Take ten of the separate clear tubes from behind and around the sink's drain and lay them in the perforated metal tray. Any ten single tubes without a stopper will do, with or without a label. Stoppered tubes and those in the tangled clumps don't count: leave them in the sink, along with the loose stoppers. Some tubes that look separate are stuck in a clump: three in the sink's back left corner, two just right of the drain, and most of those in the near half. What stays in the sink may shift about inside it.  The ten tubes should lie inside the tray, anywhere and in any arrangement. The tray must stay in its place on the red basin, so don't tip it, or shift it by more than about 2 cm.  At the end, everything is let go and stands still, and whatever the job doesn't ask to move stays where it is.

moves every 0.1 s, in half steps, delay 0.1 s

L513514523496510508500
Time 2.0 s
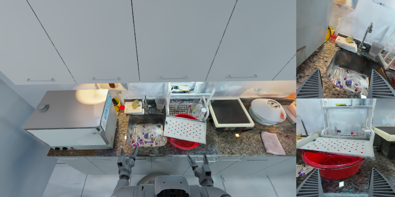C550 R581767335499536593600500501119e545699186 L454768348501537593594469511119e466718187

L526530546491520515500
L542544576487530523500e386632588
L554550597487538528500e362650635
L563556608485544530500
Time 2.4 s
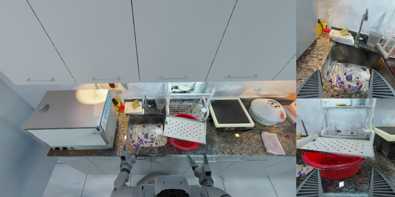C550 R581767335499536593600500501119e545699186 L460776358510546588598481499119e453735200

L555560612484540531500
L546566609481532528500
L536574607480526526500
L525584600478514520500
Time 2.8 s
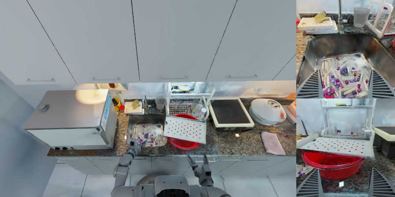C550 R581767335499536593600500501119e545699186 L472790375523559577597494476119e433756233

L518592593474504515500
L518598580471494512500
L512604570470486511500
L503616559466478512500e532488638
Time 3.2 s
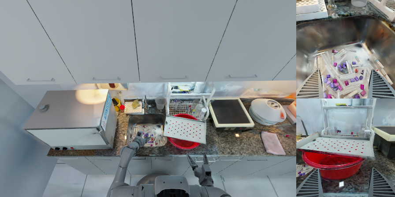C550 R581767335499536593600500501119e545699186 L480813392519576562596499472119e429758269

L505606552469476509500e562496614
L513570536481482505500
L519546521487486500500
L507522512494492499500
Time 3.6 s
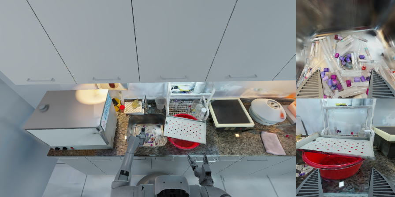C550 R581767335499536593600500501119e545699186 L480833399507587548599500486119e438757289

L505504506e500496510
L498500504
hold
hold
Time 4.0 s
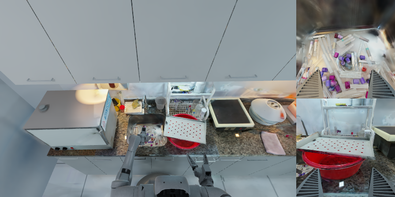C550 R581767335499536593600500501119e545699186 L481834400506588547599500488119e440756292

hold
hold
L516518508497498500460
L528536513492496499460
L536552520492494499460
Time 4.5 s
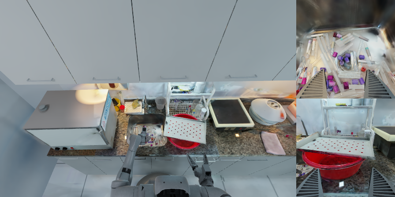C550 R581767335499536593600500501119e545699186 L483837401506589545599499489087e441756294

L538558526492494499467
L529548518494496499477e510476545
L518534516e499480534
L496518511
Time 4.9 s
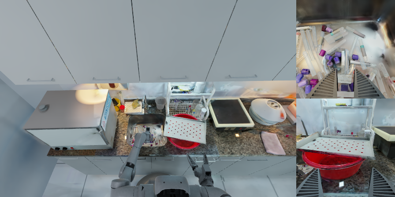C550 R581767335499536593600500501119e545699186 L491848404505591541600498492040e445753302

L497504505
hold
hold
hold
L500504503499500498488
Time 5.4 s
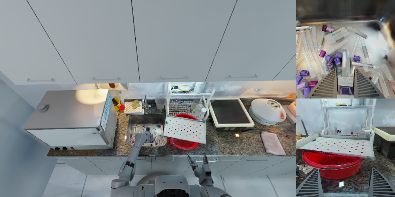C550 R581767335499536593600500501119e545699186 L490849405505591541600499492040e445752304

L500508503499500498488
L499508506500500500494
L499510506
L495508507
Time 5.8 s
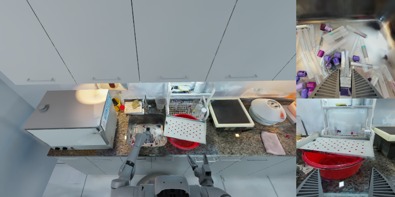C550 R581767335499536593600500501119e545699186 L491851405506591540600497492028e445751305

L492508506
L493508508e493490513
L495510507e494488515
L491506507
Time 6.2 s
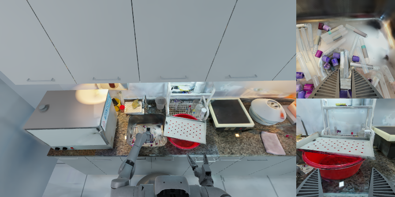C550 R581767335499536593600500501119e545699186 L492853406506591540600498492028e445750306

L495508507
L499510506
L499508506
L497506505
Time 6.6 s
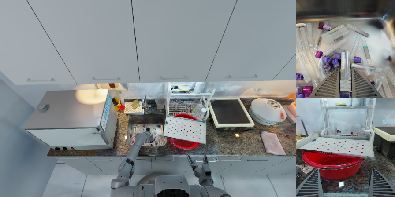C550 R581767335499536593600500501119e545699186 L491855407506591540600497492028e445749308

L497506505
L498504504
hold
hold
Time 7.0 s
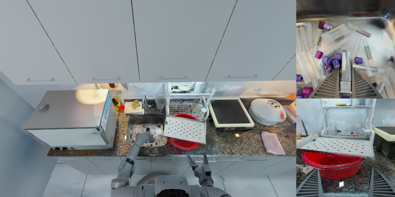C550 R581767335499536593600500501119e545699186 L491856407505591540600497492028e445748309

hold
L500500503500500500472
L500500503500500500472
L498498501500500500481
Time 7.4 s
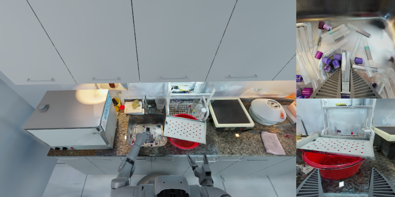C550 R581767335499536593600500501119e545699186 L491856408505591540600498492020e445748309

L500500500500500500481
L500500500500500500481
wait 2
L500490497
L499478493
L500462484
L501450479
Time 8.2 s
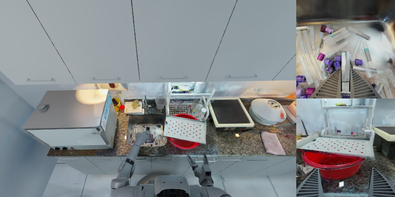C550 R581767335499536593600500501119e545699186 L490852408505591541600498493019e444749307

L502456480
L506468482
L507484487
L507496492
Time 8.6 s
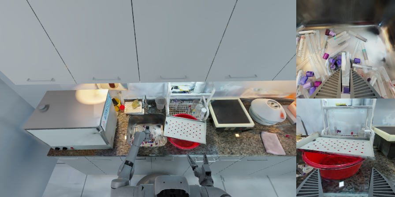C550 R581767335499536593600500501119e545699186 L489844406504591541600498493019e443751304

L505502493
L506502495
L506502495
L506500495
L503500495
hold
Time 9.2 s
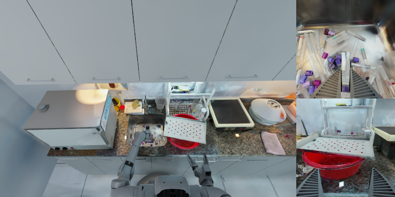C550 R581767335499536593600500501119e545699186 L490844405505591541600498492019e443751304

hold
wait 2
L504472499504508499490
L509446498508516497490
L509412495512526496490
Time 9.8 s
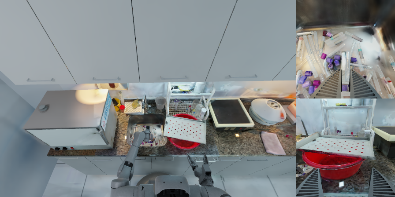C550 R581767335499536593600500501119e545699186 L492840404508590542599497488019e441751303

L511390491518532496490
L510378490518536496490e417466492
L510378487518536496490e407448505
L499372498519532498490
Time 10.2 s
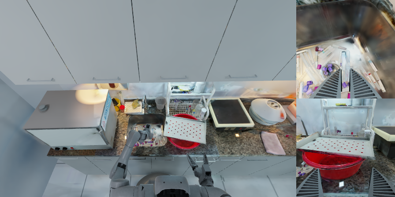C550 R581767335499536593600500501119e545699186 L497817402523585548593494465019e429747300

L503372498517530499490
L506370498514524499490
L504368499513520500490
L504368502513518500490e450410530
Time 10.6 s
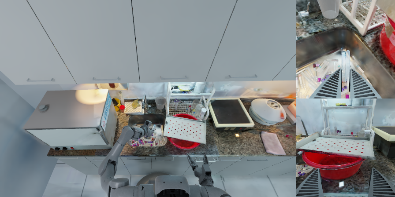C550 R581767335499536593600500501119e545699186 L501791399536579549584495446019e415734304

L505366503513516500490
L512364509513514500490
L524368504510516500490e480406539
L546378510508516501490e499396557
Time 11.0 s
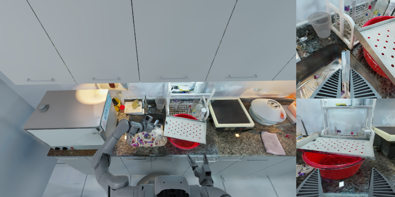C550 R581767335499536593600500501119e545699186 L505766396544576548576497435019e409718311

L563382519508514504490
L592414527504512505490
L616442531499512506490
L627474525495510507490e598412586
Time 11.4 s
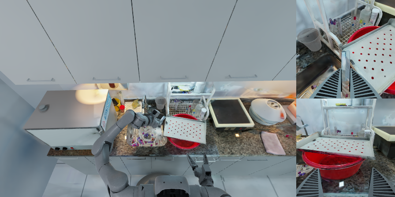C550 R581767335499536593600500501119e545699186 L520751397546577543568500427019e416701325

L628492524493508511490e609410574
L596504531494504512490
L574524523493504513490
L546552510490504516490
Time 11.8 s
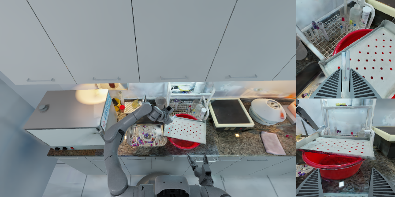C550 R581767335499536593600500501119e545699186 L542754400542584535564500423019e437687338

L531560506487502516490e579452516
L517554505490500513490e561450510
L508528519497498510490
L504514515499498506514
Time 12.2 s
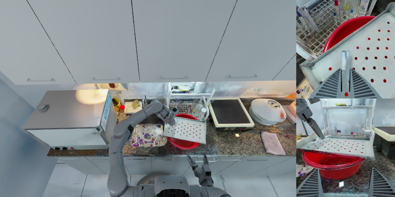C550 R581767335499536593600500501119e545699186 L547766400533591526563499422019e451681342

L501504507500500503513
L498498507501500502512
L496500508
L495500507
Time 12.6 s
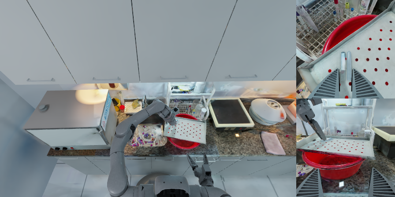C550 R581767335499536593600500501119e545699186 L548767400532591525563500422030e454680342

L495500507
L498500504
L498500504
L498500504
hold
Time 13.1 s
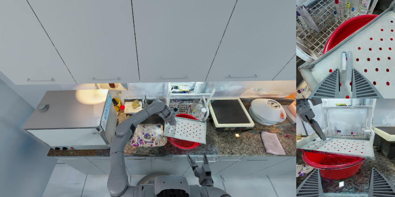C550 R581767335499536593600500501119e545699186 L548767401532591526563500422030e454680342

hold
hold
L498472501505500493500
L496444501510500487500
L478424495514498479500
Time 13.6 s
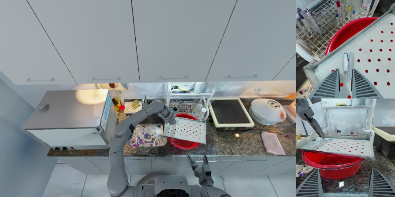C550 R581767335499536593600500501119e545699186 L547763402534590529563501422030e450679341

L458418492515496478500e377486467
L417440489515494480505e359488448
L387446492516492482505
L367478490512488486507
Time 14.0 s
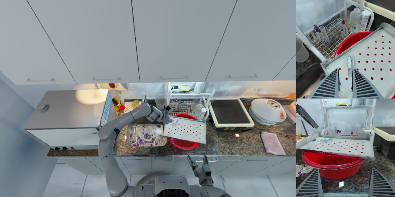C550 R581767335499536593600500501119e545699186 L537748400546580539564501424033e427679334

L362506489508486491505
L367540496503482495505
L373564504502478496500
L395590512499474498500
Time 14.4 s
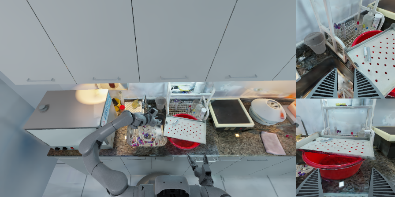C550 R581767335499536593600500501119e545699186 L511749400546574550572501431039e405684317

L411606517496472498500
L429614520494474499500
L439620523493474501500
L443622527494472502500
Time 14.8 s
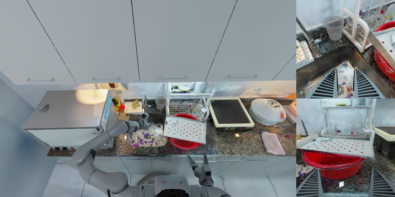C550 R581767335499536593600500501119e545699186 L494769405537574556584500446040e399691308

L448620528494472502500e514568504
L453620527493468501500e522576508
L454630519490464500500
L456626519488456501500
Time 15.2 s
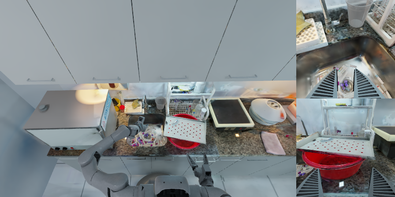C550 R581767335499536593600500501119e545699186 L482793412522577561594500466040e402703310

L456618525490450503500
L466614522488448501500
L469612519490448500500
L473610521490452500500
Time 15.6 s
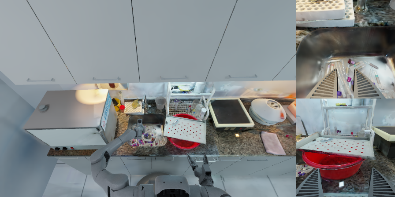C550 R581767335499536593600500501119e545699186 L470816419496580559600503502040e413717316

L473612524490456500500
L480598529494470499500
L488588527497482500500
L493564523497490500500
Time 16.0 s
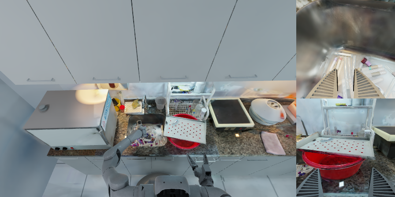C550 R581767335499536593600500501119e545699186 L463837424481583552596505528040e429726322

L500546520
L503520513e525510503
L504504505e508510497
L508508491
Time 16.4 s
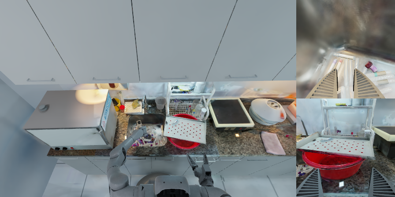C550 R581767335499536593600500501119e545699186 L461844428479583551595505531040e437728325

L505508493
L502504496
L502502496
L503502498
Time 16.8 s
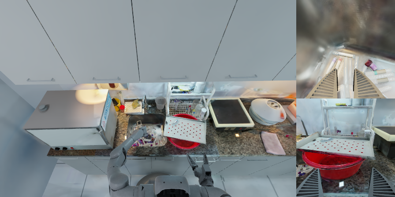C550 R581767335499536593600500501119e545699186 L462845428479584550595505531040e437729325

hold
hold
L498504501500500500479
L498508504500500500479
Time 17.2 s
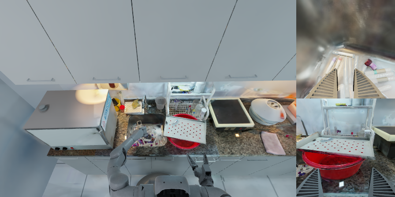C550 R581767335499536593600500501119e545699186 L462845428480584550595505531034e437729325

L497510505500500500492
L498508507
L498506507
L499506508
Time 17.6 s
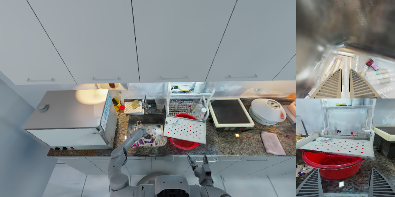C550 R581767335499536593600500501119e545699186 L461847428480584550595505531018e439729325

L499508508
L499506508
L499506508
L497506510
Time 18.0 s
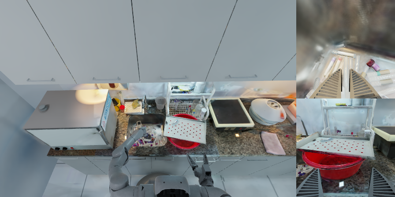C550 R581767335499536593600500501119e545699186 L461849429480584550595505531018e441729326

L497506510
L497504510
L497502510
L499498508
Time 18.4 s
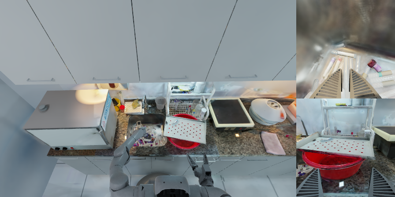C550 R581767335499536593600500501119e545699186 L461851430480584550595505531018e443728327

L501496507
L499496506
L499498506
L499498506
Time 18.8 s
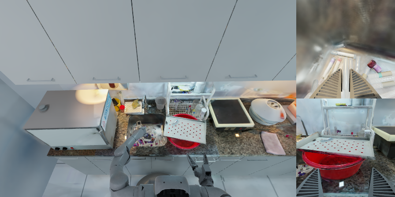C550 R581767335499536593600500501119e545699186 L461851430480584550595505531018e444728328

L500498503
hold
L500498500501500502481
L500498500501500502481
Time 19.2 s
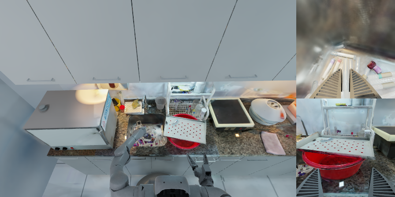C550 R581767335499536593600500501119e545699186 L461851431480584550595505531014e444728328

L499502498500500500492
L497502500500500500492
L499502498500500500492
hold
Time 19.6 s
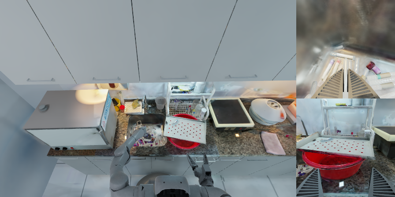C550 R581767335499536593600500501119e545699186 L461851431480584551595505531009e444728328

hold
L500490497
L502478493
L507462487
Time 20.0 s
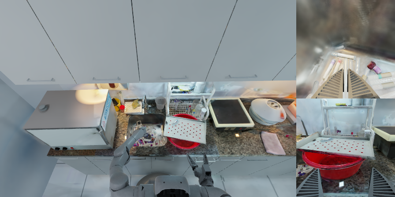C550 R581767335499536593600500501119e545699186 L460849431479583551595505531009e442728327

L511452479
L509458480
L508468481
L506486488
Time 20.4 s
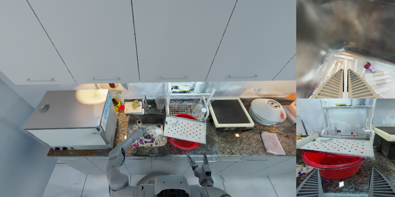C550 R581767335499536593600500501119e545699186 L462840428479583551595505531009e435728324

L505498493
L505502493
L505502493
L505502496
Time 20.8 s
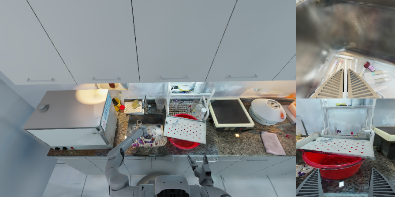C550 R581767335499536593600500501119e545699186 L462839427479583552595505531009e433728324

L505502496
L503502498
hold
hold
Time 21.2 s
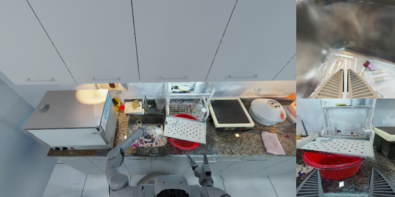C550 R581767335499536593600500501119e545699186 L462839427479583551595505531009e432728323

L514476492502512499492
L524452486503524498492
L530424476506536498492
L536406469508546497492
L538396465510550497492
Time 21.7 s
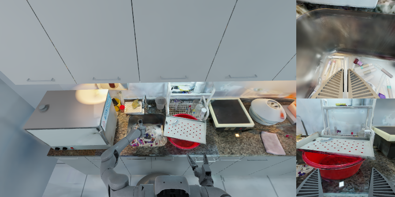C550 R581767335499536593600500501119e545699186 L469827423492582556599502511009e422724319

L536392464510552497492
L535388467510550500492
L532384472511546501492e446444464
L536382471510538500492e460452468
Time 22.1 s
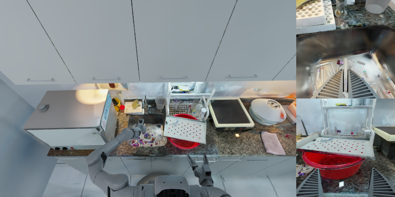C550 R581767335499536593600500501119e545699186 L480805416517578560597498474009e406712312

L539394462507534499492
L546392461504530499492
L544386468504524499492
L548384470507524499492
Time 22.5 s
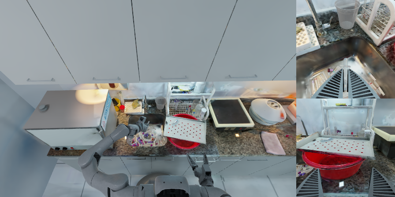C550 R581767335499536593600500501119e545699186 L489783408532576557588499452009e400702307

L549384469507524499492
L557388465504524499492e503472510
L562392466504524499492e509476521
L584414461503524500492
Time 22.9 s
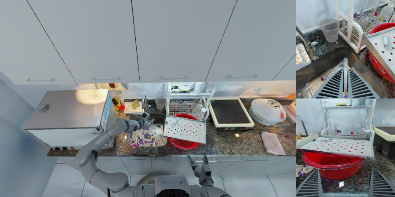C550 R581767335499536593600500501119e545699186 L500760401542574553579499438009e400695309

L597420464502524503492
L614446466501520504492
L621466473501516504492
L627490474497512505492e582460578
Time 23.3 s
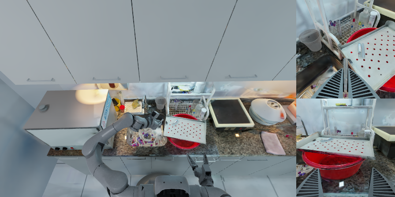C550 R581767335499536593600500501119e545699186 L519749392547575546569501427009e408690320

L624504476495510507492e591452573
L595512491498506507492
L572532491493504508492
L548552493490502510492e560478531
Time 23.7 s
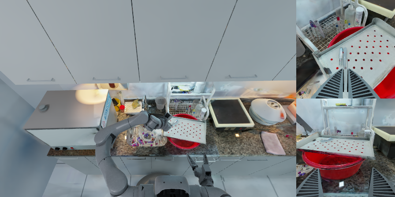C550 R581767335499536593600500501119e545699186 L540754387545580539564501423009e424685333

L532560495490502510492e553474525
L518542506495500507492
L509536511498500507492
L506522508500500503514e518486506
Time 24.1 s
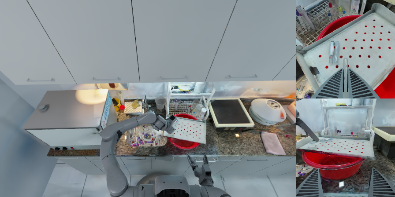C550 R581767335499536593600500501119e545699186 L545765385540586532563500422009e434682338

L502508506501500502513e507484502
L501490514504498499511
L500494510
L501496507
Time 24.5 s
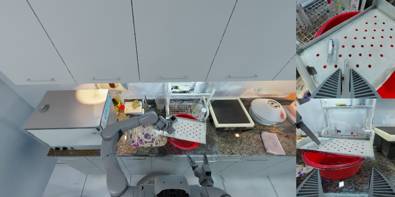C550 R581767335499536593600500501119e545699186 L546768385539586531563500422020e436681338

L501498507
L499498506
hold
hold
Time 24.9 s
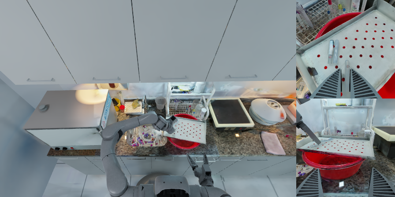C550 R581767335499536593600500501119e545699186 L546767386539586532563500422020e435681338

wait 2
L497472502502500496500
L495444504507500492500
L478424505510498487500
L460416504510498484500
L422436514510494487509e403478442
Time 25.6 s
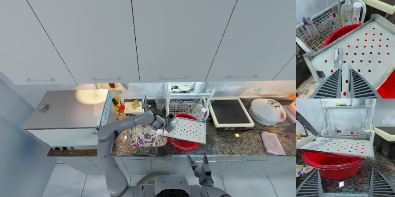C550 R581767335499536593600500501119e545699186 L543755388545581538563501423020e427678334

L392458522509492488510e395488425
L372480535508488491513
L365506533503484495509
L372546525499480498509
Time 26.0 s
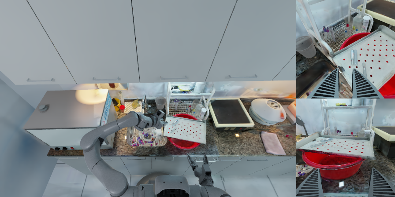C550 R581767335499536593600500501119e545699186 L523745393549574546568501427034e408677320

L381570523497476500506
L404596517494474499500
L419610513493472501500e482552471
L435622508490470503500e494562489
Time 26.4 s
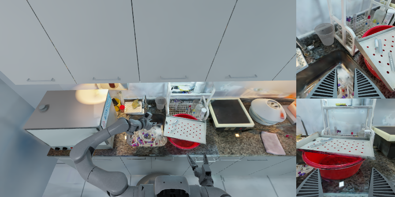C550 R581767335499536593600500501119e545699186 L501758399541573554579500439041e399682309

L447638501487470503500
L454636503488470501500
L454630506488470501500
L454628506487462503500
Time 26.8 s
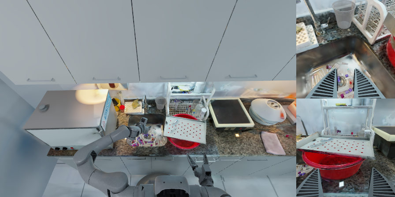C550 R581767335499536593600500501119e545699186 L489783402527578557591499458041e400694309

L455628508485456504500
L466622502482452504500
L469614499482450504500e557556547
L474608500484450502500e574490581
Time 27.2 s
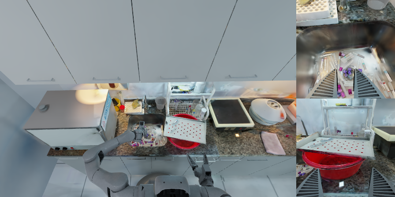C550 R581767335499536593600500501119e545699186 L478808405505583555600501490041e407705316

L472596510485448504500
L459572548494446505500e610462594
L461566567498448507500e610504566
L480574546497466502500
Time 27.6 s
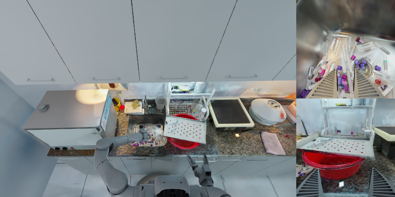C550 R581767335499536593600500501119e545699186 L470830405484589543597505526041e424704330

L489588519494482502500
L492576506496492501500
L498560501
L502534496e528506506
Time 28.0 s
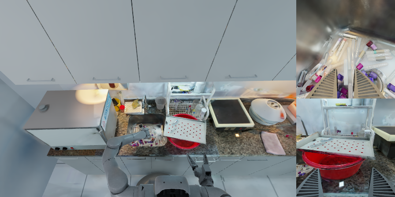C550 R581767335499536593600500501119e545699186 L466843411477589540592507538041e437710334

L503516490e518496506
L507496505
L504498502
L503504498
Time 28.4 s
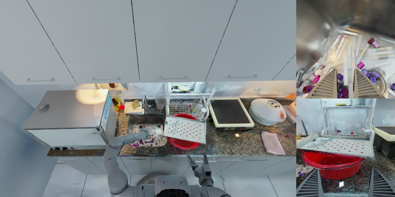C550 R581767335499536593600500501119e545699186 L466847411477589539593507537041e440711335

L502504496
L502502496
hold
hold
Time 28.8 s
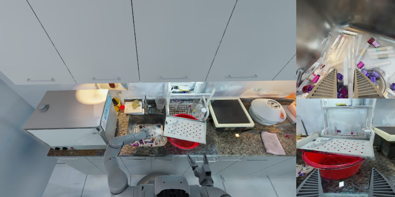C550 R581767335499536593600500501119e545699186 L466847410477589539592507537041e440711335

hold
L500504500499498498478
L500508503499498498478
L498512504500498500492
L498512501
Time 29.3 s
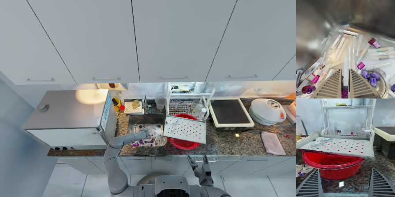C550 R581767335499536593600500501119e545699186 L466848411477590538592507538017e441711335

L500510500e522492508
L500510503e523490510
L502496522
L498504514
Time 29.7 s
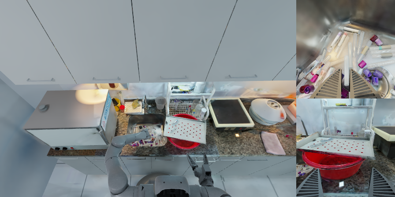C550 R581767335499536593600500501119e545699186 L466850411477590538592507539018e444711336

L498510504
L499512498
L497514500
L497514500e521498504
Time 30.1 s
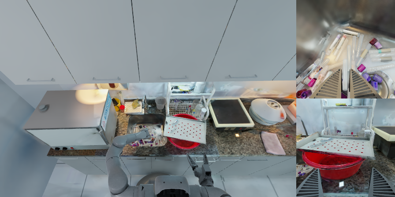C550 R581767335499536593600500501119e545699186 L465851413477589539592506539018e446712336

L499512498e522496505
L500500500500500500500
L500500500
hold
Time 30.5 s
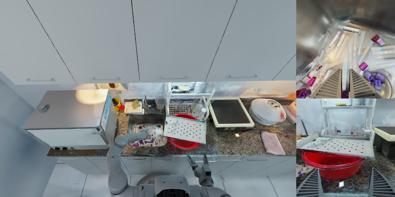C550 R581767335499536593600500501119e545699186 L465854411477590537592507539018e449711337

hold
hold
L500500500
L500500503
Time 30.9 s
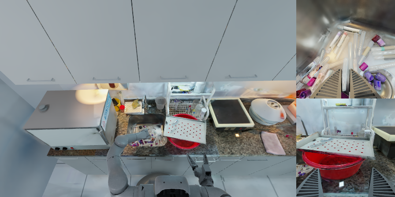C550 R581767335499536593600500501119e545699186 L465854412477590537592507539018e449711337

L500498503500500500481
L500500500500500500481
L500500500500500500491
L500500500502500499491
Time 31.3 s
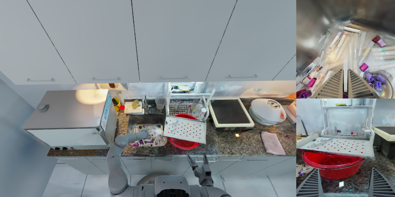C550 R581767335499536593600500501119e545699186 L464854412477590537592507539009e449711337

L502500499502500499491
hold
hold
L500488500
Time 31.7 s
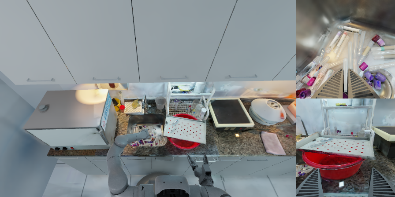C550 R581767335499536593600500501119e545699186 L465854412478590537592507539009e448711337

L502478499
L503458495
L505444491e475452510
L505446496e482452509
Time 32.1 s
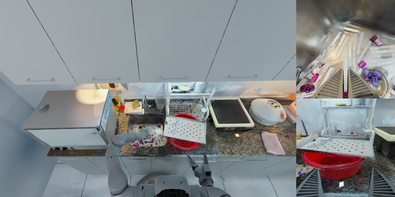C550 R581767335499536593600500501119e545699186 L466849409478590537592507539009e445708338

L506452501
L503474500
L499494498
L498500497
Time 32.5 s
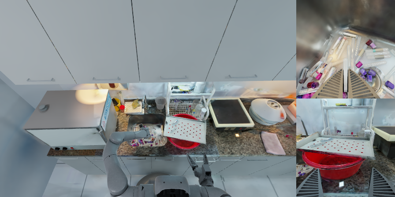C550 R581767335499536593600500501119e545699186 L467842409478590538592507538009e442701339

L498500497
L498502497
L498502497
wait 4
L510474497502514499491
L522446493506528498491
L534412498513542494491
L540394496515550493491
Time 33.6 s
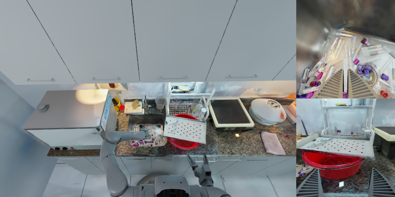C550 R581767335499536593600500501119e545699186 L470835407484589543596505526009e436695338

L540384496515554493491
L542382498518554494491
L543376497518552494491
L546372494515550493491
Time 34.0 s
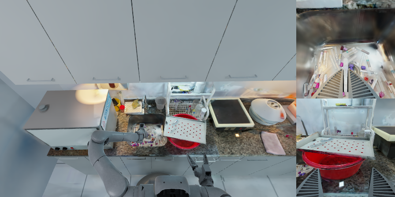C550 R581767335499536593600500501119e545699186 L479814404507584554599499488009e421680331

L548366496513544494491
L546366494512540496491
L546366494513534497491e452452439
L542366492512530499491e457462442
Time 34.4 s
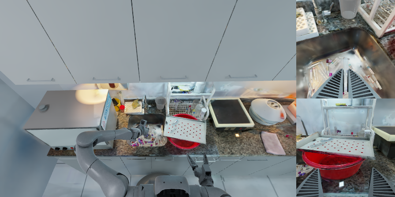C550 R581767335499536593600500501119e545699186 L489789402528579555591497458009e411666321

L543378484509528498491
L546376487509528498491
L561380487507528499491
L572388484506526501491
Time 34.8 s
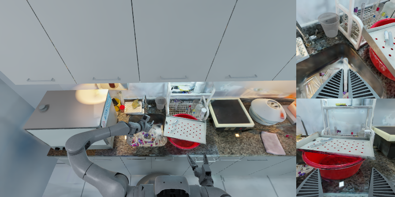C550 R581767335499536593600500501119e545699186 L500764398540575552581498441009e406657312

L593414475502526503491e531462516
L607436474502524506491e551466536
L614484466495518509491
L624500466491514512491
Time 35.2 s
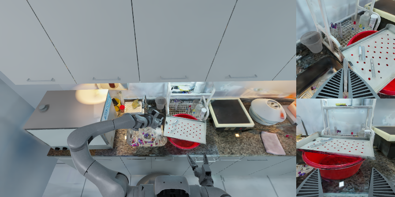C550 R581767335499536593600500501119e545699186 L520747394548575546570500428009e414648315

L628514468491512512491
L627524471493510513491e620500568
L601542476490508516491e613516559
L570570473484508518491
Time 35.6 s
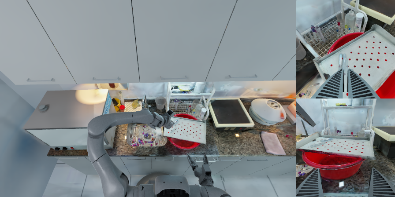C550 R581767335499536593600500501119e545699186 L544748389544581539565501424009e435644327

L546574481485506517491
L536574487485504517491
L520568490487502516491
L513556490490502513491
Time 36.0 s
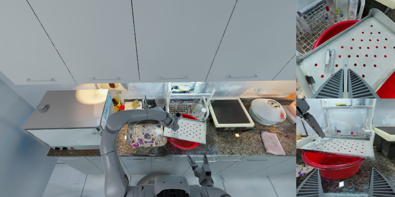C550 R581767335499536593600500501119e545699186 L553761386536589529564500423009e454647334

L505532491493502508514
L502512493498502504513
L500504497498500501511
Le497508505
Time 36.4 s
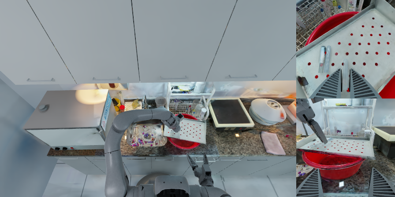C550 R581767335499536593600500501119e545699186 L554767386532591526563500422020e461650335

hold
hold
hold
hold
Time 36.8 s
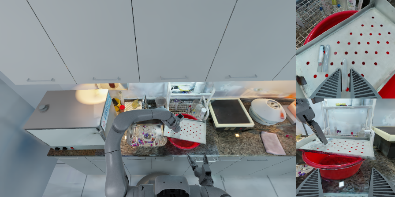C550 R581767335499536593600500501119e545699186 L554767385532591525563499423020e461650335

hold
hold
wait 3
L496470501508500494500
L491440502513500487500
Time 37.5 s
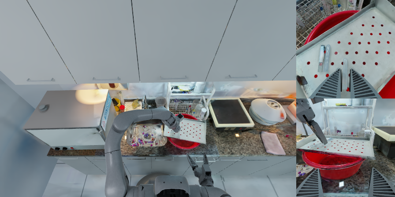C550 R581767335499536593600500501119e545699186 L554767385532591526563500422020e458650335

L473416508517498479500
L454408516520498477500
L416428523517494479508
L390448528514492482508e348534447
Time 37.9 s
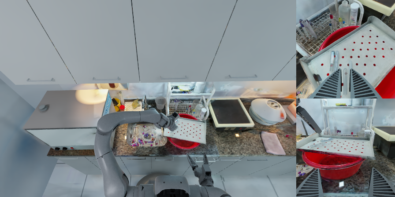C550 R581767335499536593600500501119e545699186 L546752387543583537563502423022e439648330

L373472529509488485511e355552439
L363498524504488489508
L368526523504484492511
L373546524502478493508
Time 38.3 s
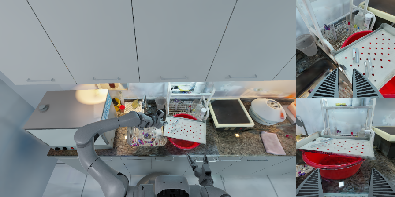C550 R581767335499536593600500501119e545699186 L521747394547575546569502428035e413655318

L398574519498474494505
L414594520495470497500e464568480
L436614512493470498500e485572504
L450636504490470500500
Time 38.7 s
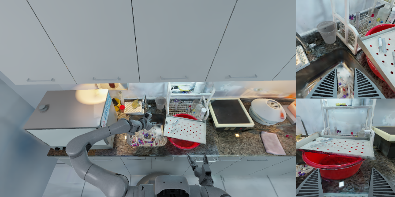C550 R581767335499536593600500501119e545699186 L500762400538574555582501442041e402667311

L461636503488468501500
L466632509490468503500
L468634505488462501500e533578545
L470636504486454501500e543586548
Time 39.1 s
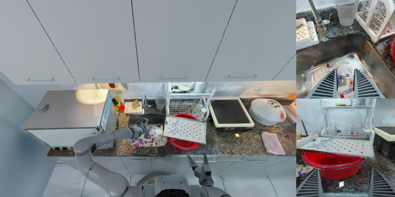C550 R581767335499536593600500501119e545699186 L490787403523578558593500464041e406679318

L472638494481450502500
L478626495482448504500
L482612499484446502500
L483608498484446502500
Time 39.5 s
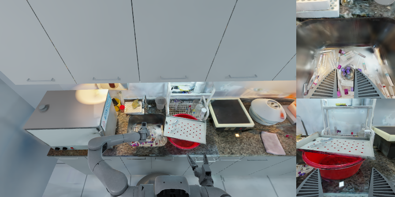C550 R581767335499536593600500501119e545699186 L481812405499584554600501500041e417694328

L481610502484450502500
L485598522490452503500
L486600518492464503500e604546525
L490598513494478502500
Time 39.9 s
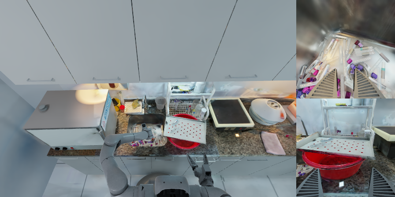C550 R581767335499536593600500501119e545699186 L475835407479589541593506535041e436704336

L497570515497490500500
L499556506
L504532499
L507514492e518500504
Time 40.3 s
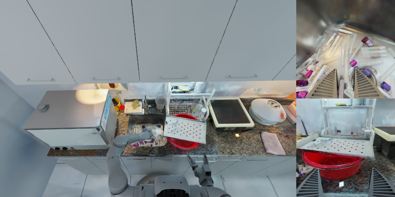C550 R581767335499536593600500501119e545699186 L472847411476589539591507541041e448711337

L508506494e512494503
L508494507
L507496502
L506498501
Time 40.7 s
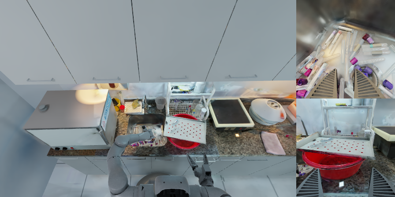C550 R581767335499536593600500501119e545699186 L472849410476589538591507541041e449711337

hold
hold
hold
hold
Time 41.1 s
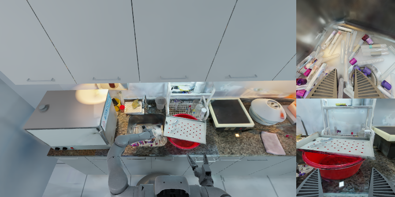C550 R581767335499536593600500501119e545699186 L473849410476589538591507542041e449711337

hold
L500504500500500500478
L500508503500500500478
L495512504498500501491
L496514501e522498503
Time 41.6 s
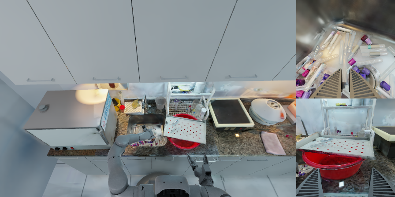C550 R581767335499536593600500501119e545699186 L473849411476589538591506542017e450711337

L497512500e521494504
L500502510
L496504511
L494510505
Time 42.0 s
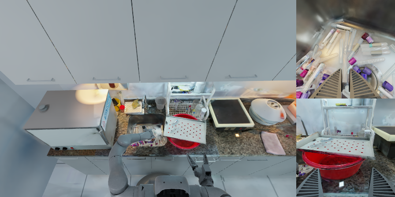C550 R581767335499536593600500501119e545699186 L473851411476590537591507541018e454711338

L494512499
L496514498e518498501
L494514499e521498501
L500502513
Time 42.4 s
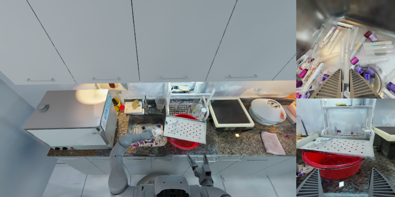C550 R581767335499536593600500501119e545699186 L472854411476590537591508541018e456712338

L497504510
L497508502
L498508497
L498506497
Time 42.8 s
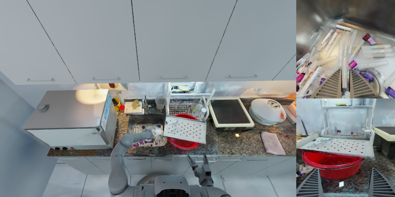C550 R581767335499536593600500501119e545699186 L472854413476589538591507541018e458712337

L498504497
L498504494
L498504494
L498504497
L498502497
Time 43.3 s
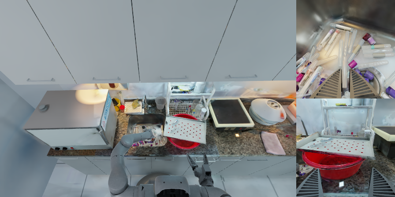C550 R581767335499536593600500501119e545699186 L472855413476589538591507541018e458712337

hold
hold
L500500500500500500482
L500500500500500500482
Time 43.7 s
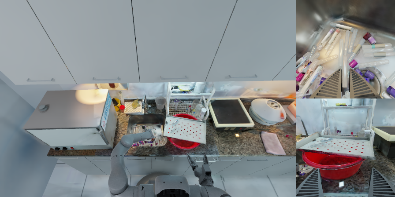C550 R581767335499536593600500501119e545699186 L472855413476590537591507541013e458713337

L500500500500500500491
L500500500500500500491
L500500500500500500491
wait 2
L500490497
L503480495
L505458496
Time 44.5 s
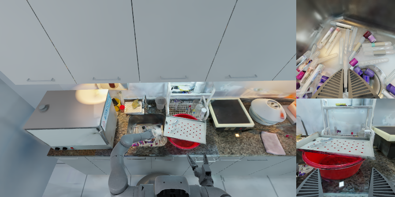C550 R581767335499536593600500501119e545699186 L472854411476590537591507541009e457711338

L505442493
L503444498
L501456502
L499474506e501472507
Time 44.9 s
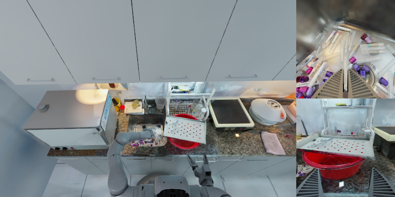C550 R581767335499536593600500501119e545699186 L474845409476590537591507541009e452705339

L498488507e509482505
L507490512
L506494508
L502498503
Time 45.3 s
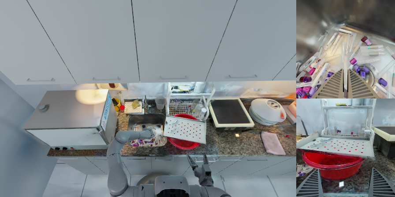C550 R581767335499536593600500501119e545699186 L473843409476590537591508541009e452702340

L502498503
hold
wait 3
L509472498503514498492
L518444494508528497492
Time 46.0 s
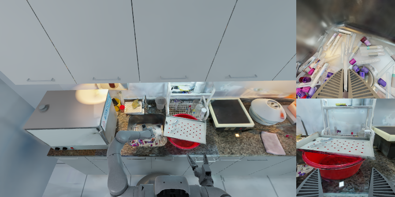C550 R581767335499536593600500501119e545699186 L474843409477590538592507539009e451700340

L521410501513542494491
L527392499516550495491
L529382498516552495492
L533380497515554493492
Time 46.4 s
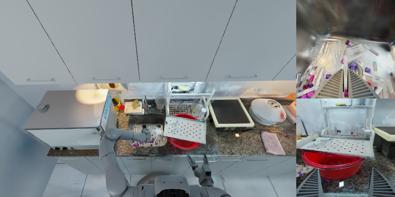C550 R581767335499536593600500501119e545699186 L480826406494587550600502509009e437686339

L533374497515552493491
L535368496516550495492
L536362494516546495492
L536358494513540494492e431426432
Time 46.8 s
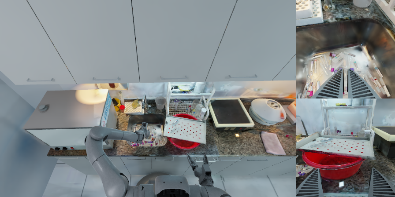C550 R581767335499536593600500501119e545699186 L488803403518581556596498472009e423669331

L536358494512534496492e437436430
L532364492510530497492
L538364493510528497492
L542362495512528499492
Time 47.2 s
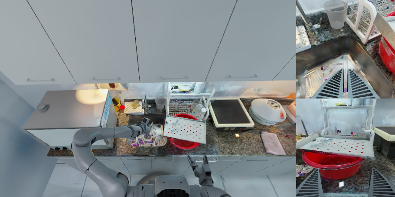C550 R581767335499536593600500501119e545699186 L497777399535577554586497449009e413655319

L558372495510530500492e490456462
L572382497507528502492e508460481
L588422499501522504491
L608448501498520507492
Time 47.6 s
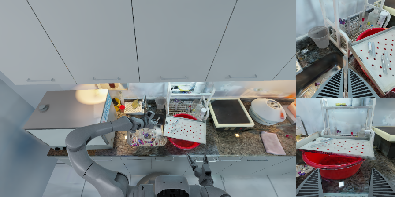C550 R581767335499536593600500501119e545699186 L512751398546574550574499433009e414645313

L621480504496518511492
L626502508494512512492e615490568
L627522506491510512492e623510569
L623540505487508513492
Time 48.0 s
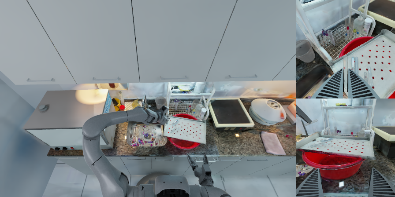C550 R581767335499536593600500501119e545699186 L537745400547577543567500426009e434639323

L599552503487508516492
L577560500488506517492
L547572498486504518492e606544528
L536576497486504518492e597552523
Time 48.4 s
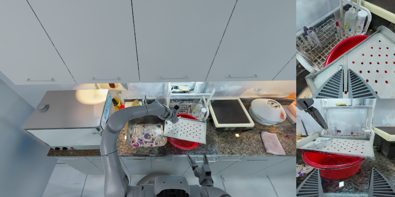C550 R581767335499536593600500501119e545699186 L555754401541585534564500423009e459643331

L518574496488502517492
L510560497490502513492
L502534499495500509514
L497514502499500506513
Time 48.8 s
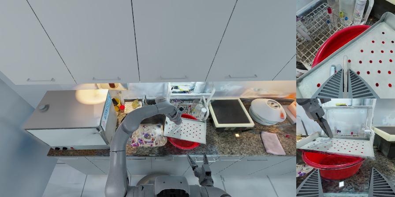C550 R581767335499536593600500501119e545699186 L560766401533591526563500422009e474650334

L496504501501500502511
L494504502
L495502504
L497500505
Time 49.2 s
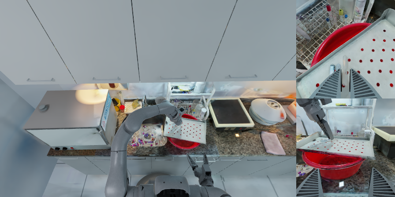C550 R581767335499536593600500501119e545699186 L560767400532591526563500422020e476651334

L497500505
L497500502
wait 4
L494472499505500493500
L490444500510500487500
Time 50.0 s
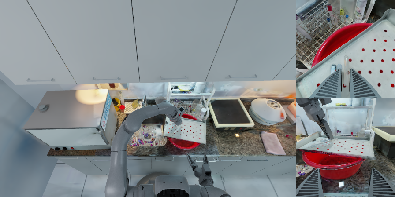C550 R581767335499536593600500501119e545699186 L559766400532591527563501422020e473650334

L471416502515498480500
L453408502518498478500
L419422500517494479508e338488475
L391442497514492482508e329510464
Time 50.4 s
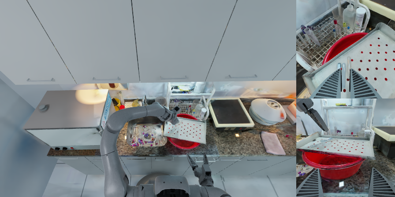C550 R581767335499536593600500501119e545699186 L552752400543583536563501423022e452644331

L370472493507490487510
L366484491507490489507
L369500499508492491510
L372516502507494492508e379564430
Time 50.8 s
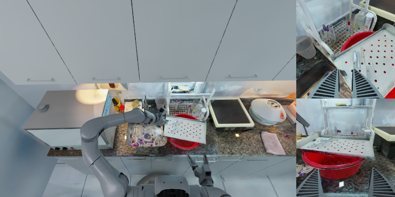C550 R581767335499536593600500501119e545699186 L526748398547577544567502426034e422648321

L388548510505496496506e407574446
L395590509501496502500
L423614512499500506500
L448618521501504507500
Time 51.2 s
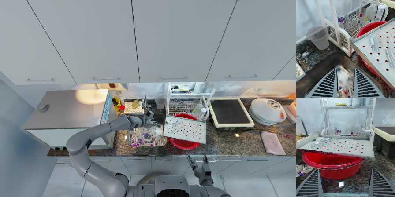C550 R581767335499536593600500501119e545699186 L504759401546574549568506427041e405660313

L463624527499504508500
L473628527497506510500e518564539
L475630527499506511500e522570541
L471646518496506511500
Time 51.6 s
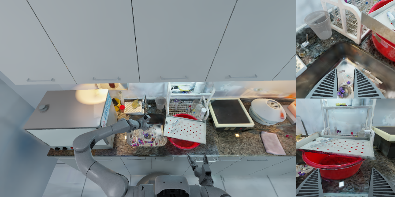C550 R581767335499536593600500501119e545699186 L496783408543576548565512425041e407671319

L475638520497508510500
L476632524499508511500
L477630526500506513500
L479630525500508513500e549582533
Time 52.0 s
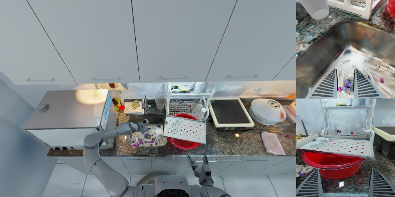C550 R581767335499536593600500501119e545699186 L489810414538580546560517422041e415684327

L484630525499508511500e552590528
L486638518497506510500
L501622517498504507500
L513600520
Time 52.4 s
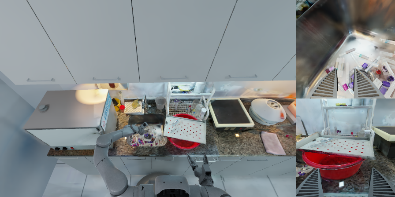C550 R581767335499536593600500501119e545699186 L485832420534583545555522419041e425698332

L521574517
L521556511
L517528505
L510508500
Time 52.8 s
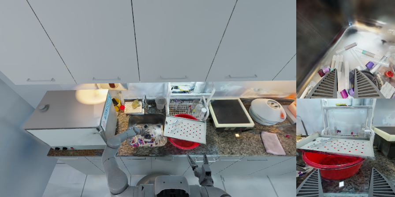C550 R581767335499536593600500501119e545699186 L486848424533583545554522419041e438711335

L506498501
L505498503
L505498503
L504498502
hold
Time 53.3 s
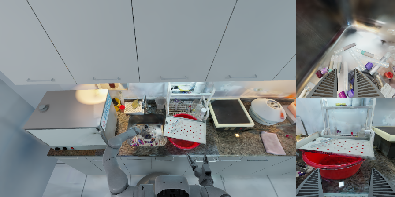C550 R581767335499536593600500501119e545699186 L487849424533583544554522419041e439711335

hold
hold
L501504502500502500477
L502508503500502500477
L504510505500500500491
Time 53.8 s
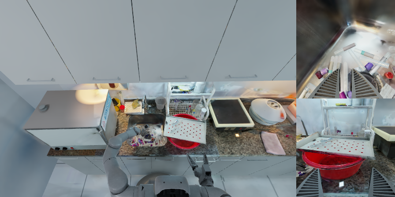C550 R581767335499536593600500501119e545699186 L487849424533583544553522418021e440712335

L504510505
L502508503
L504508502
L505508503
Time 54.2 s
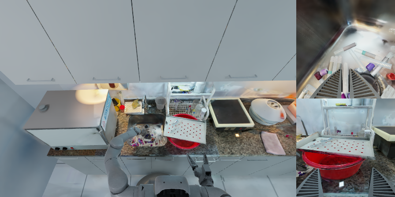C550 R581767335499536593600500501119e545699186 L488851425533583544554522418017e442714335

L505510503
L504508505
L505508503
L505510503
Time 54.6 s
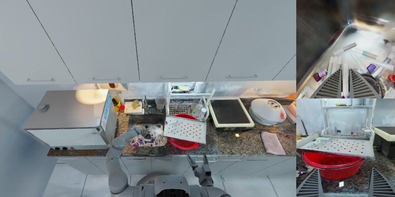C550 R581767335499536593600500501119e545699186 L488852426533583544554522418017e445716335

L505510503
L504508505
L504508505
L503506500
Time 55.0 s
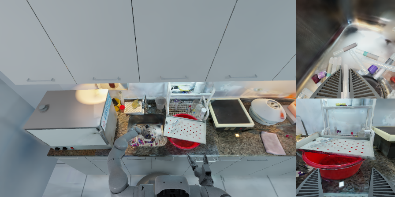C550 R581767335499536593600500501119e545699186 L489854427533583544554522418017e448717334

hold
L500500500
hold
L499498498
hold
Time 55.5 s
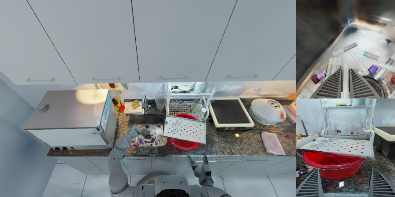C550 R581767335499536593600500501119e545699186 L489855427534583544553522418017e450718334

hold
L496498501
L496498501
L496498501500500500483
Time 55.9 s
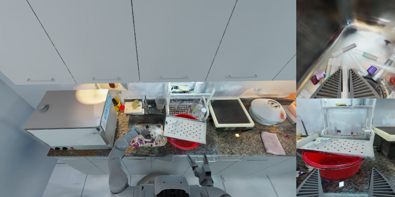C550 R581767335499536593600500501119e545699186 L490854427534583544553522418017e449718334

L497500500500500500483
L497500500500500500492
L499500498500500500492
L500500500500500500492
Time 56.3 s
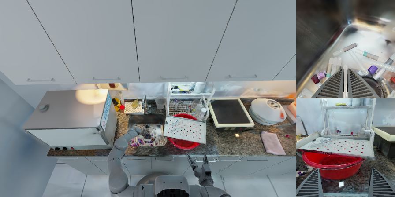C550 R581767335499536593600500501119e545699186 L489854427534583544553522418009e449718334

hold
hold
L499490496
L497480492
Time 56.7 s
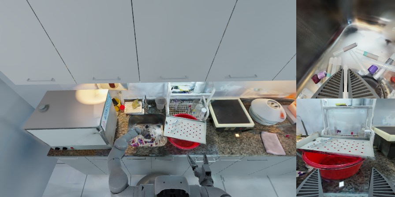C550 R581767335499536593600500501119e545699186 L489854427534583544553522418009e447717334

L487460490
L483446488
L484448490
L487458493
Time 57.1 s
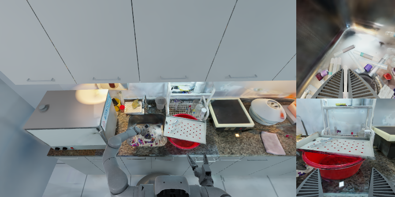C550 R581767335499536593600500501119e545699186 L488846424534583544553522418009e438710335

L492478496
L494492499
hold
hold
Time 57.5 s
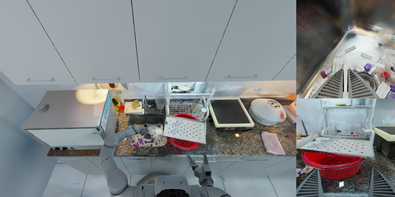C550 R581767335499536593600500501119e545699186 L487842423534583545553522418009e434706335

hold
hold
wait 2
L505472493499498498492
L512444486499496496492
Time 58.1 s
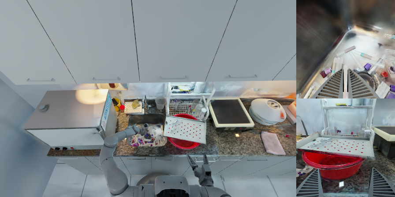C550 R581767335499536593600500501119e545699186 L487842423534583544554522418009e432705334

L518408481501494492492
L519384475500494487492
L519368475500494487492
L517364476501492489492e426446454
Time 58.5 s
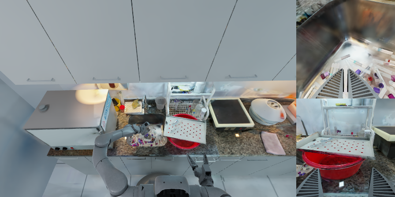C550 R581767335499536593600500501119e545699186 L491824417538581544558517420009e421695330

L520364474501492489492e433456451
L516378462497492490492
L517376464497494490492
L520366474501494489492
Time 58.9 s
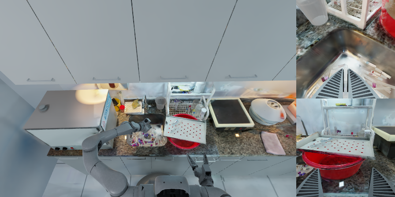C550 R581767335499536593600500501119e545699186 L496797410542579546563511423009e409684322

L519368472503492490492e461466454
L520368471501494492492e468472456
L527386461498496491492
L534386463498494491492
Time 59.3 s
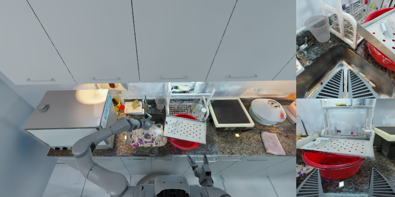C550 R581767335499536593600500501119e545699186 L502770403546575548568505427009e403676314

L561392467499496493492
L580402470499500496492
L610432469497504500492
L626452472498506501492e571488574
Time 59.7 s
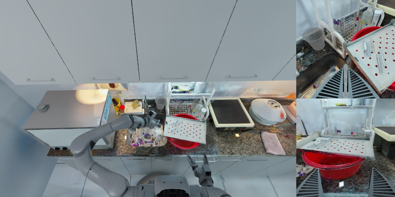C550 R581767335499536593600500501119e545699186 L515751396547575547570500429009e405669316

L638476475498508504492e590500582
L640508471494510505492
L640518471492510506492
L637518476493508508492
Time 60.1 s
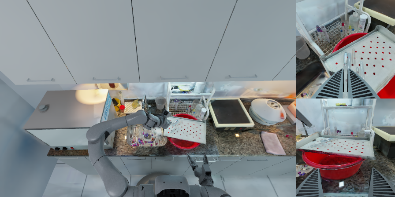C550 R581767335499536593600500501119e545699186 L540748391547578542567500426009e423667330

L612528480493506508492
L587542485492506509492
L558556490490504510492
L543566489489502511492
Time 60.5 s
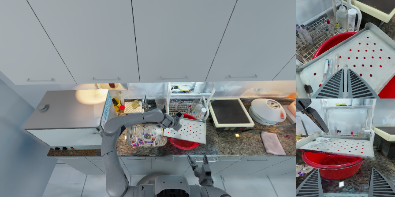C550 R581767335499536593600500501119e545699186 L559755388543583536564500423009e445666339

L528560490490502510492
L521552491492502509492
L510528497497500505514e534496501
L506508498498500501513e514492499
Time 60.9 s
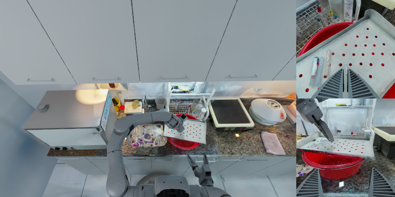C550 R581767335499536593600500501119e545699186 L563767386537588530563500423009e456668341

L508494504500500497511
L507496502
L505496503
L504496505
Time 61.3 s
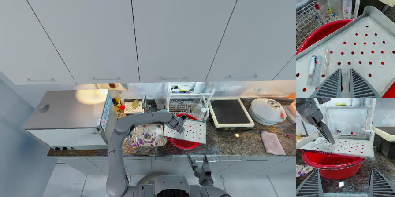C550 R581767335499536593600500501119e545699186 L564767386536588530563500422020e458667341

L504498505
L502498503
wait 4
L494472502505500496500
L488444504508500491500
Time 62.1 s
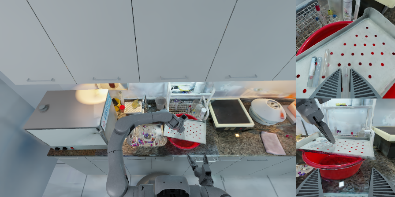C550 R581767335499536593600500501119e545699186 L564766386537588530563500422020e456667340

L465424507512498486500
L446416512515496483500
L409434521513494487509
L383454523510492490509
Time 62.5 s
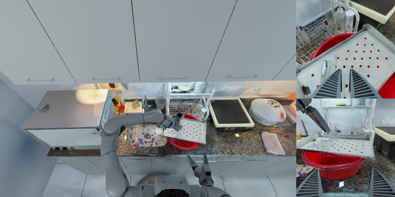C550 R581767335499536593600500501119e545699186 L557751387546581538564500423022e440665337

L367474526508492491512
L361490523506492495509
L358508523503490498512
L359516525503488495509
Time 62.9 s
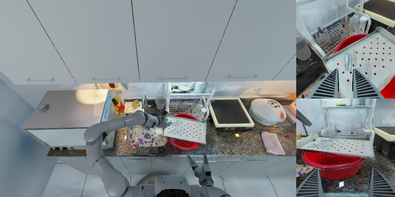C550 R581767335499536593600500501119e545699186 L532746393548575545568501426037e416667325

L366540527502484496510e418546422
L373560529500482497507e437550433
L390594526497480500500
L407604530497476500500
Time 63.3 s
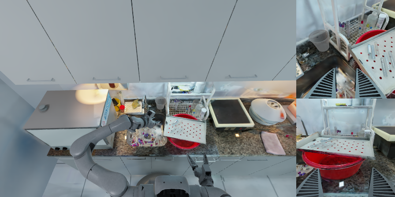C550 R581767335499536593600500501119e545699186 L507753400545572553575501434048e401674312

L428614529494476499500
L441620531494476499500
L446624535496476501500
L451626531496476501500e511572514
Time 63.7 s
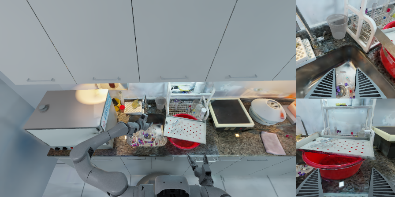C550 R581767335499536593600500501119e545699186 L492775408536573559585500448048e399684310

L454626532496472498500e517578515
L455642520492468499500
L453634524493462501500
L455624530496456501500
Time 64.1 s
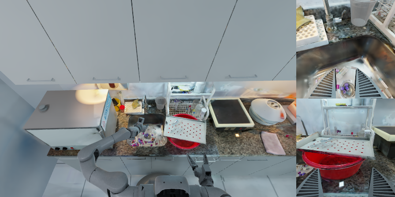C550 R581767335499536593600500501119e545699186 L481799416522574564595499468048e404698314

L458626528493452501500
L463628524492450499500
L468626528493454498500e581596525
L473624527493458498500e590590521
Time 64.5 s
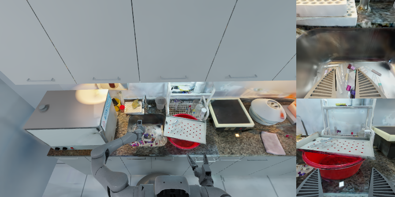C550 R581767335499536593600500501119e545699186 L470822425498575566600500503048e416713321

L481622518492472499500
L493600523496482498500
L497568528500492500500
L502552519
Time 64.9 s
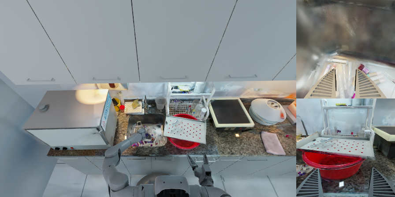C550 R581767335499536593600500501119e545699186 L464843431487577562598499522048e432725325

L503526510
L504508502
hold
hold
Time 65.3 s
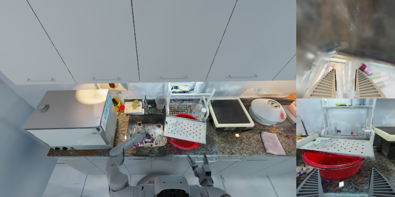C550 R581767335499536593600500501119e545699186 L465848433486577562598500522048e438727326

hold
L502504503500498500489
L501506507500498500489
L501508507499500498495
L501508507
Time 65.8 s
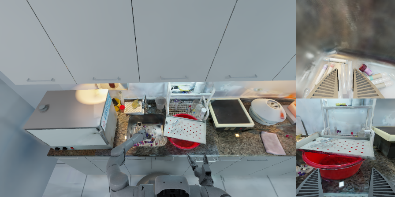C550 R581767335499536593600500501119e545699186 L464849434486577562597499523037e440727327

L500506503
L501508502
L501510504
L501510504
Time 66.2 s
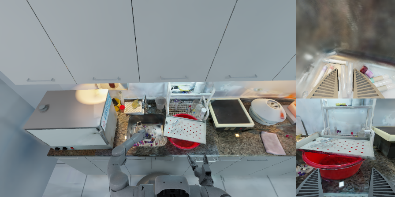C550 R581767335499536593600500501119e545699186 L464850435486577562597499523037e442727327

L502508503
L501508504
L501510504
L501508504
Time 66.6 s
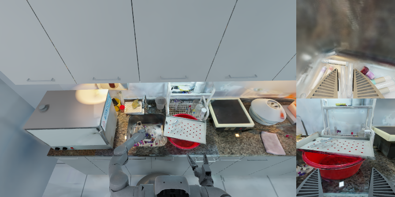C550 R581767335499536593600500501119e545699186 L464852437486577562597499523037e445728328

L502508503
L502506503
L501504502
hold
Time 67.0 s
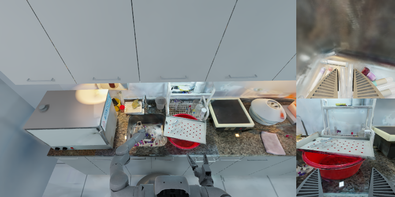C550 R581767335499536593600500501119e545699186 L464853438486577562597499523037e448728329

hold
hold
hold
L502502499500500500463
L502500499500500500463
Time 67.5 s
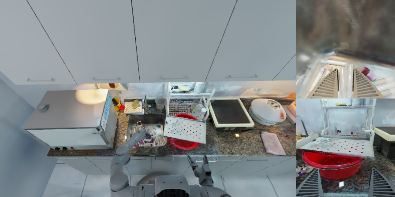C550 R581767335499536593600500501119e545699186 L464853438486578562597499523028e448728329

L500500500500500500481
L500500500500500500482
L500500500500500500482
hold
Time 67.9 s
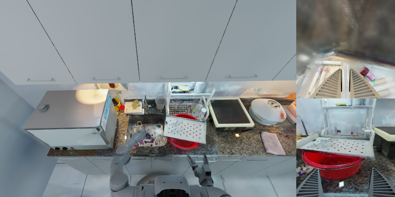C550 R581767335499536593600500501119e545699186 L464853438486578562597499523019e448727329

hold
L501490494
L501480492
L502464483
L501452476
L501458476
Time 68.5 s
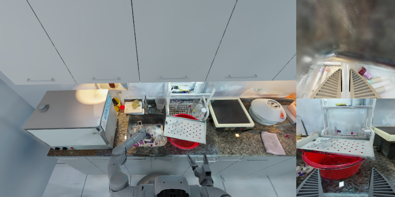C550 R581767335499536593600500501119e545699186 L465847436486577562598500522019e441726328

L500468480
L500486487
L501498494
L502504496
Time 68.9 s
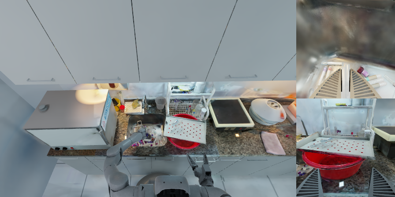C550 R581767335499536593600500501119e545699186 L465841433486577562598500522019e433725326

L502504496
L502502496
L502502496
L502502496
hold
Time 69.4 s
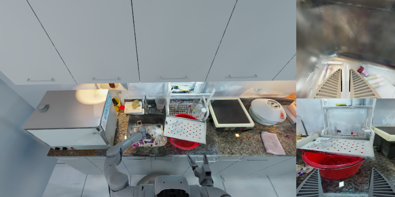C550 R581767335499536593600500501119e545699186 L465842433486577562597499522019e433725326

hold
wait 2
L511474491501510502490
L522448483503522500490
L530414474503538500490
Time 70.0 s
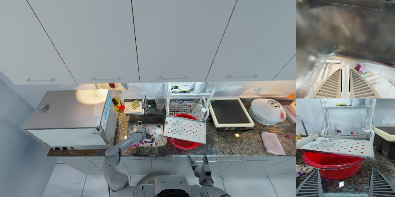C550 R581767335499536593600500501119e545699186 L468839431490578562598499518019e429723325

L534390468506546501490
L534376466508550501490
L534376463507550502490
L533376464507546502490e434436458
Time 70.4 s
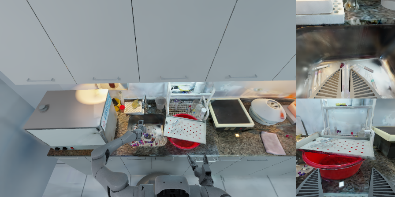C550 R581767335499536593600500501119e545699186 L478818422512576564599497485019e412711318

L537372466507542502490e447444458
L538386455504536502490
L539386456504532502490
L541378462504526502490
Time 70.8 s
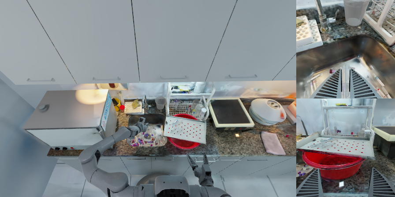C550 R581767335499536593600500501119e545699186 L487793414530574560590498457019e402699311

L543376461504522502490
L549376462504522502490
L550376463506524501490e494466492
L564384468504524499490e505478509
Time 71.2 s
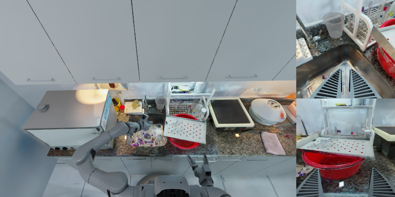C550 R581767335499536593600500501119e545699186 L497768405540573556582500442019e399688309

L580408460498522501490
L606422473500520503490
L619428490504518502490
L636456495501516502490
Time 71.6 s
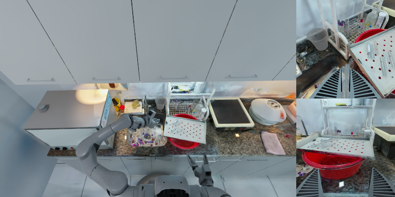C550 R581767335499536593600500501119e545699186 L514751398547573549573500431019e405684316

L641476501500512503490
L646490504498510501490
L649496507498510501490
L646504507498508501490
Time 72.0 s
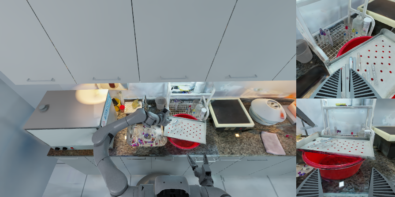C550 R581767335499536593600500501119e545699186 L541748399549575545567500426019e424682332

L641508508500506503490
L614524509498506504490
L587538507497504505490
L559554504495502507490
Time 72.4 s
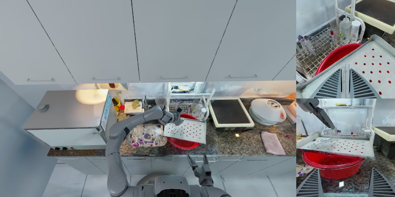C550 R581767335499536593600500501119e545699186 L563752400549577541564500423019e444681341

L545562502496502508490
L528558503496502508490
L518552501495500507490
L508530504498500504514
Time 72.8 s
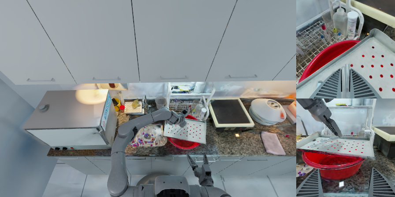C550 R581767335499536593600500501119e545699186 L572764400545581537563500423019e458682342

L502510503501500502514
L498502504501500502512
hold
hold
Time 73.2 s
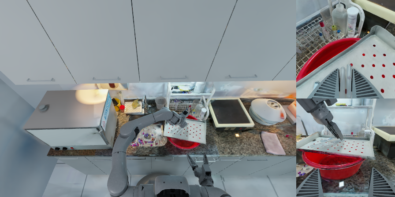C550 R581767335499536593600500501119e545699186 L573767400544582536563500423030e461683343

hold
hold
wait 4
L493474501503500498500
L487446500505500493500
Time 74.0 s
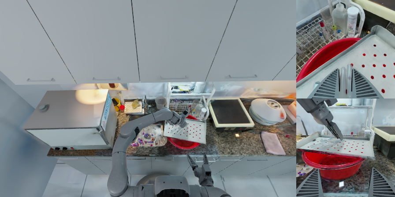C550 R581767335499536593600500501119e545699186 L573766401544582537563501423030e459682342

L468424495507500489500
L449418497509498488500
L416436497505494491500
L389454496504494492500
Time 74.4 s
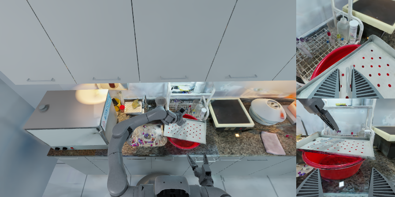C550 R581767335499536593600500501119e545699186 L565752400549577541563501423030e446681341

L374476495503494495506
L366492491502492496506
L363502488500492497506
L362504489499492498500
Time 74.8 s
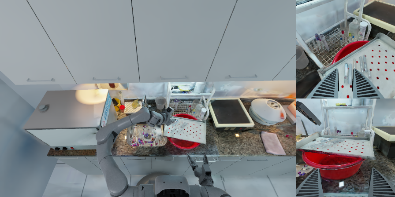C550 R581767335499536593600500501119e545699186 L541745399550573546567501425036e423682332

L361518495499488498504
L360530501500484500500
L373556506498480501500
L385572512497476500500
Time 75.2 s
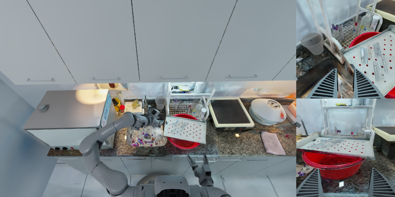C550 R581767335499536593600500501119e545699186 L515749398547573550572501431039e405684317

L406594516497474500500e466542448
L419606520496472501500e481550466
L437626514493472501500
L445624521493470501500
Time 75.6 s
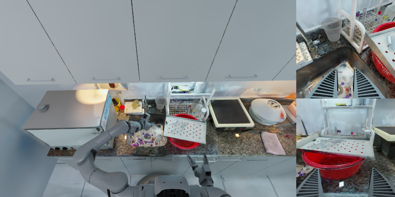C550 R581767335499536593600500501119e545699186 L497767403536574557584501445039e399691309

L449624522493470501500
L453620524493468501500
L455620523491462502500
L455620523491456502500e539586517
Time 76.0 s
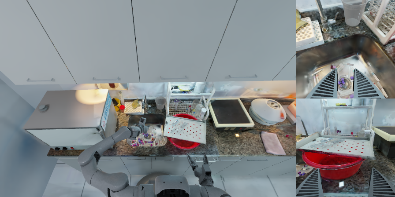C550 R581767335499536593600500501119e545699186 L485792409521577560594501466039e402703310

L461614521491450502500e552590520
L466618512488448501500
L473608514490448500500
L471604515490446500500
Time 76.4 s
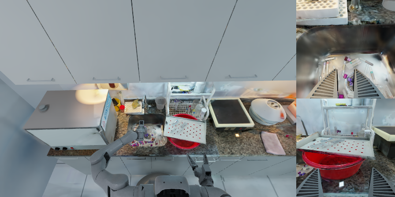C550 R581767335499536593600500501119e545699186 L475816412498582558600503500039e413716316

L454570554498444504500e609450603
L447562578504444505500e619492574
L472556571504464502500
L489576534497480500500
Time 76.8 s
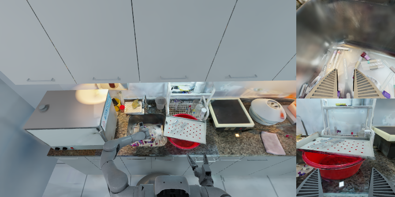C550 R581767335499536593600500501119e545699186 L466836419477583550594506534039e433714331

L491570515497490500500
L497556505
L499532498
L502512493
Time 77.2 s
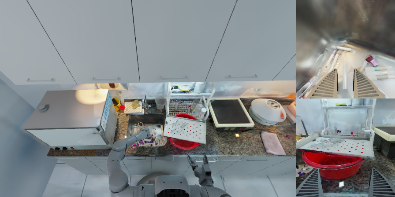C550 R581767335499536593600500501119e545699186 L464847424473584548592506540039e445719333

L503504495
L502504496
L501504494
L501504494
L501504494
L502502496
hold
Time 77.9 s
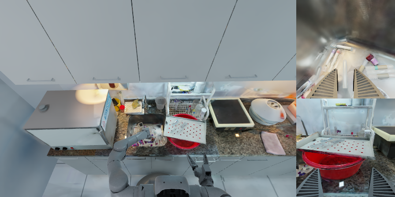C550 R581767335499536593600500501119e545699186 L464848423474584548592506540039e445720333

hold
hold
hold
L498504501500498500480
L496508501500498500480
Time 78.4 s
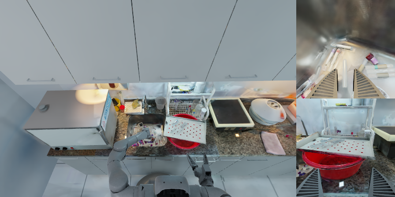C550 R581767335499536593600500501119e545699186 L464848423473584547591506540034e446720333

L495510504500500500492
L497510505
L498510504
L500510503
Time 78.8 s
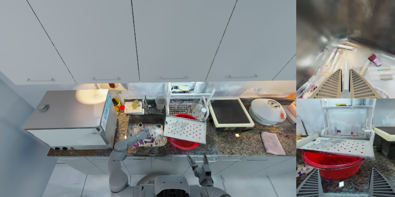C550 R581767335499536593600500501119e545699186 L463850424473584547591506541018e447720333

L501512504e522496505
L501510504e522496505
L501498517
L498502514
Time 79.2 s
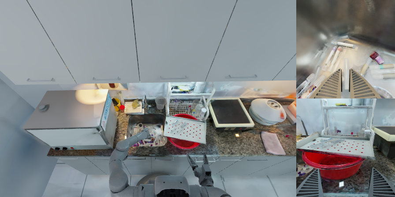C550 R581767335499536593600500501119e545699186 L462853424473584547591507540018e450721333

L499508508
L501508504
L501508502
L501506502
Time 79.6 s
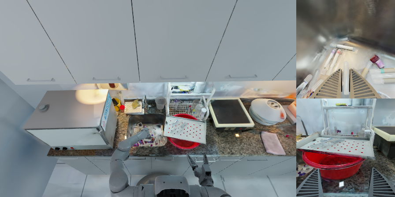C550 R581767335499536593600500501119e545699186 L462853426473584547591506541018e453721333

L502504499
hold
hold
L503500500500500500481
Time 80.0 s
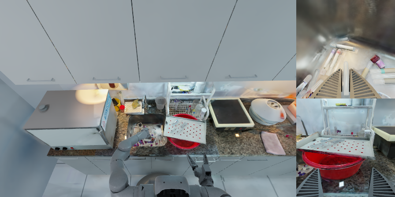C550 R581767335499536593600500501119e545699186 L461854426473584547591506541018e453721333

L503500500500500500481
L502500499500500500491
L500500500500500500491
L500500500500500500491
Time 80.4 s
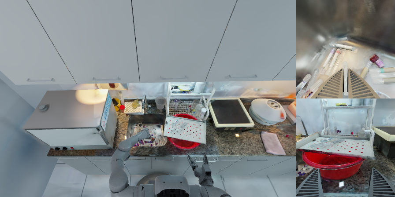C550 R581767335499536593600500501119e545699186 L462854426473584547591506540009e453721333

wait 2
L500490497
L502480493
L505458493
L507442489
L505446493
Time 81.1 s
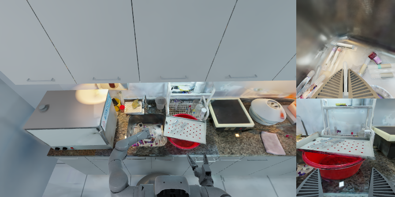C550 R581767335499536593600500501119e545699186 L463849422473584546591507540009e448719333

L503456498
L500474503
L499486506e499486506
L499492506e504490505
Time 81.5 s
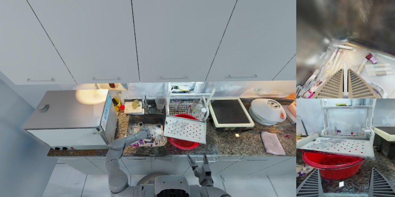C550 R581767335499536593600500501119e545699186 L464843420473584546591507540009e442716334

L504490512
L505494509
L503494508
L499496506
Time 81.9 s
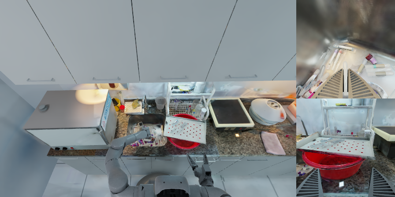C550 R581767335499536593600500501119e545699186 L464843421473584547591507540009e442715334

L500496503
hold
hold
hold
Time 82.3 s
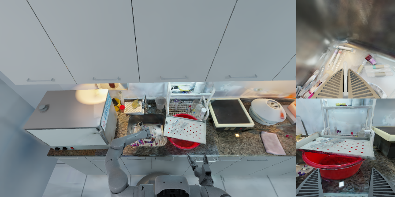C550 R581767335499536593600500501119e545699186 L464842421473584547591506541009e441714334

hold
L511474494502514499491
L521446488503528498491
L531416481506542498491
L535398477509552495491
L537388473509554495491
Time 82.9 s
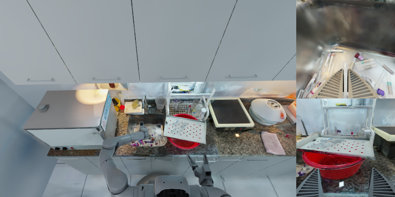C550 R581767335499536593600500501119e545699186 L471830418487583555598503518009e428706332

L533384474509554495491
L539380475509552495491
L536376471509550498491
L540374471509544498491
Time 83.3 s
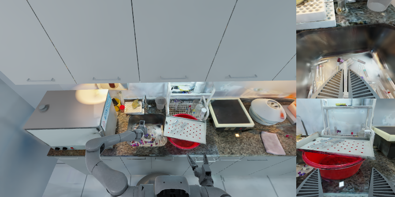C550 R581767335499536593600500501119e545699186 L481807412514579560598500478009e411691323

L540374471508536497491
L543374471506532498491e463456453
L545374472504528499491e471462460
L543390461503528500491
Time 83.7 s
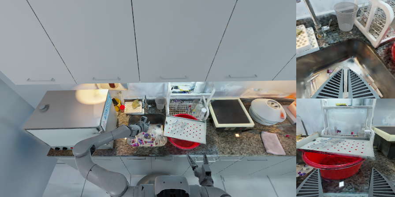C550 R581767335499536593600500501119e545699186 L491780407531575559589500453009e402679314

L549390459502528499491
L563390463502526499491
L577396465503526500491
L601418461501524502491
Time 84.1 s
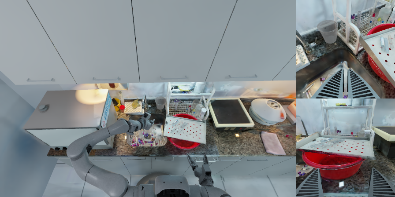C550 R581767335499536593600500501119e545699186 L503758400542573553578500438009e401671311

L616436459498522501491e545480551
L625462462498518504491e563492570
L629498457494514505491
L639510457494512505491
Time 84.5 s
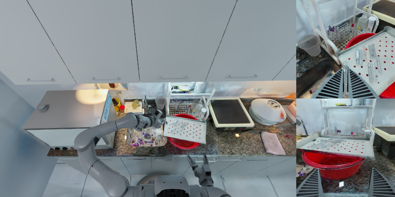C550 R581767335499536593600500501119e545699186 L526746393548574548570501428009e411666320

L642508464494508505491
L640516464494508505491
L636520466494510505491e627498555
L608536469491508507491
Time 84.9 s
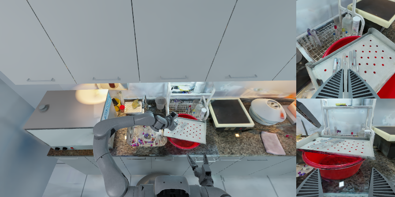C550 R581767335499536593600500501119e545699186 L552748388548577542566501425009e432664334

L582554471490504510491
L555568477490504513491
L542572479487504513491
L526566482489502511491
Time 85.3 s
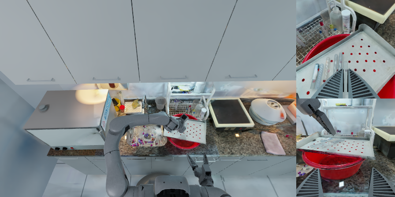C550 R581767335499536593600500501119e545699186 L567758385543582537564501423009e451665340

L518558484490500510491
L507534487494500505514e530496499
L504514489496502501513e512492499
L505496496499500498511
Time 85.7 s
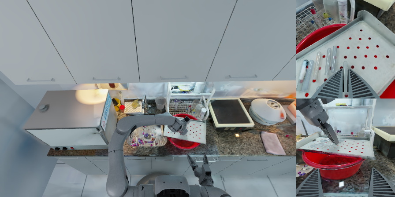C550 R581767335499536593600500501119e545699186 L570767383539586533563501423015e460666341

L502500496
L502500496
L501500494
L501500494
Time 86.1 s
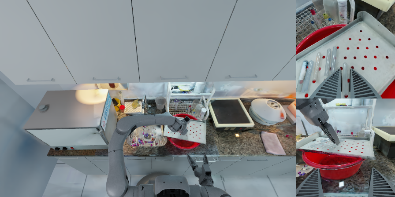C550 R581767335499536593600500501119e545699186 L570767383539586533563501423020e460666341

hold
hold
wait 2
L494472502503500495500
L485444504508500491500
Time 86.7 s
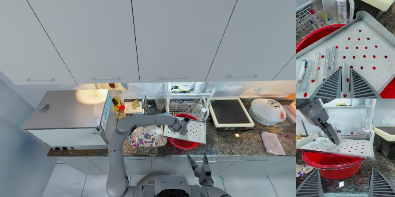C550 R581767335499536593600500501119e545699186 L570766382540586533563500423020e459665340

L463424514511498489500
L445416518512498486500
L410432528511496489506
L383452536511494491506
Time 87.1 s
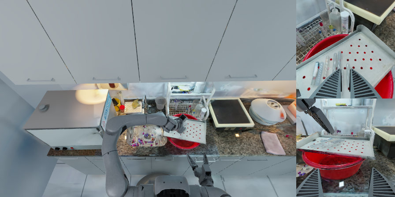C550 R581767335499536593600500501119e545699186 L562752383547580538563500423021e443662337

L367472539508492494509
L360488536506492495506
L358496536505490496508
L356504534503490498506
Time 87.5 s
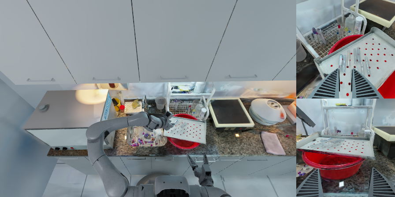C550 R581767335499536593600500501119e545699186 L538746389549575544567500425031e419664327

L362522538503488498509e412540427
L363540537502484499507e428546432
L375580530495482504500
L391594533494480505500
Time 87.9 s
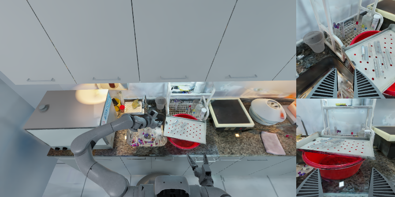C550 R581767335499536593600500501119e545699186 L512750397547573550573500432040e403670314

L416610533492478503500
L430620535492476503500
L441626531492478506500
L450628530491478507500e517566528
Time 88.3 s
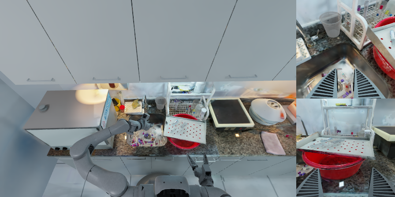C550 R581767335499536593600500501119e545699186 L496772403537577552583499444040e401678312

L454628529491478507500e522572528
L454644519488478507500
L453638522489478506500
L453630527491476507500
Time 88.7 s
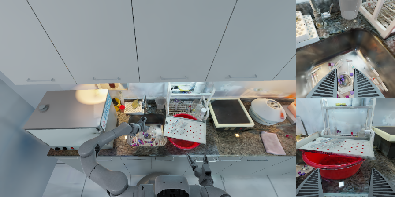C550 R581767335499536593600500501119e545699186 L486797410525582552591500458040e406690318

L454628529491476507500
L458628528491476507500
L460628527491478507500e557576527
L465626527492480506500e564576523
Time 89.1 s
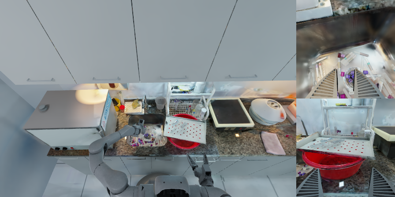C550 R581767335499536593600500501119e545699186 L476821417511586551597502475040e415702325

L477626513491488505500
L491606520495494504500
L497574522
L504556515
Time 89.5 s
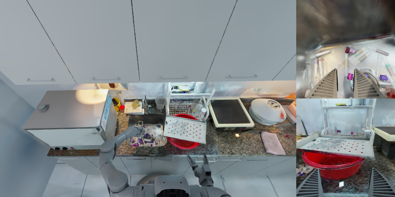C550 R581767335499536593600500501119e545699186 L471843422505588547599503483040e427713329

L502530509
L501512502
hold
L496502501
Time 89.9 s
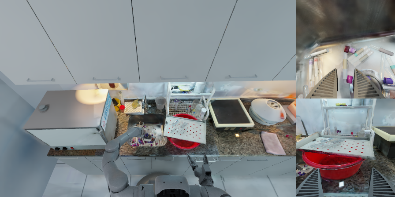C550 R581767335499536593600500501119e545699186 L472848423505588547599503484040e433716331

L496502501
L496502501
hold
hold
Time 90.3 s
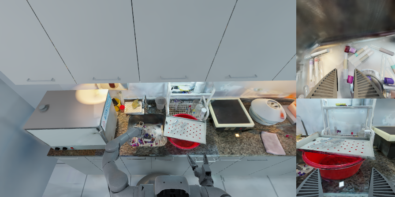C550 R581767335499536593600500501119e545699186 L472848424505588547599504483040e433716331

hold
hold
L500504503500500500479
L501508504500500500479
L502510506500500500491
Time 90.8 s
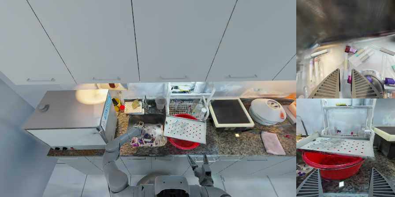C550 R581767335499536593600500501119e545699186 L471849424505588547599504483023e434716331

L502510506
L501506504
L502508503
L501510504
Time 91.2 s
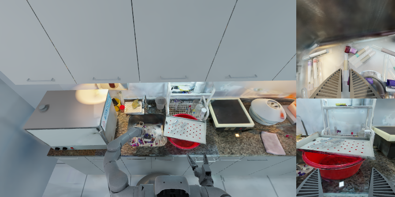C550 R581767335499536593600500501119e545699186 L472851425505588547599504483018e436717331

L501510504
L501508504
L501508504
L502508506
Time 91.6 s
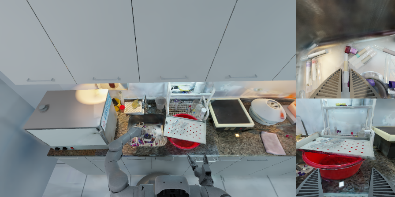C550 R581767335499536593600500501119e545699186 L472853426505588547599504483018e439718332

L502510506
L502508503
L502506503
L501504502
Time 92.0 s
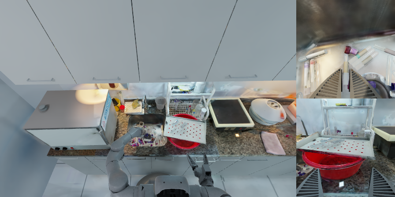C550 R581767335499536593600500501119e545699186 L472854427505588547599504483018e441718332

hold
hold
hold
L500500500500500500482
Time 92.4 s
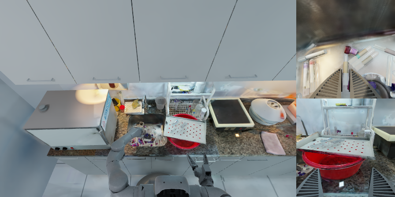C550 R581767335499536593600500501119e545699186 L472855427505588547599504483018e442719333

L500500500500500500482
L500500500500500500491
L500500500500500500491
L500500500500500500491
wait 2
L500490497
L499478493
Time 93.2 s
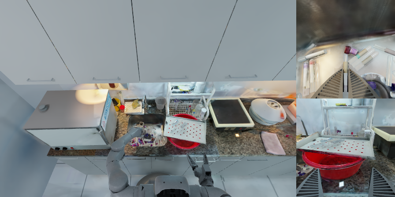C550 R581767335499536593600500501119e545699186 L472854427505588547598504483009e441718332

L497460487
L496446482
L496450485
L494460487
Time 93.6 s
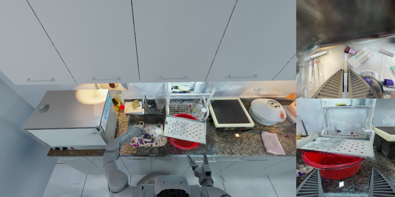C550 R581767335499536593600500501119e545699186 L472847424504588548598504483009e433715331

L497478492
L498492497
L500496497
L500498497
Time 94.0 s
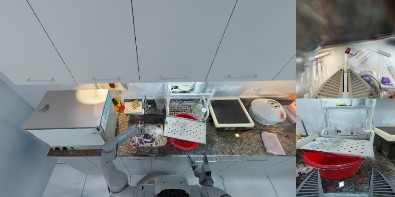C550 R581767335499536593600500501119e545699186 L471843423504588548598505483009e430713330

L502498496
hold
hold
hold
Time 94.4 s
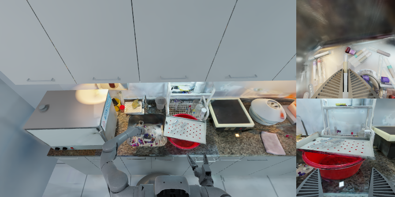C550 R581767335499536593600500501119e545699186 L472843423505588547598504483009e428713330

hold
L509472493502504499491
L519444485503510498491
L527410479506518495491
L533388474508520494491
L533376471511522494491
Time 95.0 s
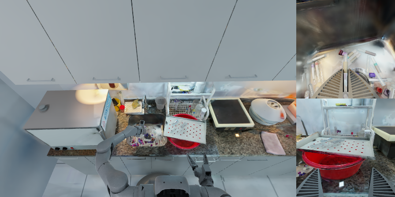C550 R581767335499536593600500501119e545699186 L477830419512586549597502474009e420707327

L535374470511524494491e435460457
L534374468509522495491e445464457
L532388460508522497491
L535386460508522497491
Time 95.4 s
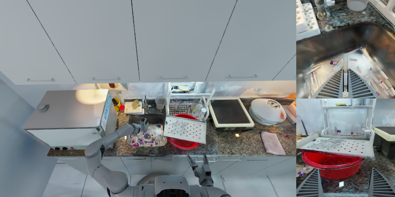C550 R581767335499536593600500501119e545699186 L486803413524582552591500459009e408698319

L536374469509522495491
L539374469509522495491
L539374469509520495491e476466470
L544376468509520495491e481472476
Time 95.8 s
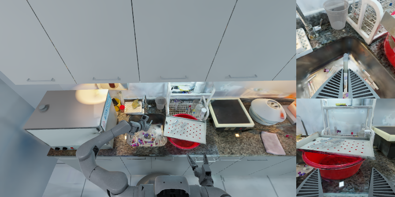C550 R581767335499536593600500501119e545699186 L495777406535578552584500445009e402688313

L548394457505522496491
L567400460505520496491
L584402464506518498491
L607426461503518500491
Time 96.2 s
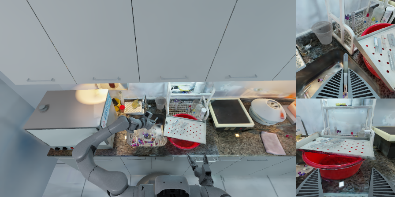C550 R581767335499536593600500501119e545699186 L506756398544575550575499434009e401682312

L621442460500516503491
L633470461498512504491e583492585
L639486467499510506491e600490584
L644500463494510505491
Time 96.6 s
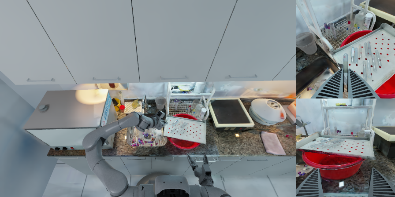C550 R581767335499536593600500501119e545699186 L529747390546576545569501428009e414679325

L645496467495508504491
L640504468495508507491
L637512463493508508491e637450542
L610526472492506509491e625446523
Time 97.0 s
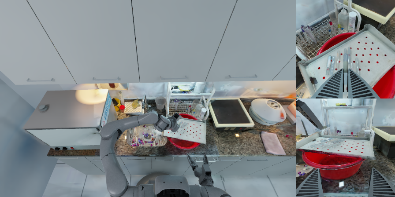C550 R581767335499536593600500501119e545699186 L556750383544581538565500424009e437675338

L586530483490504510491
L560550489488502514491
L546564487487502516491
L531560488490502513491e584474490
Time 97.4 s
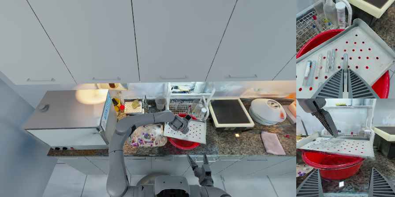C550 R581767335499536593600500501119e545699186 L570759380537588531563500423009e459668341

L521550491491500512491e573470486
L517514505498498504514
L510502503500500500513
L503502500500500500511
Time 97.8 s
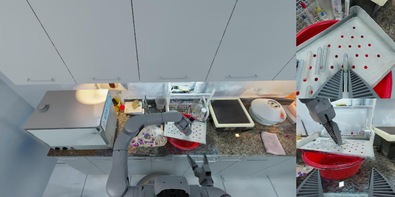C550 R581767335499536593600500501119e545699186 L574767378532591526563500423015e471665339

hold
hold
L498502504
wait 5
L496476498
L493450495
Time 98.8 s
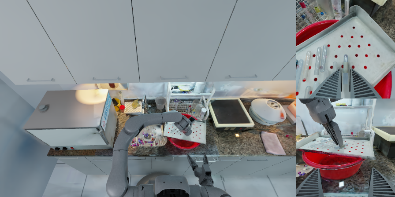C550 R581767335499536593600500501119e545699186 L574766378532591526563500423020e471664339

L481428492500500497500
L468416495502500496500e458426479
L446420499506498495540e430422476
L435414511511496491540
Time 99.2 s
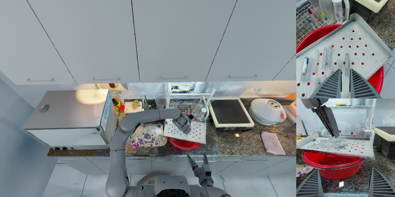C550 R581767335499536593600500501119e545699186 L569753376533591527563500423030e464656337

L423434510509496488540
L419450510509494488540
L433468512508494491540e415474470
L453476512507496492534e442470469
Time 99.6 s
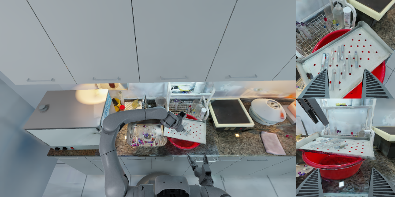C550 R581767335499536593600500501119e545699186 L554742378538586533565500424093e446649333

L479478509503498495519
L494488505502500499507
hold
hold
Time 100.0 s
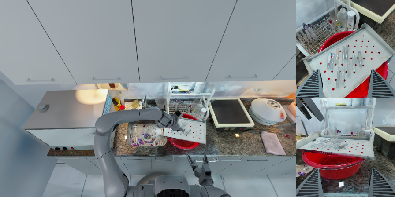C550 R581767335499536593600500501119e545699186 L550739379540585535566500425118e440646330

hold
hold
hold
hold
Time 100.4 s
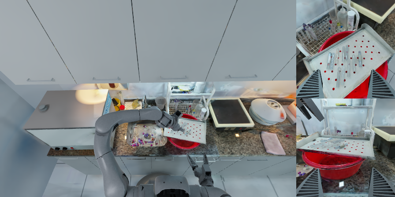C550 R581767335499536593600500501119e545699186 L550739379540585535566500425118e440646330

hold
hold
hold
hold
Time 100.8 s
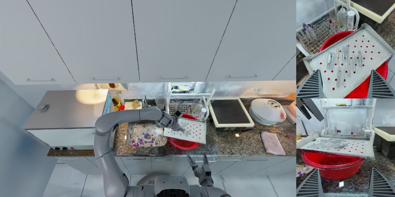C550 R581767335499536593600500501119e545699186 L550739379540585535566500425118e440646330

hold
hold
hold
hold
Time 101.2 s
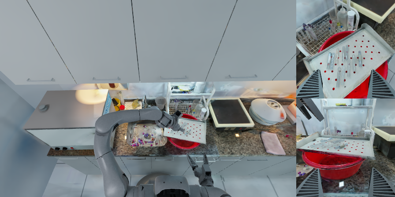C550 R581767335499536593600500501119e545699186 L550739379540585535566500425118e440646330

done
